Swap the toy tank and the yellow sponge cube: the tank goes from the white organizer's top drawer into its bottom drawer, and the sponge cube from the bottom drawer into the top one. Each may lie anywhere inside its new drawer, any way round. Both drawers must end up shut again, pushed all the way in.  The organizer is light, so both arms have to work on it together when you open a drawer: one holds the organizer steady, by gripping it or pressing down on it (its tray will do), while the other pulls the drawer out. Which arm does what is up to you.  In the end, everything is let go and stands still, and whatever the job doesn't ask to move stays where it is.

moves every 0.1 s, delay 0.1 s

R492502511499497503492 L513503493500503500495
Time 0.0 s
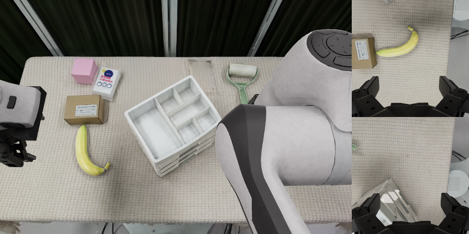C568 R544637293499600498502498400085e546550177 L421634295499600501498501400085e420552175

R483503523498493506492 L526506486500506500495
R476505533497490510494 L538508479500508500500
R471508541495488512493 L546511472500509499496
R470510545494487513493 L548511468500509499500
R471511547494487513495 L546511466500509499500
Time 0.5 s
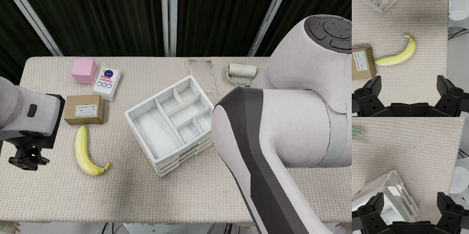C568 R538637300492600497511498401072e547548184 L430635292499600500490500401077e419552173

R471511548494487512492 L545511465500508499495
R471511548494487512492 L545511465500508499495
R471511548494487512494 L544511465500508500500
R470511548494487512492 L544512465499508500496
R470510547494487512492 L543512465499508500500
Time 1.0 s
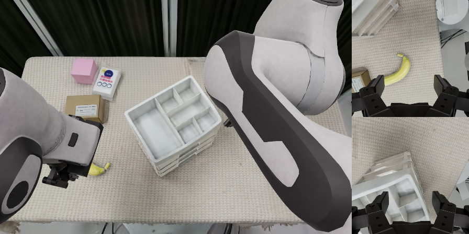C568 R527639316478597490528497404059e548543207 L448639282499600501476500403069e415556168

R471510545494487512495 L543512466499508499500
R470509545493486513493 L543513468500508500495
R470509545493486513493 L543515470500508500495
R471508544493486512494 L541516474501508500500
R471509545493486512492 L541520480502509500495
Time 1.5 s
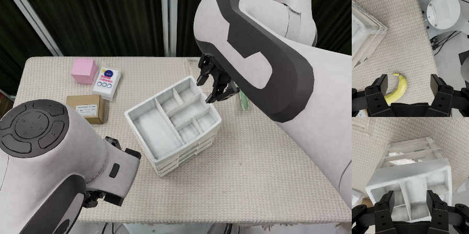C568 R518641329468593484541498409046e545544225 L463642273498600500465499406061e411557168

R470509545493486513492 L541524486502510501495
R471509544494487512494 L540527490501510501500
R479508533495490509500 L540531495501511502496
R487506522496493506500 L541535499501512502500
R493503511497496504500 L541536502501512503500
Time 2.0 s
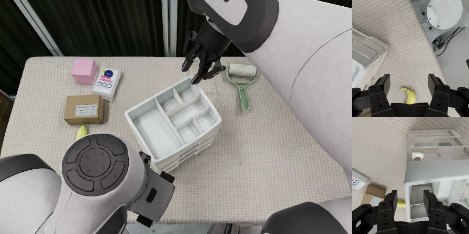C568 R509644343460588474553499415038e542549244 L478650270497600505450503413052e413553174

R496500505498497503500 L541537504500513503495
R497499502498498503500 L542536506500514504495
R497499501498498502500 L541536509501515505500
R499501501 L541537511502515505496
R500503502 L540538513502515506500
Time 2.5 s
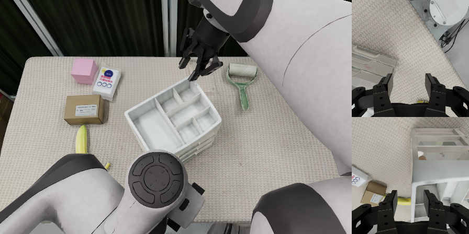C568 R508643344459587472555499417038e541551247 L491662271494599510436503423046e422547189

R501503502 L538537513502513505500
R500502501 L537538515504512506500
L536539517505511507500
L532536516505508507500
R500498499 L531538517506507507500
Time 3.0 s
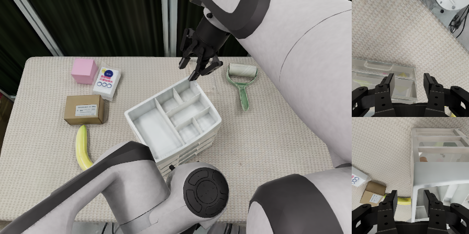C568 R508645344459586471555499417038e541551249 L501673276487597519424503435042e432544206

L530539520508506508500
L525534517507504507500
L523536518507503508500
L518534519508501509500
L516531520509501509500
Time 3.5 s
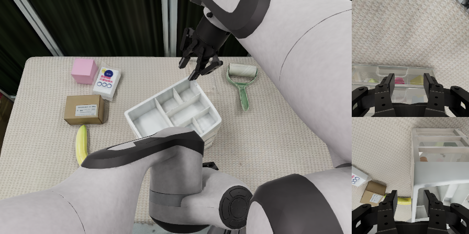C568 R508644345459586471555499417038e541551249 L509685284479592533418502443042e440548231

L513524514507500507500
L511521512506500507500
L509518512507500506500
L507516513507500506500
L506514511507500506500
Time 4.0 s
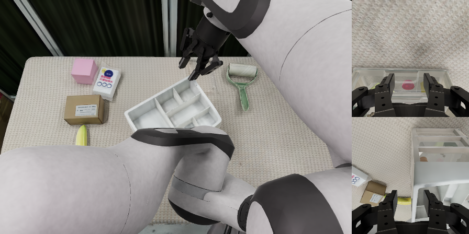C568 R508644345459586471555499417038e541551249 L512692288474588539417500444042e446553244

L505513510506500505500
L505512509506500505500
L504511509506500504500
R500501498 L504511509506500504500
R500501498 L503510508505500504500
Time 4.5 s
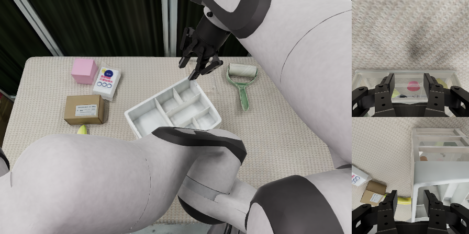C568 R508644345459586471555499417038e541551248 L514696290470584545416500446042e450557249

R500501498 L502507507504499503500
L502505505503499502500
L501503505503499502500
L500502504503499502500
L500502503503500502500
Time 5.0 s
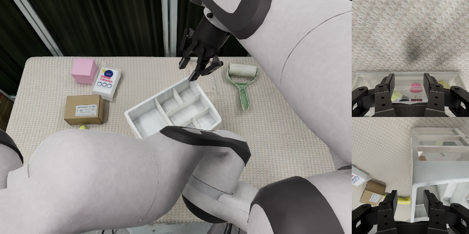C568 R508644344459586471556499417038e541551248 L514697292469583546416499445042e452559250

L500502502
hold
hold
hold
hold
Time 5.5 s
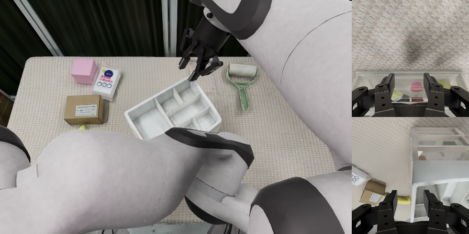C568 R508644344459586471555499417038e541551248 L514698292468582548416499445042e453560251

hold
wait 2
R497508498 L497504503500500500493
R493514494 L494509507500500500493
R490520491 L491514510500500500492
R487523489 L490518510
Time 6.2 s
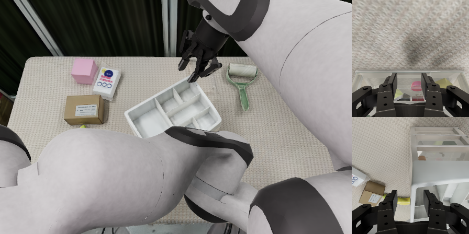C568 R507647343459586471555498417038e541551248 L513698294467581549416499445035e453560252

R486522489501501501500 L494515506
R486520490 L498511502
R489514492 L502506499498501498500
R492507495 L504503499499501497500
R495502498 L504502499499501497500
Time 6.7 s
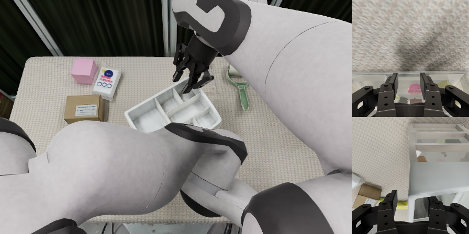C568 R503654339460587470555497417038e540551247 L510702296466580549416498445033e453562254

R496499500 L504502498498501497500
R497498501 L502502499
R497498501501501502462 L500501499
R498499501500500501462
R500501501500500501465 L498500500
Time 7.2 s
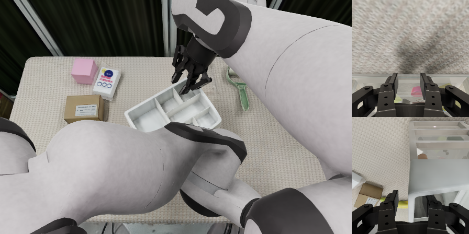C568 R502654339459587472554499416026e540550247 L512702296469582548416500446033e453562254

R501501501500500500474 L498500500
R501501501500500500482 L498499499
R501501501500500500491 L498499499
L498499498
L499499499
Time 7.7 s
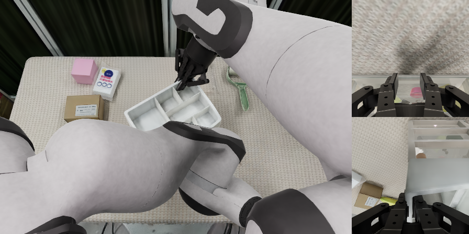C568 R502654338458586472554499416004e540550246 L511703296469582548416500446033e453562254

hold
hold
L500498500
L500498500
L500498500
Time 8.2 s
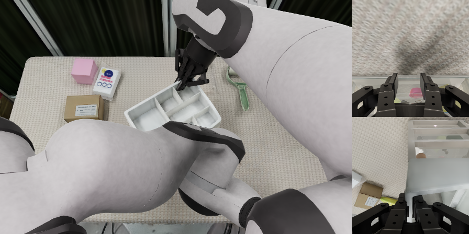C568 R502654338458586472554499416004e540550246 L511703296469582548416499446033e453562254

L498500503
L496501505
L495502507
L494504509
L495504508
L495505508
L495506508
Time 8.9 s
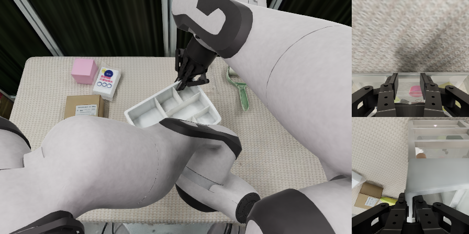C568 R502654338458586472554499416004e540550246 L510703298468582547416499446033e452562255

L496506507
L497506506
L497505505
L497505505
L497505505
L497505505
L497505505
L497505505
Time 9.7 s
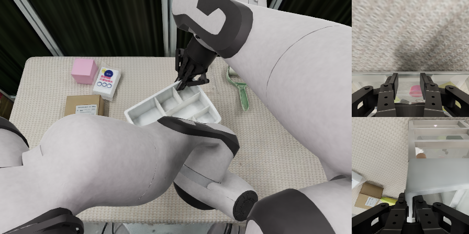C568 R502654339458586472554499416004e540550246 L509703299469582547416499446033e452562255

L497505504
L498504503
L498504502
L498503502
L498503502
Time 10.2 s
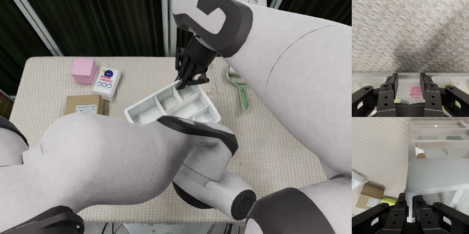C568 R502654339458587473554499416004e540550247 L509704299470582548415500447033e452562255

R500501498 L499502502
R500501498 L499501502
R500501498 L500501502
R500501498 L500500502
R500501498
R500501498
R500501498
R500501498
R500501498
R500501498
R500501498
R500501498 L498500505
R500501498 L496501507
R500501498 L496501507
R500501498 L496501507
R500501498 L496501507
R501501498 L496501507
R501501498 L497501507
R501501498 L497501507
R501501498 L497501507501499501540
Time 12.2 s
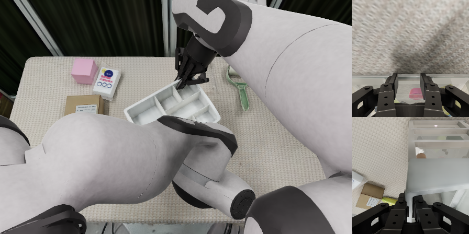C568 R502654339458586472554499416004e540551247 L509705299469582548415499447033e452563256

R501501498 L497501507501499501540
R501501498 L496501507501499501540
R501501497 L496499506501499501540
R502501498 L498497506502499500533
R503502498 L500494504502499500531
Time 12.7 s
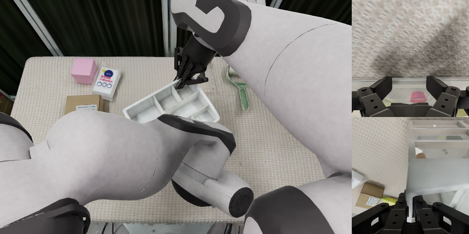C568 R502653339458586472554499416004e540551247 L508707300469583547416498446054e453564257

R503502498 L500492504502499500531
R503502498 L500492503502499500531
R503502498 L500492503502499500531
R503502498 L500492503502499500531
R503502498 L500492503502499500531
R503502498 L500492503502499500531
R503502498 L503492499502499500531
R503502498 L506492495502499500531
R503502498 L510491488502499500531
R503502498 L514491482502499500531
R503502498 L519492474501499499531
R503502498 L524493466499499498531
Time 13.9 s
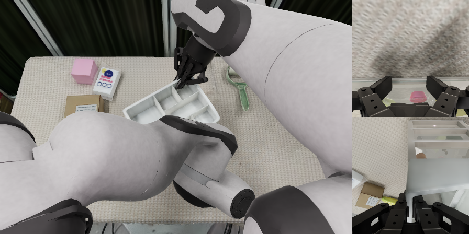C568 R501654339458586472554499416004e540551247 L508706300467581549416498446054e454564256

R503501498 L529494458495499496531
R503501498 L532495454492500494531
R503501498 L532496453490500493531
R503500499 L531496455490500492531
R502500499 L526497462491500493531
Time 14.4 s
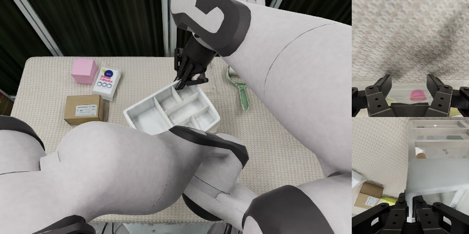C568 R502654339458586471555499416004e540551247 L515705289470585544416499446053e455564254

R502500500 L524496465491500494531
R503500500 L522496468491500494531
R503500500 L521496469491500494531
R502500500 L519496471492500494531
R502500500 L518496473493500495531
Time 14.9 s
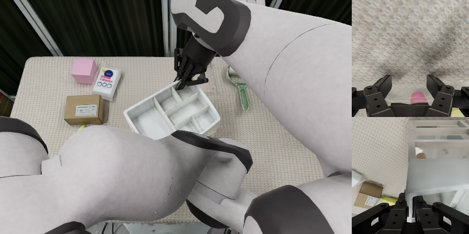C568 R502654339458586471555499417004e540551247 L519706283473588539416499445054e456563254

R502500500 L516496476493501495531
R502500500 L516496477494501495531
R502500500 L516496476494501496531
R502500500 L516496476495501496531
R502500500 L516496476495501496531
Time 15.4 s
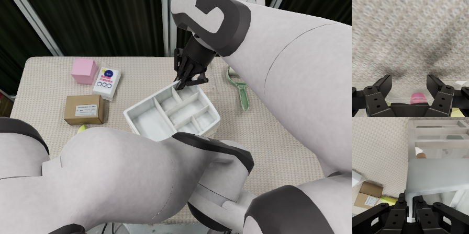C568 R502654339458586471555499417004e540551247 L521705280474589538416499445054e456563254

R502500500 L515496478495501496531
R502500500 L514496480496500497531
R502500500 L513497481496500497531
R502500500 L513497481496500497531
R502500500 L512497481496500497531
R502500500 L512497481496500497531
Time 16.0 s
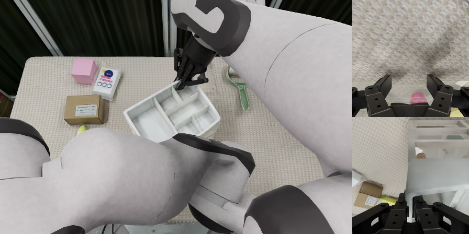C568 R502654339458586471555499417004e540551247 L522705279475590537416499445054e456563253

R502500500 L511497484497501497531
R502500500 L507497490498500498531
R502500500 L503498496499500499532
R502500500 L500498500500500500532
R502500500 L498498502500500500532
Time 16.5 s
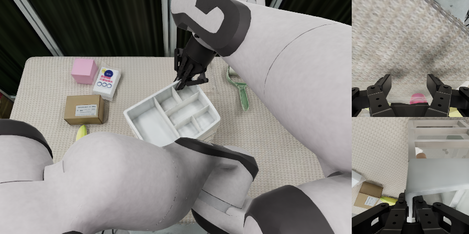C568 R502654339458586471555499417004e540551247 L525705274477591534416499446053e456563253

R502500500 L498498502500500500532
R502500500 L498498502500500500532
R502500500 L498498503500500500532
R502500500 L498498503500500500532
R502500500 L498498503500500500532
R502500500 L498498502501500500532
R502500500 L499498502501501500532
R502500500 L499498501501501500532
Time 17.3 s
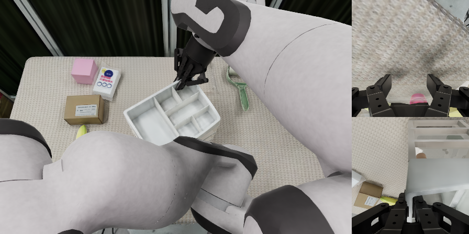C568 R502654339458586471555499417004e540551247 L525705275477592533416499445053e456563253

R502500500 L500498500501501500494
R502500500 L500498500501501500494
R502500500 L500498500501501500494
R502500500
R502500500
R502500500
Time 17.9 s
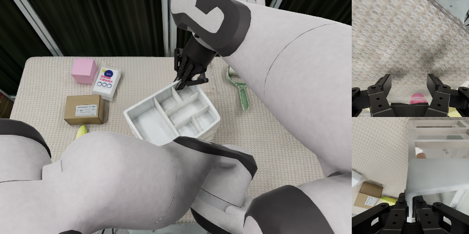C568 R502654339458586471555499417004e540551247 L525704275478591534416500446047e456563253

R502500500
R502500500 L498504498
R502500500 L498506497
R502500500 L500500500500500500500
R502500500 L500500500
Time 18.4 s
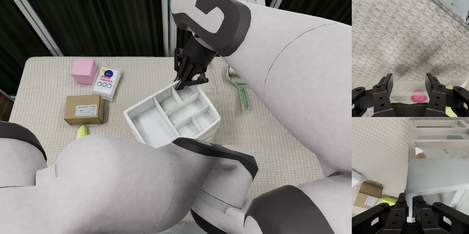C568 R502654339458586471555499417004e540551247 L525703275478591535416500446047e455562252

R502500500
R502500500
R502500500 L505499495499499500500
R502500500 L509499489
R502500500 L510499487497499499500
R502500500 L510499486496498498500
R502500500 L508490489492498496500
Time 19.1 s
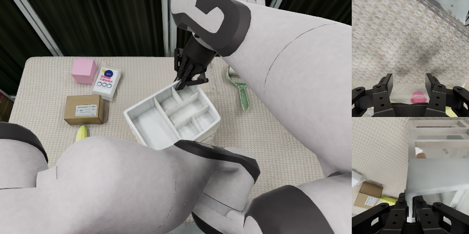C568 R502654339458586471555499417004e540551247 L526703272479592534415500447047e454561251

R502500500 L507481492488498494500
R502500500 L503469497485502493500
R502500500 L499460502484507493500
R502500500 L495468504489506495500
R502500500 L494480502494504497500
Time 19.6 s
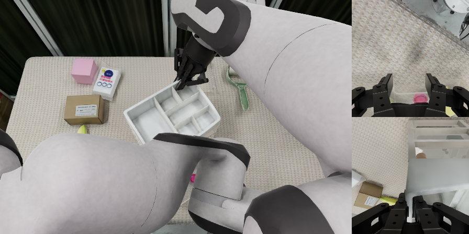C568 R502654339458586471555499417004e540551247 L529694271487597520413498451047e449557249

R502500500 L492484500494508498500
R502500500 L491482496491514497500
R502500500 L486483500490519497500
R502500500 L479484506491521497500
R502500500 L473490509493523498500
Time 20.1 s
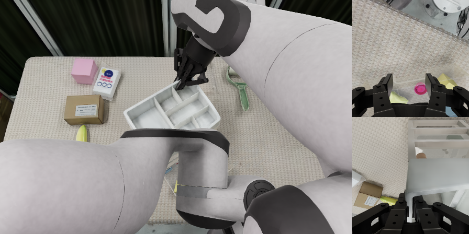C568 R502654339458586471555499417004e540551247 L526688272492599513405497468047e441552245

R502500500 L471494508493524498500
R502500500 L470496508494524498500
R502500500 L471497507494524498500
R502500500 L481496506496517498500
R502500500 L483496505497516498500
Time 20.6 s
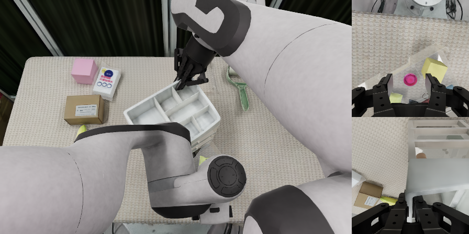C568 R502654339458586471555499417004e540551247 L514688275496600506400496499047e435549240

R502500500 L487496505497515497500
R502500500 L488495504497515497500
R502500500 L492496505498510498500
R502500500 L493496505499508498500
R502500500 L496496504499507498500
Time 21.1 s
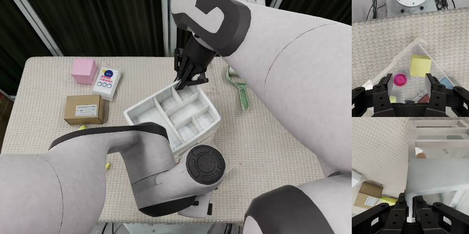C568 R502654339458586471555499417004e540551247 L508687277497600503401497516047e432547236

R502500500 L497495504499508497500
R502500500 L497495505499508497500
R502500500 L496495506499507497500
R502500500 L497496506498507497500
R502500500 L500496505499504497500
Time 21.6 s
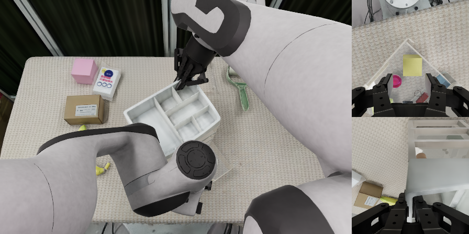C568 R502654339458586471555499417004e540551247 L505687277498600501404497527047e431546234

R502500500 L504496504499502497500
R502500500 L508495502
R502500500 L509495501
R502500500 L510495501500499497500
R502500500 L509495502500499497500
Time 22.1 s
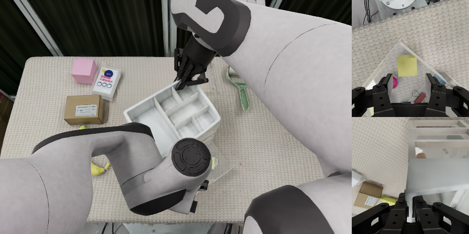C568 R502654339458586471555499417004e540551247 L504687278498600501404498529047e431546234

R502500500 L507496503
R502500500 L505496503
R502500500 L503497503
R502500500 L502497503
R502500500 L501498502
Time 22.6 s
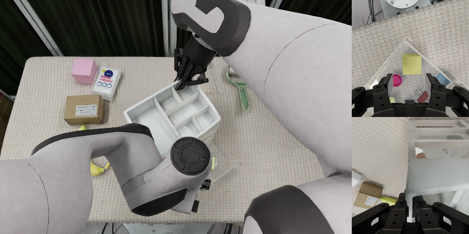C568 R502654339458586471555499417004e540551247 L506687278500600501404500528047e431546234

R502500500
R502500500
R502500500
R502500500
R502500500 L499508500499498501500
R502500500 L499512500
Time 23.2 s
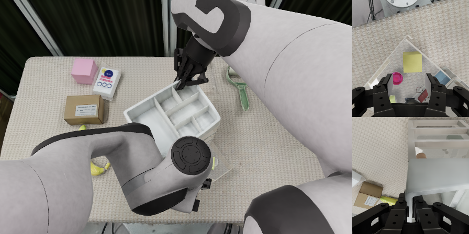C568 R502654339458586471555499417004e540551247 L506686278500600501404500528047e431546234

R502500500 L498520500499496501500
R502500500 L500520498499496500500
R502500500 L502523496498497500500
R502500500 L504524494497498499500
R502500500 L505525494497498499500
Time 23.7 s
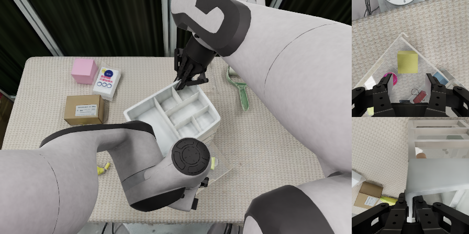C568 R502654339458586471555499417004e540551247 L504691280498600502404497526047e432548238

R502500500 L505521494497498498500
R502500500 L504520494497498499500
R502500500 L504519494
R502500500 L504519494
R502500500 L504519494
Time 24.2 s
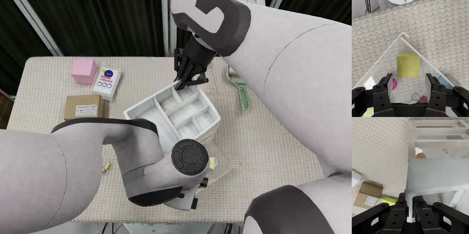C568 R502654339458586471555499417004e540551247 L504695280499600502403498525047e432550244

R502500500 L503520494
R502500500 L503519494
R502500500 L502516494
R502500500 L503514494
R502500500 L502512494
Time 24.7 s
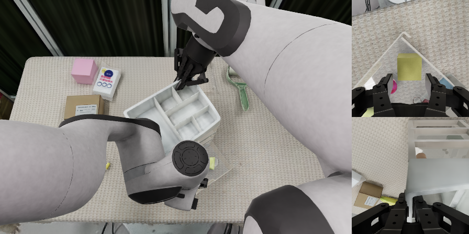C568 R502654339458586471555499417004e540551247 L505698280499600501403499525047e433552247

R502500500 L502511494
R502500500 L502511494499499499460
R502500500 L502510494499500499460
R502500500 L501508496499500499460
R502500500 L500504498499500500465
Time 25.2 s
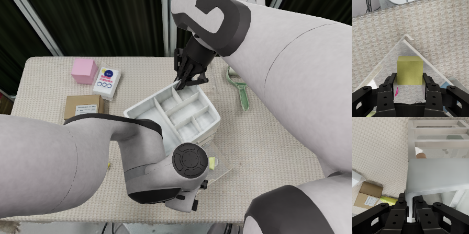C568 R502654339458586471555499417004e540551247 L505700278499600500403499525030e433553249

R502500500 L500501500499500500470
R502500500 L499501499499500500471
R502500500 L499501499499500500471
R502500500
R502500500
R502500500
R502500500
R502500500
R502500500
R502500500
R502500500
R502500500
R502500500
R502500500
R502500500
R502500500
R502500500
R502500500
R502500500
R502500500
R502500500 L499485499
R502500500 L499470499
R502500500 L494458498500499501490
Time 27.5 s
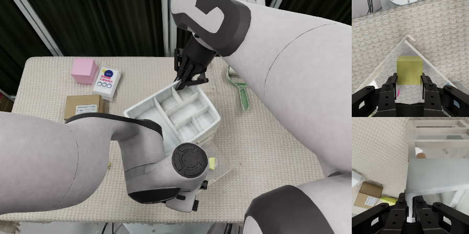C568 R502654339458586471555499417004e540551247 L507698278502600498403502524029e433552247

R502500500 L487455501502499503490
R502500500 L477464501504500505490
R502500500 L457481495506496508490
R502500500 L441495490507492510490e550492371
R502500500 L435498489508490510490e538499381
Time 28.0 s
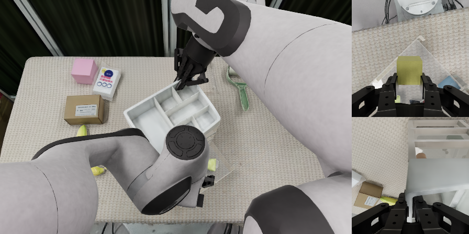C568 R502654339458586471555499417004e540551247 L508686276507599492402508518029e434546230

R502500500 L433494491509488509490
R502500500 L436491491508487507490
R502500500 L437490489506486505490
R502500500 L437492487505486504490
R502500500 L438493486505485503490
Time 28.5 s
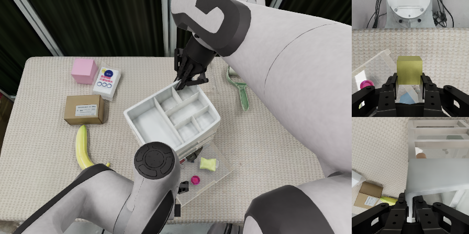C568 R502654339458586471555499417004e540551247 L490686271502600496400502501029e440546203

R502500500 L442494486505486503490
R502500500 L449505494504490502490
R502500500 L457514500504493502490
R502500500 L466518504503495501490
R502500500 L477522505503497500490
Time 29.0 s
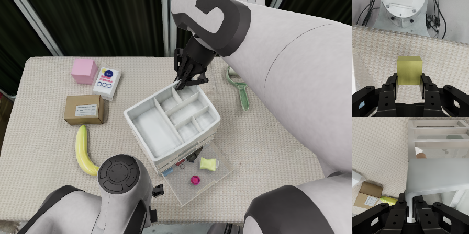C568 R502654339458586471555499417004e540551247 L473689268499600498401499485029e438547192

R502500500 L485523504
R502500500 L491524502
R502500500 L494522500
R502500500 L494518500
R502500500 L493516500
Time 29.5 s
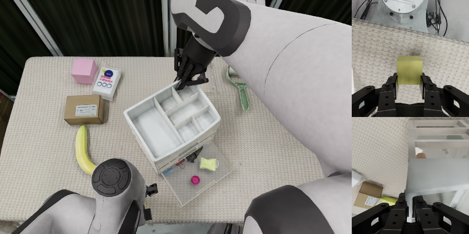C568 R502654339458586471555499417004e540551247 L471695269500600499402500483029e440546202

R502500500 L492513501
R502500500 L492512502
R502500500 L492512501
R502500500 L493510501
R502500500 L493507500
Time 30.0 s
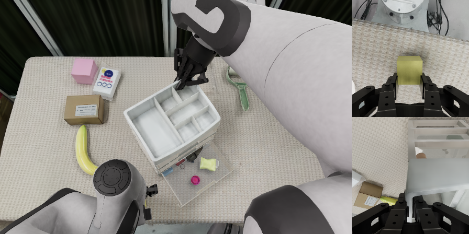C568 R502654339458586471555499417004e540551247 L471700269501600499401501484029e440545212

R502500500 L493504500e505501500
R502500500 L492502501
R502500500 L492501502
R502500500 L492500502
R502500500 L492500502
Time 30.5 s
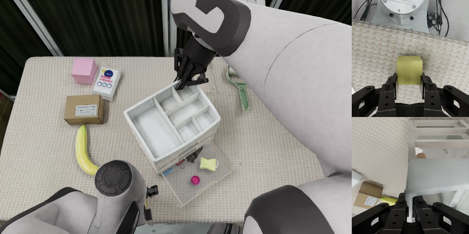C568 R502654339458586471555499417004e540551247 L471701269501600498401501484029e440545215

R502500500 L493499501
R502500500 L493499501
R502500500 L494499501
R502500500 L496499501
R502500500 L498499501
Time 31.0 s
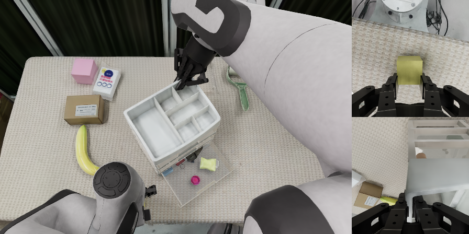C568 R502654339458586471555499417004e540551247 L469701269500600500401500483029e441545214

R502500500
R502500500
R502500500
R502500500
R502500500
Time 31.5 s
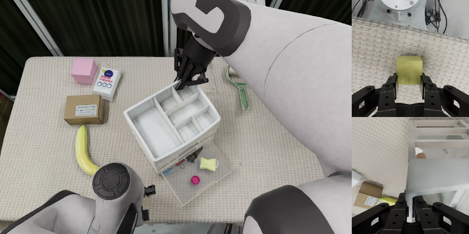C568 R502654339458586471555499417004e540551247 L469701269499600501401499484029e441545213

R502500500
R502500500
R502500500
R502500500
R502500500
R502500500 L501500499499500500514
R502500500 L501500499499500500514
R502500500 L501499499499500500514
R502500500 L501499499499500500508
R502500500 L502482500
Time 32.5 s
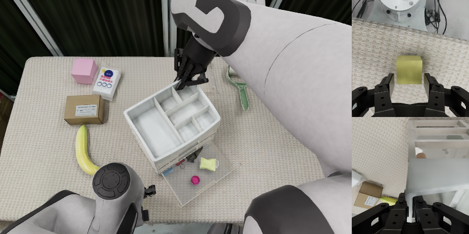C568 R502654339458586471555499417004e540551247 L469701269499600500401499484043e441545209

R502500500 L502464501
R502500500 L510453505505498502500
R502500500 L517446510511496505500
R502500500 L526451511516492508500
R502500500 L530458510519488509500
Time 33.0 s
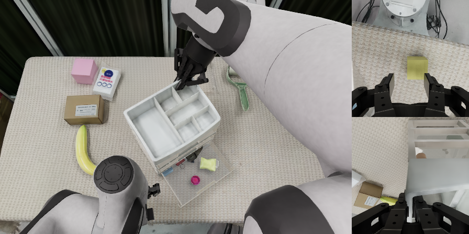C568 R502654339458586471555499417004e540551247 L475689269499600500402499481043e442549192

R502500500 L524470509517488509500
R502500500 L524476510517487510500e518534444
R502500500 L524478514517486511500e524535453
R502500500 L520481516516487510500
R502500500 L522482522516487510495
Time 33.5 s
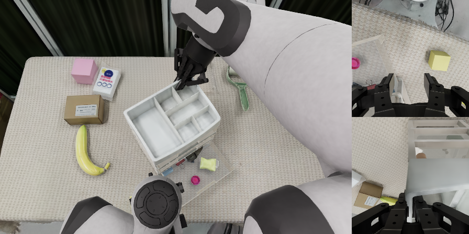C568 R502654339458586471555499417004e540551247 L489680270492598517405497468043e446558172

R502500500 L524483528517486510495
R502500500 L523485529516487510500
R502500500 L525486534517487510500
R502500500 L526487537517488509500
R502500500 L525488539517488509500
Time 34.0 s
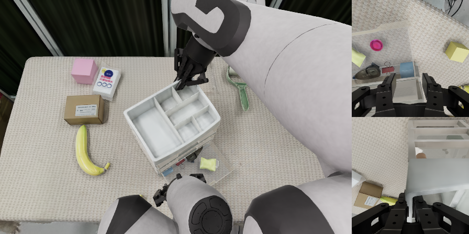C568 R502654339458586471555499417004e540551247 L501675277482593531410498456038e456567166

R502500500 L518491533514490508500
R502500500 L514492531513492508500
R502500500 L510492529511493507500
R502500500 L508493527510494507500
R502500500 L506494525509495506500
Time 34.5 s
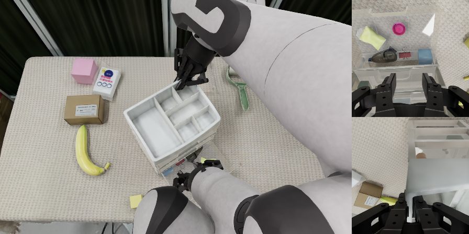C568 R502654339458586471555499417004e540551247 L509672286476588540413499450038e466575165

R502500500 L505495523509495506500
R502500500 L503496520508496505500
R502500500 L502496518508496505500
R502500500 L501497517507496505500
R502500500 L501497517507496505500
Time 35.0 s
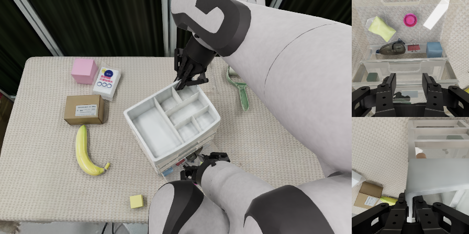C568 R502654339458586471555499417004e540551247 L512671290473586543414499449038e471579166

R502500500 L501497517507496504500
R502500500 L499497515506496504500
R502500500 L497498512505496504500
R502500500 L496499510504497504500
R502500500 L495499509504497503500
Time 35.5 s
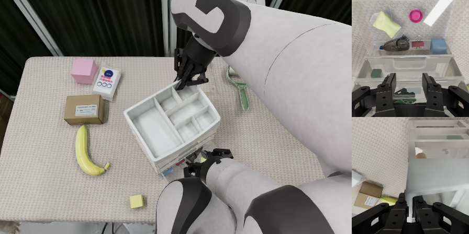C568 R502654339458586471555499417004e540551247 L514670292471585545415499447038e473581167

R502500500 L495499509504497503500
R502500500 L495499509504497503500
R502500500 L496500508504498502500
R502500500 L498500505503498502500
R502500500 L499500503
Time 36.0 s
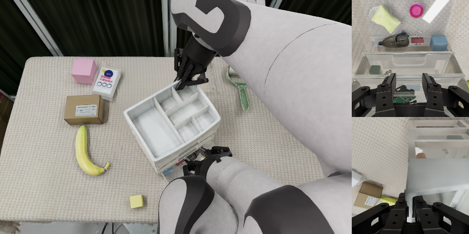C568 R502654339458586471555499417004e540551247 L512670294468582547416499445038e474582167

R502500500
R502500500
R502500500
R502500500
R502500500
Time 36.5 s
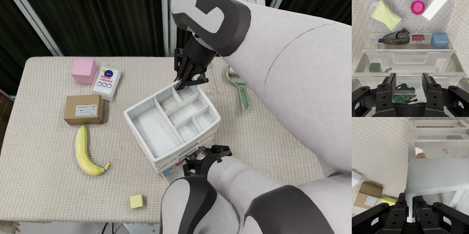C568 R502654339458586471555499417004e540551247 L512670295467581548417499445038e475583167

R502500500 L498502501499500499494
R502500500 L497503503499499499494
R502500500 L497503503
R502500500 L497503502
R502500500 L499503500
R502500500 L500503499
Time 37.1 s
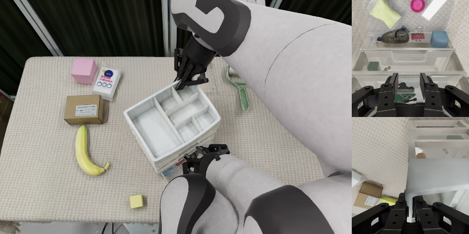C568 R502654339458586471555499417004e540551247 L511670295467581548417499444032e475583167

R502500500 L501503499
R502500500 L500503499
R502500500 L498504502
R502500500 L496505506
R502500500 L495506508
R502500500 L495507509
R502500500 L496506509
R502500500 L497506508
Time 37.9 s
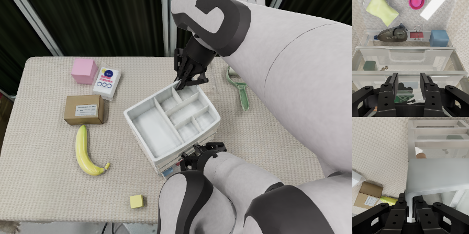C568 R502654339458586471555499417004e540551247 L510671297465581547418498443032e477584169

R502500500 L497505508500503498500
R502500500 L497505508499503498500
R502500500 L498504506499503498500
R502500500 L498504505499503498500
R502500500 L498503505499503498500
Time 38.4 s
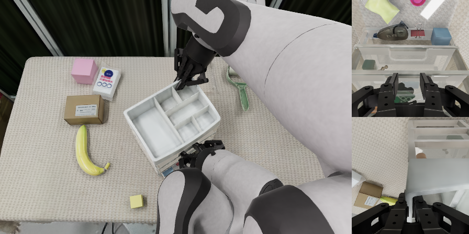C568 R502654339458586471555499417004e540551247 L509672299465581547418498443032e478584170

R502500500 L498503505499503498500
R502500500 L498503505499503498500
R502500500 L498503505499503498500
R502500500 L497503505
R502500500 L497502504
R502500500 L496502504
R502500500 L496501503
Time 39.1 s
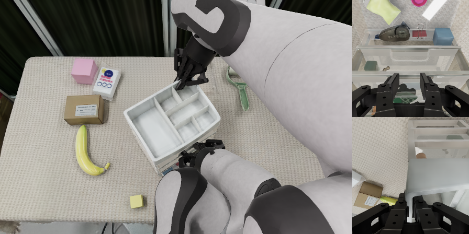C568 R502654339458586471555499417004e540551247 L509673299468582547417499445032e477583170

R502500500 L496501503
R502500500 L496501503
R502500500 L496501503
R502500500 L496501503
R502500500 L496501503
R502500500 L496501503
R502500500 L496501503
R502500500 L495501504
R502500500 L494501505
R502500500 L494501505
R502500500 L494501505
R502500500 L494501505
R502500500 L494501505
R502500500 L494501505
R502500500 L494501505
R502500500 L494501505501499501540
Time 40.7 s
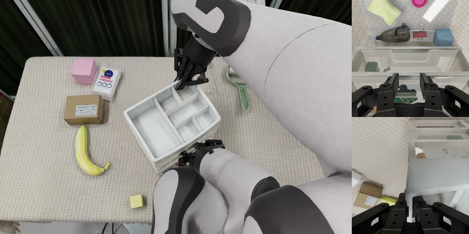C568 R502654339458586471555499417004e540551247 L509673299469583547416499445032e477582171

R502500500 L494501505501499501540
R502500500 L495500505501499501540
R502500499 L496499506501499501540
R502500499 L496497505501499501533
R502500499 L497495505501500501531
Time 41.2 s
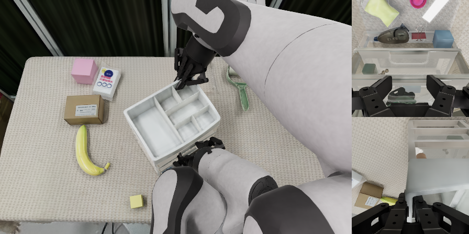C568 R502654339458586471555499416004e540551247 L509675299468583546417499445054e477582171

R502500499 L497495505501500501531
R502500499 L497495505501500501531
R502500499 L497495505501500501531
R502500499 L497495505501500501531
R502500499 L497495505501500501531
R502500499 L497495505501500501531
R502500499 L501495500501500501531
R502500499 L504495495501500501531
R502500499 L510495487499500499531
R502500499 L516494478497500498531
R502500499 L523494468493500495531
R502500499 L530495457489500493531
R502500499 L536495449486499490531
R502500499 L537496447484499490531
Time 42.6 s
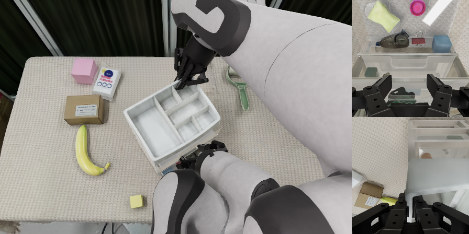C568 R502654339458586471555499416004e540551247 L512674294472586543416500445054e475580171

R502500499 L532496455486499491531
R502500499 L529496460487499492531
R502500499 L526495464488499493531
R502500499 L525495466489499493531
R502500499 L524495468490499494531
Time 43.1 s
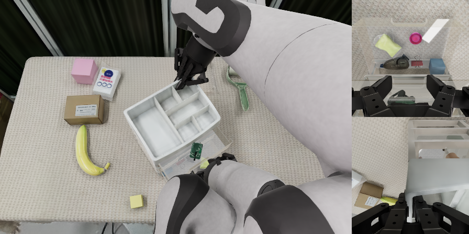C568 R502654339458586471555499416004e540551247 L518674285478592532416500445054e471574172

R502500499 L522495470492499495531
R502500499 L520495472493500496531
R502500499 L519494474494500497531
R502500499 L519494475495500497531
R502500499 L518493475495499498531
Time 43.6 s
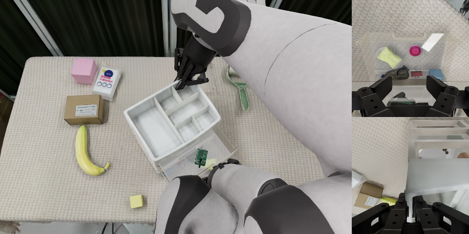C568 R502654339458586471555499416004e540551247 L521675281482594527416500445054e469571173

R502500499 L517493477496499498531
R502500499 L516493479497499498531
R502500499 L514493481497499499531
R502500499 L513493483497499499531
R502500499 L513493483497499499531
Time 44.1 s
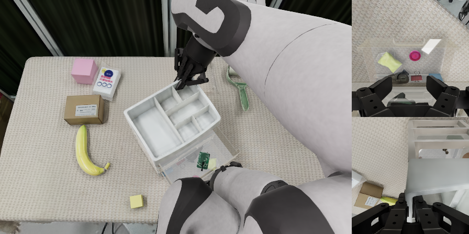C568 R502654339458586471555499416004e540551247 L522675279482595526416500445054e468571173

R502500499 L513493484498499499531
R502500499 L511493486498500499531
R502500499 L508494491499500499531
R502500499 L504496496500500499531
R502500499 L501498501500500500531
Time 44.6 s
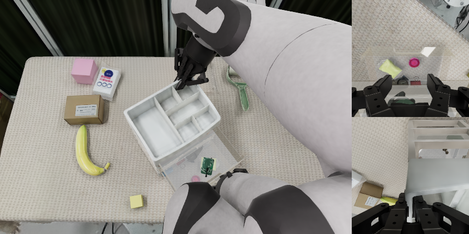C568 R502654339458586471555499416004e540551247 L526673274483596524417499445053e467570172

L499499503500500500532
L498499504500500500532
L498499504500500500532
L498499504500500500532
L498499504500500500532
L498499504500500500532
L499499503501500500532
L499499502501500500532
L500499501501500500532
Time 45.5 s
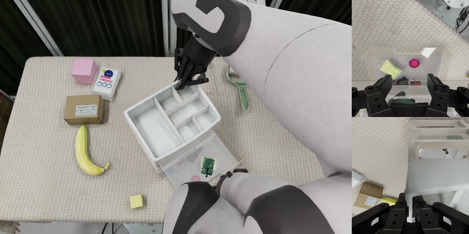C568 R502654339458586471555499416004e540551247 L526673274483596523417499445053e467570172

L500499501501500500494
L500499501501500500494
L500499501501500500494
hold
hold
hold
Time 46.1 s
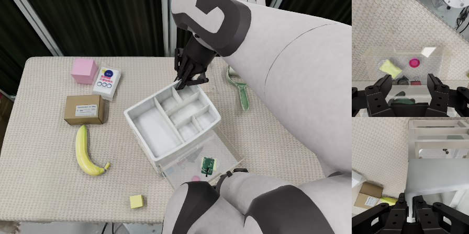C568 R502654339458586471555499416004e540551247 L526673275484596523417499445050e467570172

L499502499
L499503497
L499503497
L499503497
L499503497
L499503498
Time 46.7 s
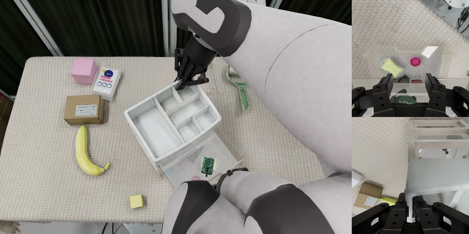C568 R502654339458586471555499416004e540551247 L526672275484596524417500445047e467570172

L498503499
L497503500
L497503501
L497503501
L498502501
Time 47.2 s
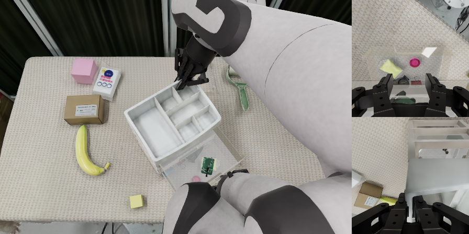C568 R502654339458586471555499416004e540551247 L526673274484596524417499445047e467570172

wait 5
L505500495496500498500
L509500489493500496500
L511499486487500492500
L513499483482500488500
L504497477480500487500
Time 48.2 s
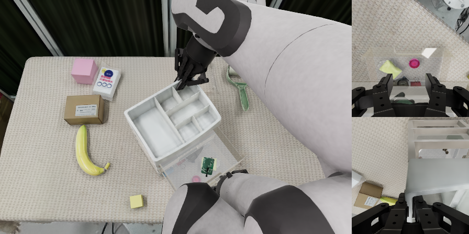C568 R502654339458586471555499416004e540551247 L527673273486597521417500444047e465568173

L494496473479501487500
L480496468483503490500
L470498461486505492500
L466501459489507494500
L463504459492508495500
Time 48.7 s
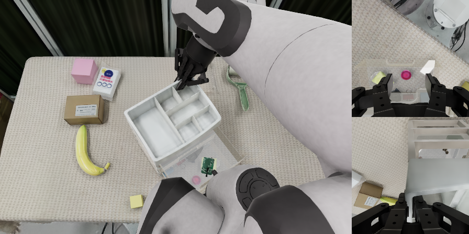C568 R502654339458586471555499416004e540551247 L520672265494600507416499445047e456561176

L461505462494509496500
L460505465495509497500
L458504467496509497500
L457503469497509497500
L457502470498509497500
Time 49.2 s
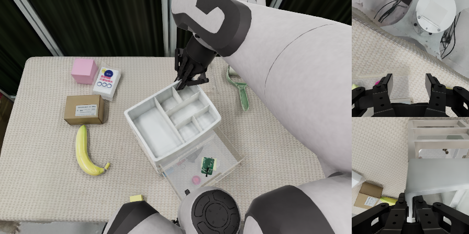C568 R502654339458586471555499416004e540551247 L508674255496600503412498452047e444558170

L469501477498507497500
L481499485498505498500
L477501485498506498500
L469503483496508498500
L466504480496508498500
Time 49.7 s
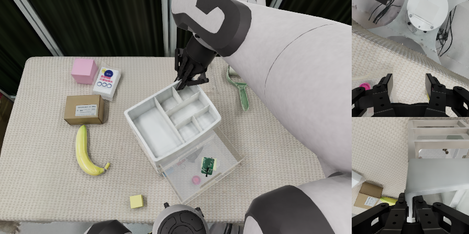C568 R502654339458586471555499416004e540551247 L497675250497600504410499457047e433561162

L461509490496510498500
L461513501496511498500
L466513506496510498500
L470515515496510497505
L473517521496510497505
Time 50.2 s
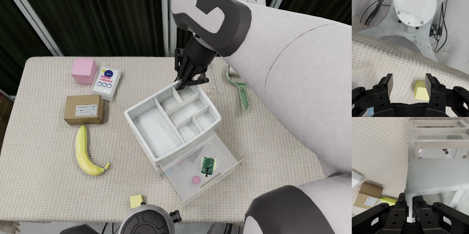C568 R502654339458586471555499416004e540551247 L484678250496600504406498466048e428562160

L476519524495510497500
L483518517494508497500
L487517513493507497500
L490516510493507497500e520482533
L491514509494506497500e518485530
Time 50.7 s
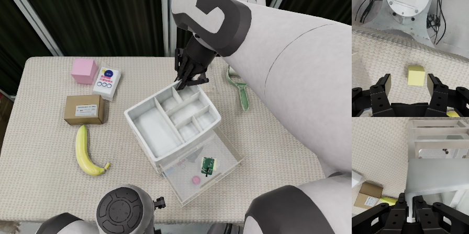C568 R502654339458586471555499416004e540551247 L475683260497600504403498475052e434558167

L492513508495506498500
L495512505496505498500
L497511502496505498500
L498511501496504498500
L498510501496504498500
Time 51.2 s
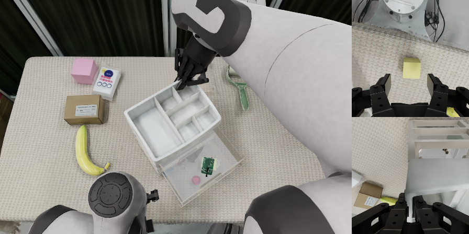C568 R502654339458586471555499416004e540551247 L471685264498600503402498479052e438555173

L498510501496504498500
L498510501496504498500
L499509499496503498500e509495514
L501507497496503499500e508497511
L503506496496503499500
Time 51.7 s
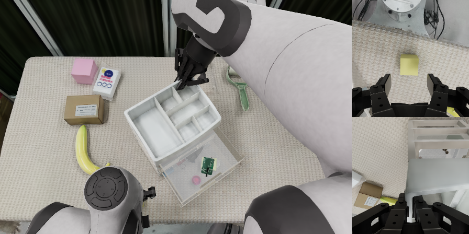C568 R502654339458586471555499416004e540551247 L469687266498600503402498481052e440553176

L505504495497502498500
L506504495497502498500
L506504496497502497500
L506503496497502498500
L504502497497501498500
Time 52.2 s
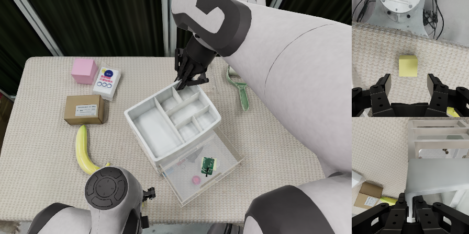C568 R502654339458586471555499416004e540551247 L469688266498600502402499483052e441553177

L503502498
L502501498
hold
hold
hold
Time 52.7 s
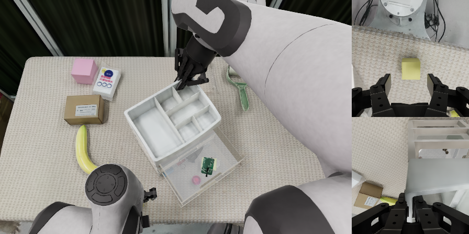C568 R502654339458586471555499416004e540551247 L470688265500600500401500483052e441552180

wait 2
L498510499
L497519499
L497521499
L497523500
L498523500
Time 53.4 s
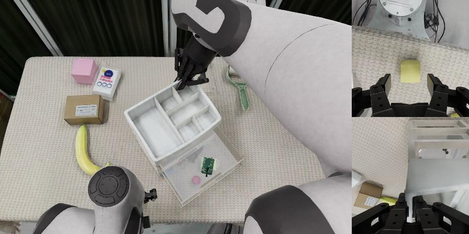C568 R502654339458586471555499416004e540551247 L470692265499600500401499483052e443551185

L498521501
L499516500e505493534
L500514500e505494530
L501512501
L502511502
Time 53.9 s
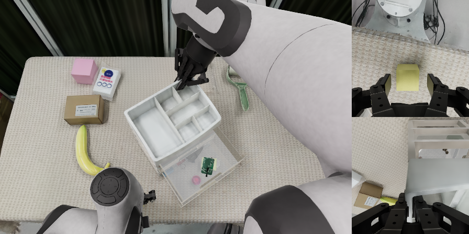C568 R502654339458586471555499416004e540551247 L469698264499600499402499483052e445548196

L503511502
L503511502
L503509502
L503506502
L503503502
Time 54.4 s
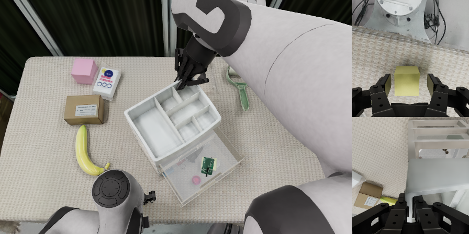C568 R502654339458586471555499416004e540551247 L469701264499600499402499482052e446547203

L503501503
L502500503
L501500503501500501460
L501501501501500501460
L500501501501499500460
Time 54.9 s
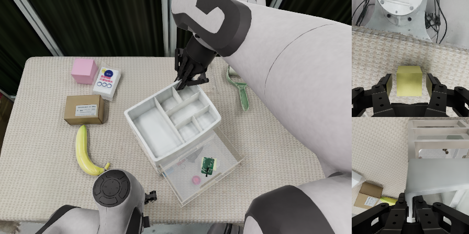C568 R502654339458586471555499416004e540551247 L469702265500600499401499484040e445547206

L500500500500499500460
L499500499500499500468e502501497
L499500499500499500469
L498500499500499500470
L498500499500499500470
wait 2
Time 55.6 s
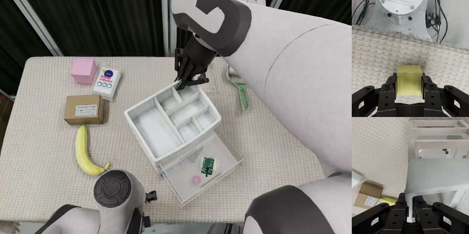C568 R502654339458586471555499416004e540551247 L470702265500600500402500483030e445546207

hold
hold
hold
hold
hold
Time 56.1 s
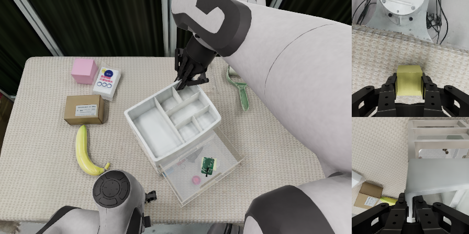C568 R502654339458586471555499416004e540551247 L470702265500600500402500481030e445547207

hold
hold
hold
hold
hold
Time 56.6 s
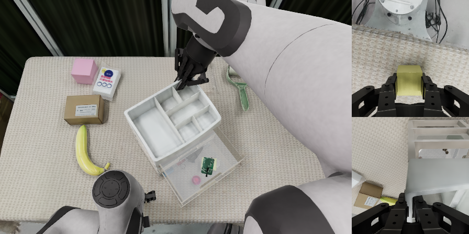C568 R502654339458586471555499416004e540551247 L469702265500600500402500483030e445547205

hold
hold
L502481499500501500490
L502462499500503500490
L505449500501510500490e486526390
L507441504505516500490
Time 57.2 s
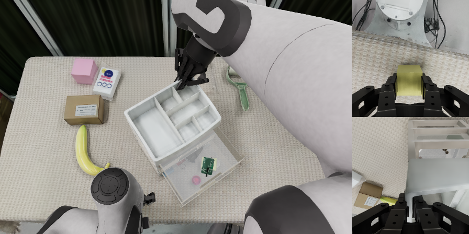C568 R502654339458586471555499416004e540551247 L470697262500600495401499485030e443549195

L507441503506522500490
L504445501505525501490
L501449499504527502490
L499452498503527502490
L499454498502528502490
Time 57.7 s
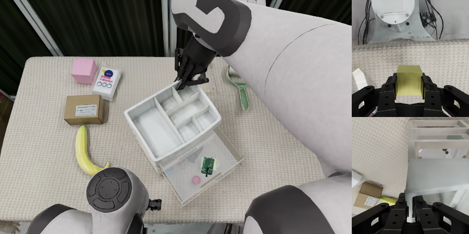C568 R502654339458586471555499416004e540551247 L475678261501600499401501516030e435559166

L499455497501528502490
L499456497501527502490
L500456497501527502490
L503459501501525502490
L507462504501524502490
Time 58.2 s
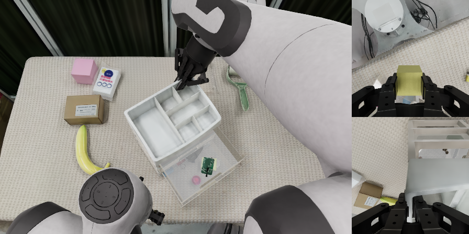C568 R502654339458586471555499416004e540551247 L478662258501600500413501550030e426564157

L515469513500520502490
L523475520500516502490
L529486527499510503490e513460551
L533495533497505503490e519454564
L535502538497501502490
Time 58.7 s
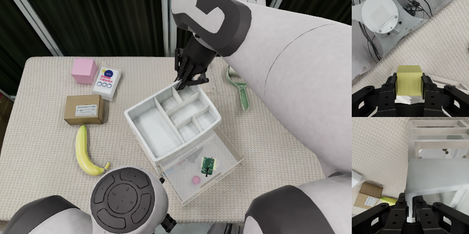C568 R502654339458586471555499416004e540551247 L488652261501600503426498567030e426562160

L529507536497498502490
L527509535497497502490
L523509532498497502490e518471559
L521507530499497502490e514476553
L518506528499497502490
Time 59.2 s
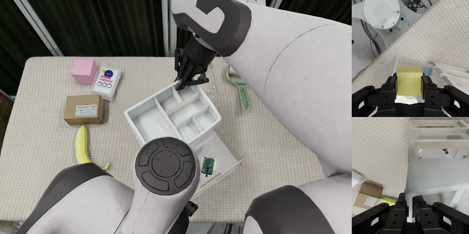C568 R502654339458586471555499416004e540551247 L498652268501600501427500568030e431553174

L515506526500497502490
L512506525500496501490
L510506523501496501490
L508506523501496501490
L507506523501497502490
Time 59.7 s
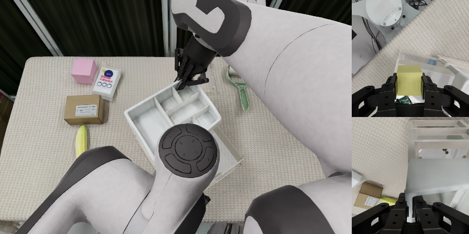C568 R502654339458586471555499416004e540551247 L504652271501600499427501568030e433550182

L506506523501497502490
L504506522501497501490
L502506520501496501490
L500506519501496501490
L499506518501496501490
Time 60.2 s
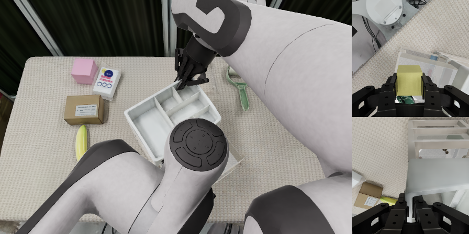C568 R502654339458586471555499416004e540551247 L506652272500600499427501568030e435548185

L498505518501497501490
L498505518502497501490
L498505515
L499504510
L500503504
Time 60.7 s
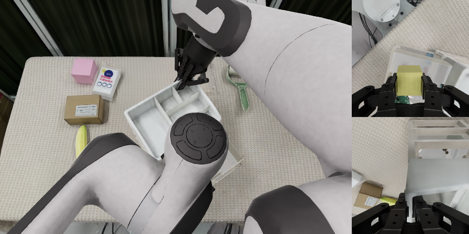C568 R502654339458586471555499416004e540551247 L505653276500600501426499567030e435548188

hold
hold
L500498499
L499498499
L498499499
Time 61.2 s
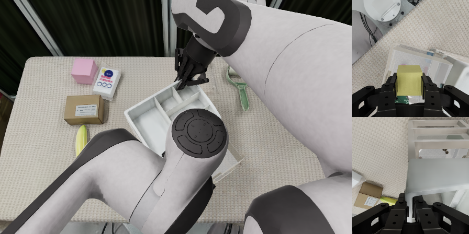C568 R502654339458586471555499416004e540551247 L506654277500600500425500566030e436547190

L498499499
L498499499
L498499499
L498499499
L498499499
L498500499
L498501498
L498501498
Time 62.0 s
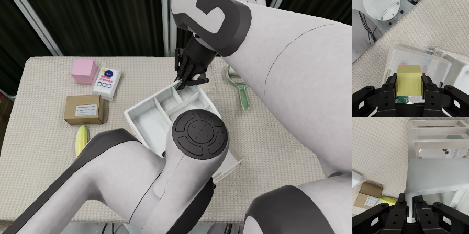C568 R502654339458586471555499416004e540551247 L506653277500600501425499566030e436547189

L498502498
L499501498
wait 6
L500511500
L500522500
L500533500
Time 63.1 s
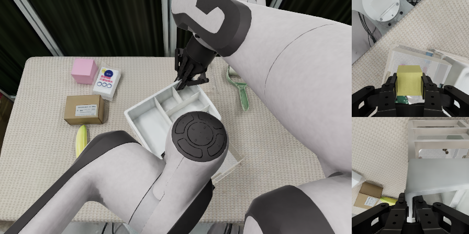C568 R502654339458586471555499416004e540551247 L505655276499600501425498567030e436547190

L502540502
L503539504
L504534505
L505523506
L506514506
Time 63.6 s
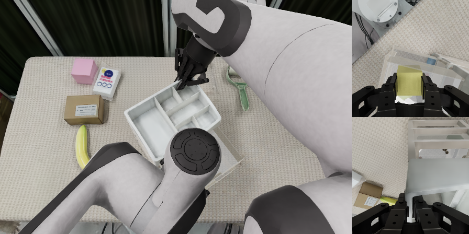C568 R502654339458586471555499416004e540551247 L504666275498600501425498567030e437546194

L506507506
L506504506
L505502505499500499514
L504501504499500499514
L504499503499500499514
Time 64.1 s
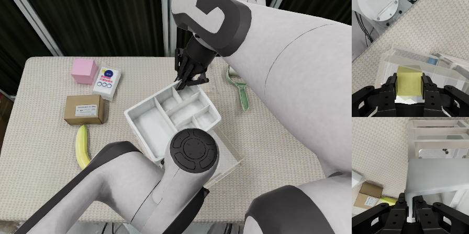C568 R502654339458586471555499416004e540551247 L504668276499600501425499567036e438546198

L504498501499500499508
L503481500
L501465499
L504459502500496501500
L506458504500492501500
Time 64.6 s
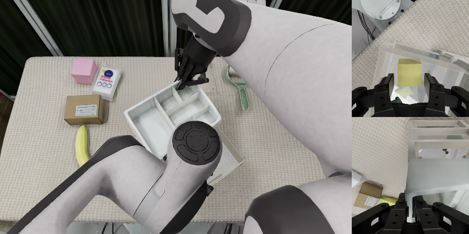C568 R502654339458586471555499416004e540551247 L507664278500600500425500566044e438546199

L514470508500485501500
L519482512500480501500
L520493515499478501500
L520499514498479501500
L519502512497482501500e501496542
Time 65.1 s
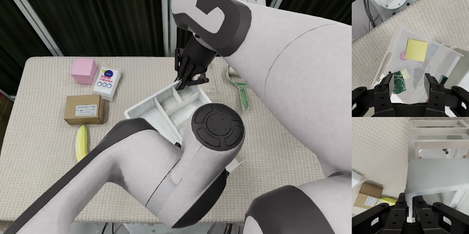C568 R502654339458586471555499416004e540551247 L514656283500600503412498547044e439546200

L514502508497488500500e498496534
L513502506497490500505
L512503505497491499505
L511502505498492500500
L510502504498493500500
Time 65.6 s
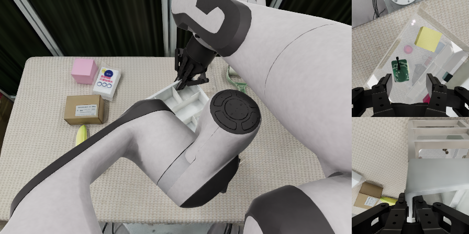C568 R502654339458586471555499416004e540551247 L519657287499600501406499534049e440545211

L509502504499493500500
L508502504499493500500
L508502504499494500500
L505502502499496500500
L503502501
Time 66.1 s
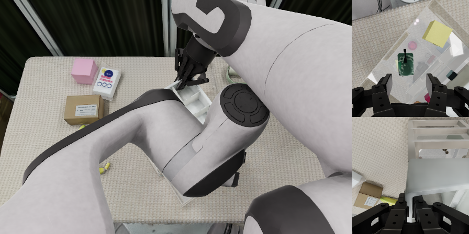C568 R502654339458586471555499416004e540551247 L522657289499600501403499526049e439545217

L501502499
L499502499
L498502498
L498501498
L498501499
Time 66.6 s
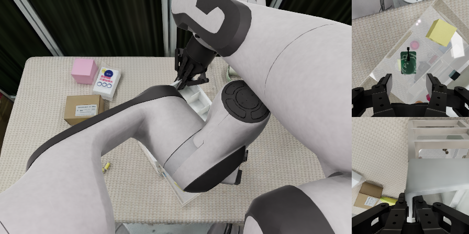C568 R502654339458586471555499416004e540551247 L522657289500600500403500525049e438545220

L498501499
L497501499
L497501499
L497501499
L498501499
L498501499
L498501499
L498501499
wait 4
L501510501500499500500
L502519501500498500500
L503521500
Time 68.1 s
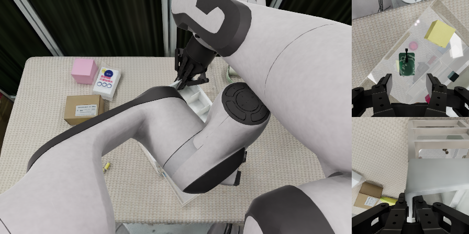C568 R502654339458586471555499416004e540551247 L522658289498600501403498525049e438545221

L506524500499498498500
L508523500498499497500
L508521500498499496500
L509516499498500496500
L508514499498500496500
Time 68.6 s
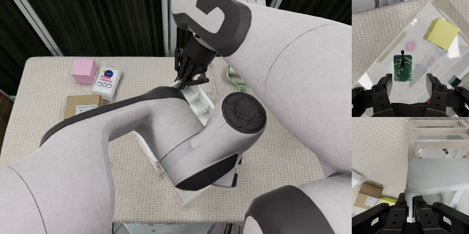C568 R502654339458586471555499416004e540551247 L521665289497600501403497523049e436546229

L507513500499500497500
L507513500
L507514500
L507515499
L507513499499499497500
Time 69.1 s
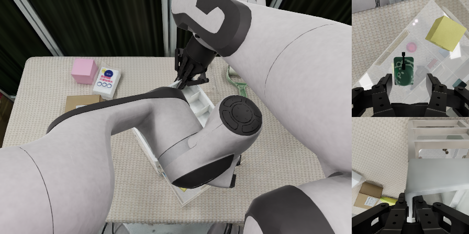C568 R502654339458586471555499416004e540551247 L521668289497600501403497524049e435547234

L507510499499499497500
L507508500
L506506500
L506505500
L505504500499500498460
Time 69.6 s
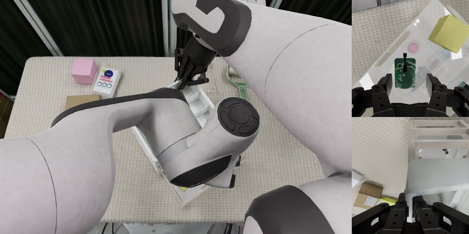C568 R502654339458586471555499416004e540551247 L522670289499600500403498523049e435547236

L503503500500500499460
L502502500500500500460
L501500500500500500463
L501499500500500500472
L500499500500500500473
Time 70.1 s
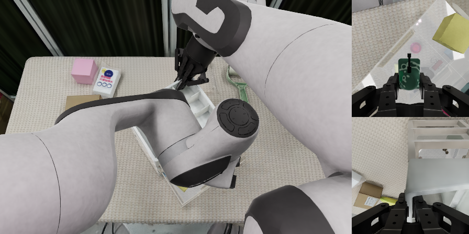C568 R502654339458586471555499416004e540551247 L523671289499600500403499523027e435548237

L500499500500500500473
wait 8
L500483500
L500466500
L499452498500502500490
L495444497501503502490
L493454482503510504490
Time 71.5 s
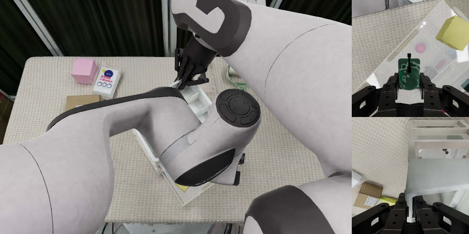C568 R502654339458586471555499416004e540551247 L525664288503600497403504522027e436547231

L493467467504516504490
L492482469504515504490
L491490463504517504490
L489495461503519503490
L488497466501516503490
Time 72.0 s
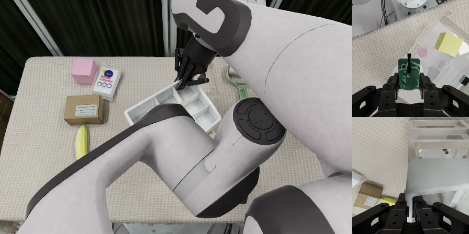C568 R502654339458586471555499416004e540551247 L527654277501600499408502540027e440545209

L489497462501518502490
L490497459501519502490
L491497464501517502490
L491498460501518502490
L491499457501520501490
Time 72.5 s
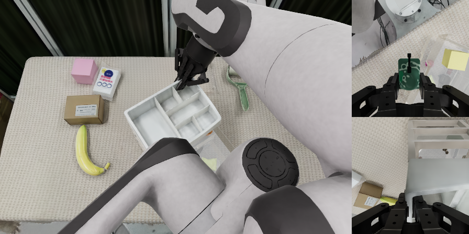C568 R502654339458586471555499416004e540551247 L527654264500600500419500558027e438546197

L490500466500516501490
L490513471500514501490e490503481
L490525477500512501490
L491539484499508501490
L494548490499505500490
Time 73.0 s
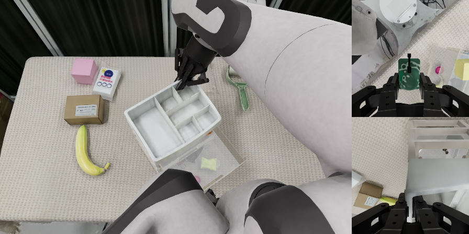C568 R502654339458586471555499416004e540551247 L526658253499600501429498570027e436547193

L496551494499504500490
L497541498
L499535500
L501529500
L501526500
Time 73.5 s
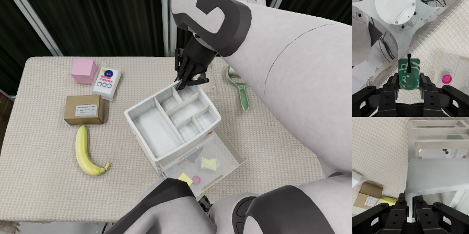C568 R502654339458586471555499416004e540551247 L525671252499600501431499573027e439546199

L501524498
L500521498
L500518498
L500516498
L500515498
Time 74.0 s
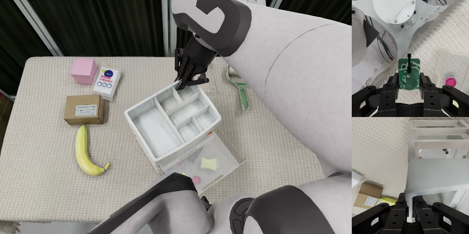C568 R502654339458586471555499416004e540551247 L525678252499600502432498573027e441545211

L500514498
L501513497
L501510496497499499490
L501507495497499498490e497501521
L501504497e499501510
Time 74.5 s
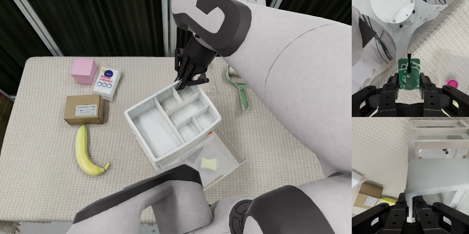C568 R502654339458586471555499416004e540551247 L525682252499600502431498573027e440545221

L500503499
L499502500
L498502499
L498502499
L498502500
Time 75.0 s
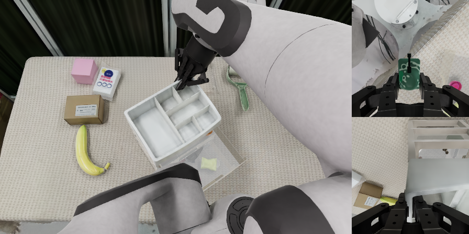C568 R502654339458586471555499416004e540551247 L526682252500600500431500572027e439545223

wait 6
L497500504
L494500508
L491500513
L489499516
L484499523
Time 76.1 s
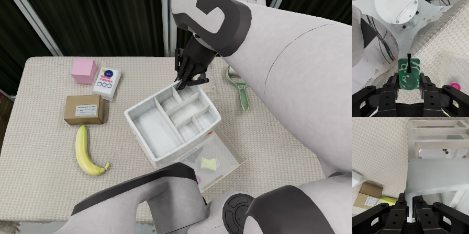C568 R502654339458586471555499416004e540551247 L524683253500600499430501572027e439545223

L481500528
L478500532e501499486
L476500534
L476500534
L477500532
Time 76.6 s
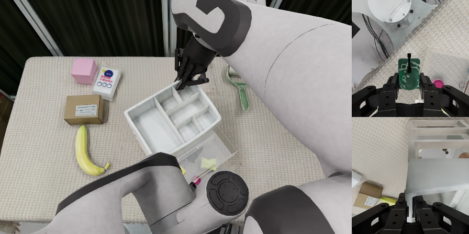C568 R502654339458586471555499416004e540551247 L518683264500600499430501571027e439545221

L477502530
L478503528
L482503522
L484504519
L486505516
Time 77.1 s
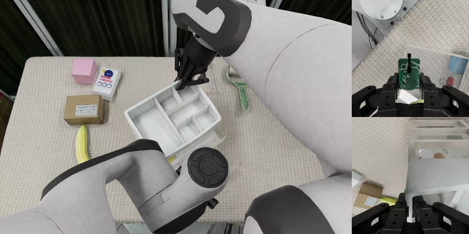C568 R502654339458586471555499416004e540551247 L512684273500600500430500571027e438545223

L489505512
L490504511
L491504510
L491503510
L491503511
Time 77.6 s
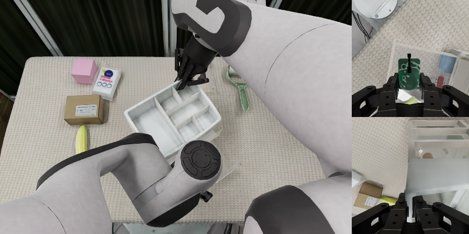C568 R502654339458586471555499416004e540551247 L509684277500600501430499571027e437545224

L491503511
L491503511
L493503509
L495503506
L495502506
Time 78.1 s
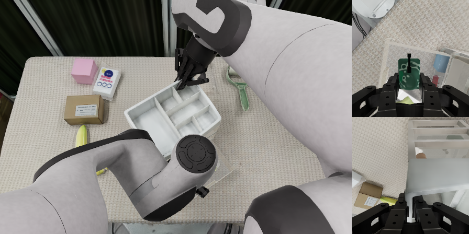C568 R502654339458586471555499416004e540551247 L507685279500600501430499571027e437545226

L495502506
L495502506
L495502506
L495501506
L495501506
L496501506
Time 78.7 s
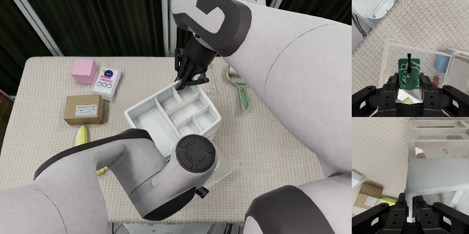C568 R502654339458586471555499416004e540551247 L507685279500600501431499572027e437545226

L496501506
L496500506
L496500506
L496500506
L496500506
L498500503
L500500499
L503500495500497500490
L506500492500493500490
L505501492501486500490
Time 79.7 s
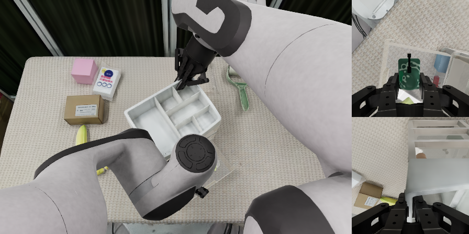C568 R502654339458586471555499416004e540551247 L507685278500600501430500572027e437545227

L505501493501480500490
L504502494502477500490
L503502495502475500490
L502502496503474500490
L501501497502473500490
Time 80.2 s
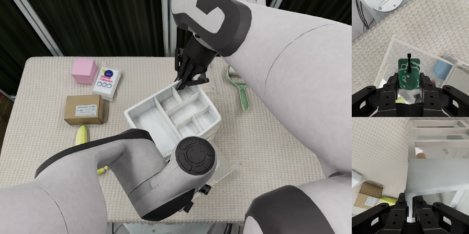C568 R502654339458586471555499416004e540551247 L507686279500600502414499550027e436545227

L501501498503472500490
L500501500503472500490
L500501500503472500490
L501502499502473500490
L501502499502473500490
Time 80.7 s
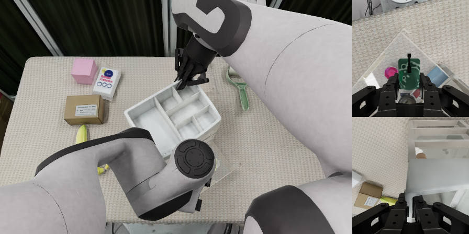C568 R502654339458586471555499416004e540551247 L506686280499600505403498522027e436546227

L501502499502473500490
L502501499502472500490
L502501499502472500490
L503501499502472500490
L503500499503472500490
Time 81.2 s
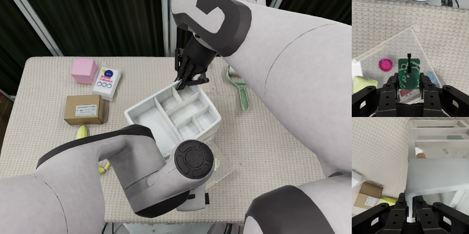C568 R502654339458586471555499416004e540551247 L504687281497600506401498489027e436546229

L503500500503472500490
L504499500502472500490
L504499501502473500490
L504499501502473500490
L504499501502480500490
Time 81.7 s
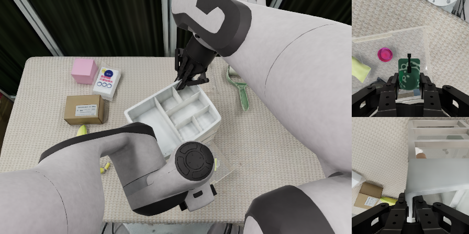C568 R502654339458586471555499416004e540551247 L503688282495600508410499457027e436546230

L505498499501487500490
L506497498500493501490
L506497498500496501490
L506497498
L506497498
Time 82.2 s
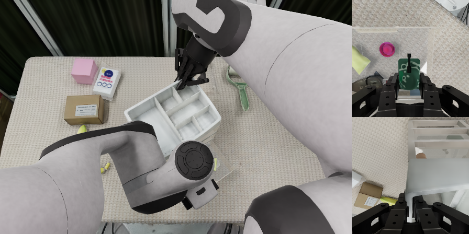C568 R502654339458586471555499416004e540551247 L503688283495600508416500446027e436546231

L505497498
L503498498
hold
hold
hold
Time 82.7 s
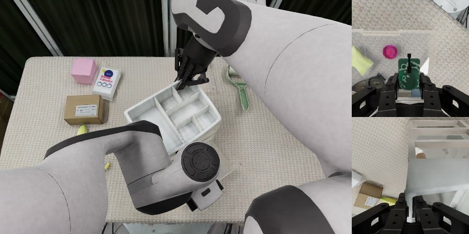C568 R502654339458586471555499416004e540551247 L505687282494599508417499444027e436546231

hold
hold
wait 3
L499510501
L498520502
L499530502
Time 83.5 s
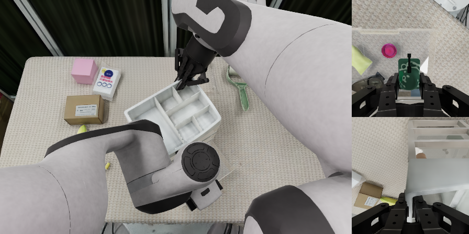C568 R502654339458586471555499416004e540551247 L503689283492599510416499445027e436547234

L502536500
L506534499497499497490
L508529498497499496490
L509519499498499496490
L508510498499500496490
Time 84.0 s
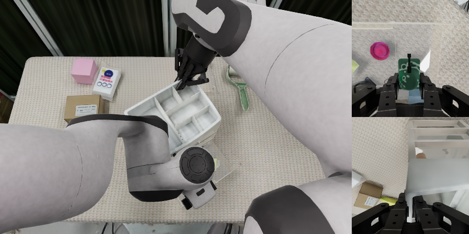C568 R502654339458586471555499416004e540551247 L502699284491599509417498445027e435551246

L506505497499500497490
L505502497
L504501497500500498514
L504500497500500498511
L504500497500500498511
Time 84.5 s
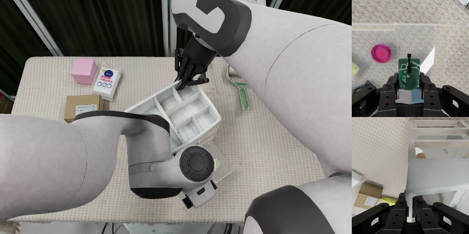C568 R502654339458586471555499416004e540551247 L503700284492599508417498445030e436553249

L501500497500500499505
L500484496
L500467495
L507456490501500500506
L510450490504501503506
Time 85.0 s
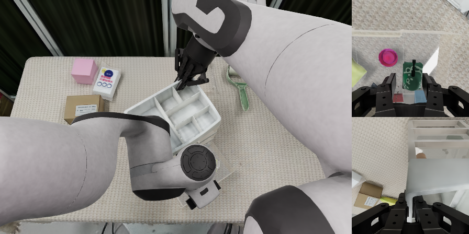C568 R502654339458586471555498416004e540551247 L506698282496600506417500444039e436552247

L515462486508502506523
L521475481509502508518
L529486477509501509515
L524492484506500507506
L529499486507500507515
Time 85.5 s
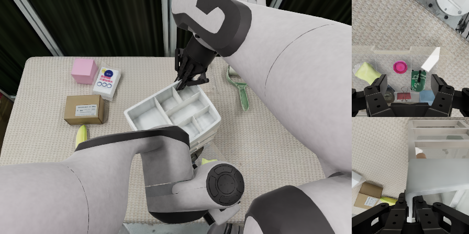C568 R502654339458586471555498416004e540551247 L516687274491598515416501445063e439549237

L530505489507499507515
L531509490507499507515
L524508493504499505507
L516505498501499504500
L507502504500498503500
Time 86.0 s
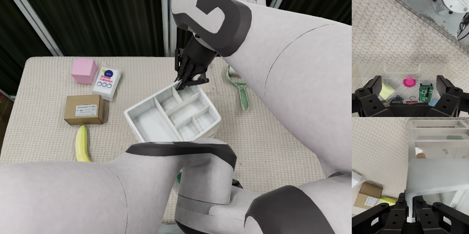C568 R502654339458586471555498416004e540551247 L524689269486596523416501446078e444552241

L502499508
L501498507
L501497505
L503505503503500503507
L505513501505500504507
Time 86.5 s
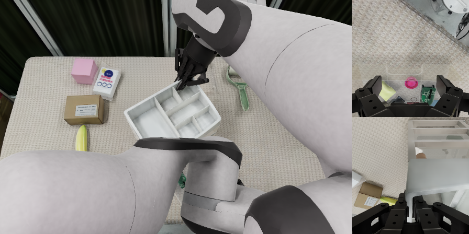C568 R502654339458586471555498416004e540551247 L525690271484596523417499444079e446554244

L506519499506500504506
L506521497504500504500
L506519498503500503500
L505515500503500503500
L505512501503500502500
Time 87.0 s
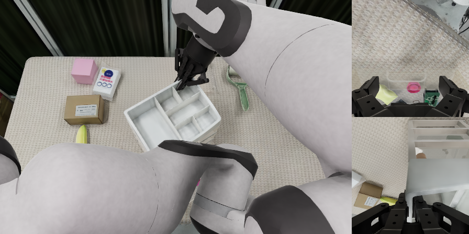C568 R502654339458586471555498416004e540551247 L526695270480593529417499445085e451557248

L504511501503500502500
L504510500502500502500
L503509500502500502500
L503506500
L502504500
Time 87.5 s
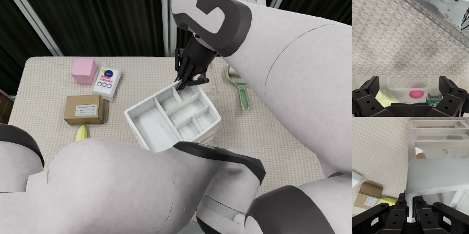C568 R502654339458586471555498416004e540551247 L528700271477592533417499445085e454561251

L502501500
hold
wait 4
L496501504
L493502508
L490503513
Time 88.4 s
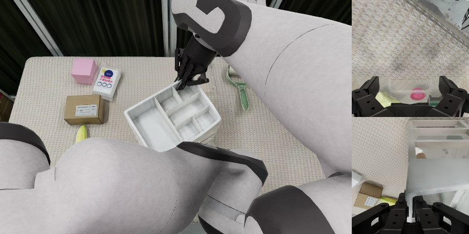C568 R502654339458586471555498416004e540551247 L528700271477591533417499445085e455562251

L489503515
L485502519500500500500
L482502523
L479501527
L476500529499502500500
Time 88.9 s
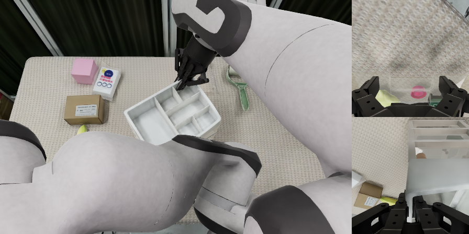C568 R502654339458586471555498416004e540551247 L524701279475590535418499443085e454562253

L475500530
L475499529500503499500
L475498528500503499500
L476496525500503499500
L480495518499503499500
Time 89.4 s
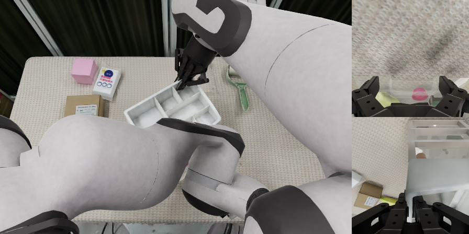C568 R502654339458586471555498416004e540551247 L517703290473589536418499442085e451562255

L482494515499503499500
L484494512499503499500
L487494508499503498500
L487494507499503498500
L488494506499503498500
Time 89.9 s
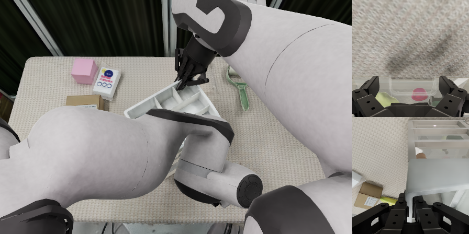C568 R502654339458586471555498416004e540551247 L513703295473589536419498442085e449562256

L487494507499503498500
L487494507499503499500
L487494507499503499500
L487494507499503499500
L489494505499503498500
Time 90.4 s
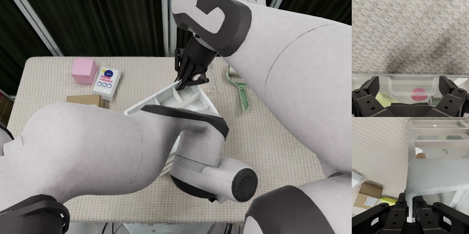C568 R502654339458586471555498416004e540551247 L511703298473590535418498442085e448562257

L489494505500503498500
L489494505500503499500
L489494505
L489494505
L489494505
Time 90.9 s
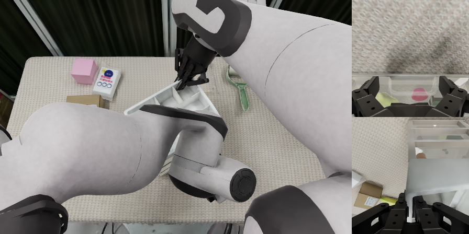C568 R502654339458586471555498416004e540551247 L511703298474590536417499444085e447561256

L489494505
L490494504
L490494504
L491495504
L492495505
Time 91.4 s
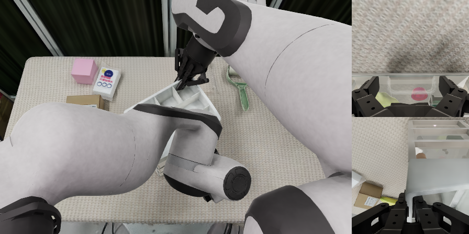C568 R502654339458586471555498416004e540551247 L510702298477591535416499446085e446560255

L493496505
L493496505
L493496505
L493496505
L493496505
L493496505
L493496505
L494496505
L494496505
L494496505
L496496502
L498496498
L503490492
L507484486
R501500500501500500534 L509470484502498501500
R501500500501500500534 L511458482502498501500
R501500500501500500532 L512458481
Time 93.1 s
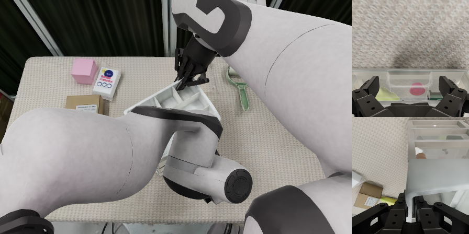C568 R503655338459586470555497416014e540551247 L510697298476590537417500445085e445557251

R506481509502501501524 L511449480500500502500
R512462518503501501515 L510444479
R518446523503500501507 L510437479499500502500
R522436523 L510432479
R515448517 L509451481
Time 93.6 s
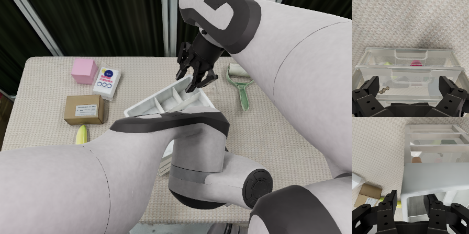C568 R508648341459586471555498416038e541550246 L512676296474589538418500443085e441549237

R507465512 L507471482
R499481507 L506491482
R495489504 L506504482496501501500
R494491503 L508508482495501501500
R494491504 L511508483495501500500
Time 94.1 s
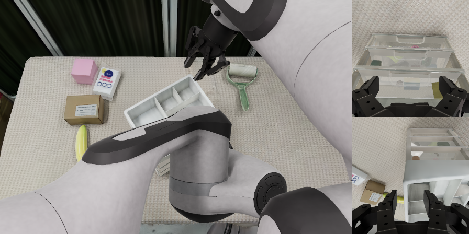C568 R511641343458587472555499416038e542550245 L511667295473587542417501444085e439546226

R495492505 L512506486496501500500
R495494505 L510504490497501500500
R497497504 L507503496
R498500502 L505501500
R499502501 L504500503
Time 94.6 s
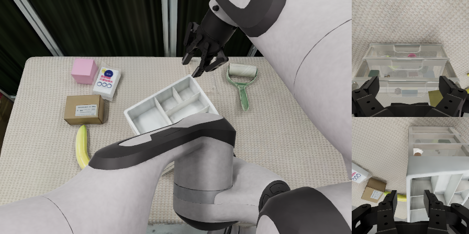C568 R510638343458586472555499416038e542550246 L513668291473588539417499445085e440546226

R500502500 L503499503
L502499502
hold
hold
hold
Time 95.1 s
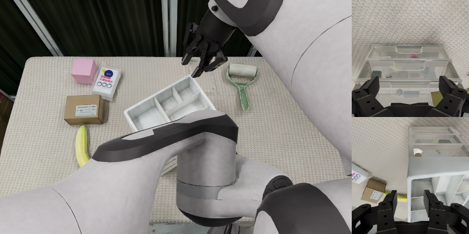C568 R509639344458586472555499416038e542550246 L515668291473589538417499444085e440547228

hold
hold
hold
hold
hold
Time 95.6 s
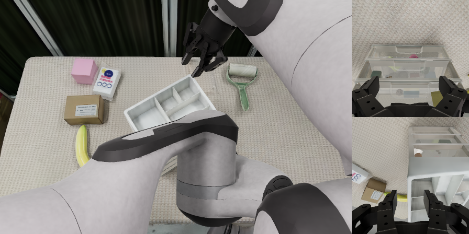C568 R509639344458586472555499416038e542550246 L515668291473589538417499444085e440547228

hold
hold
hold
hold
hold
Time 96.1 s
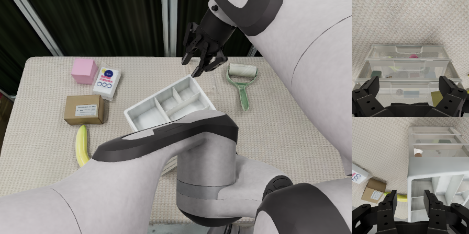C568 R509639344458586472555499416038e542550246 L515668291473589538417499444085e440547228

done
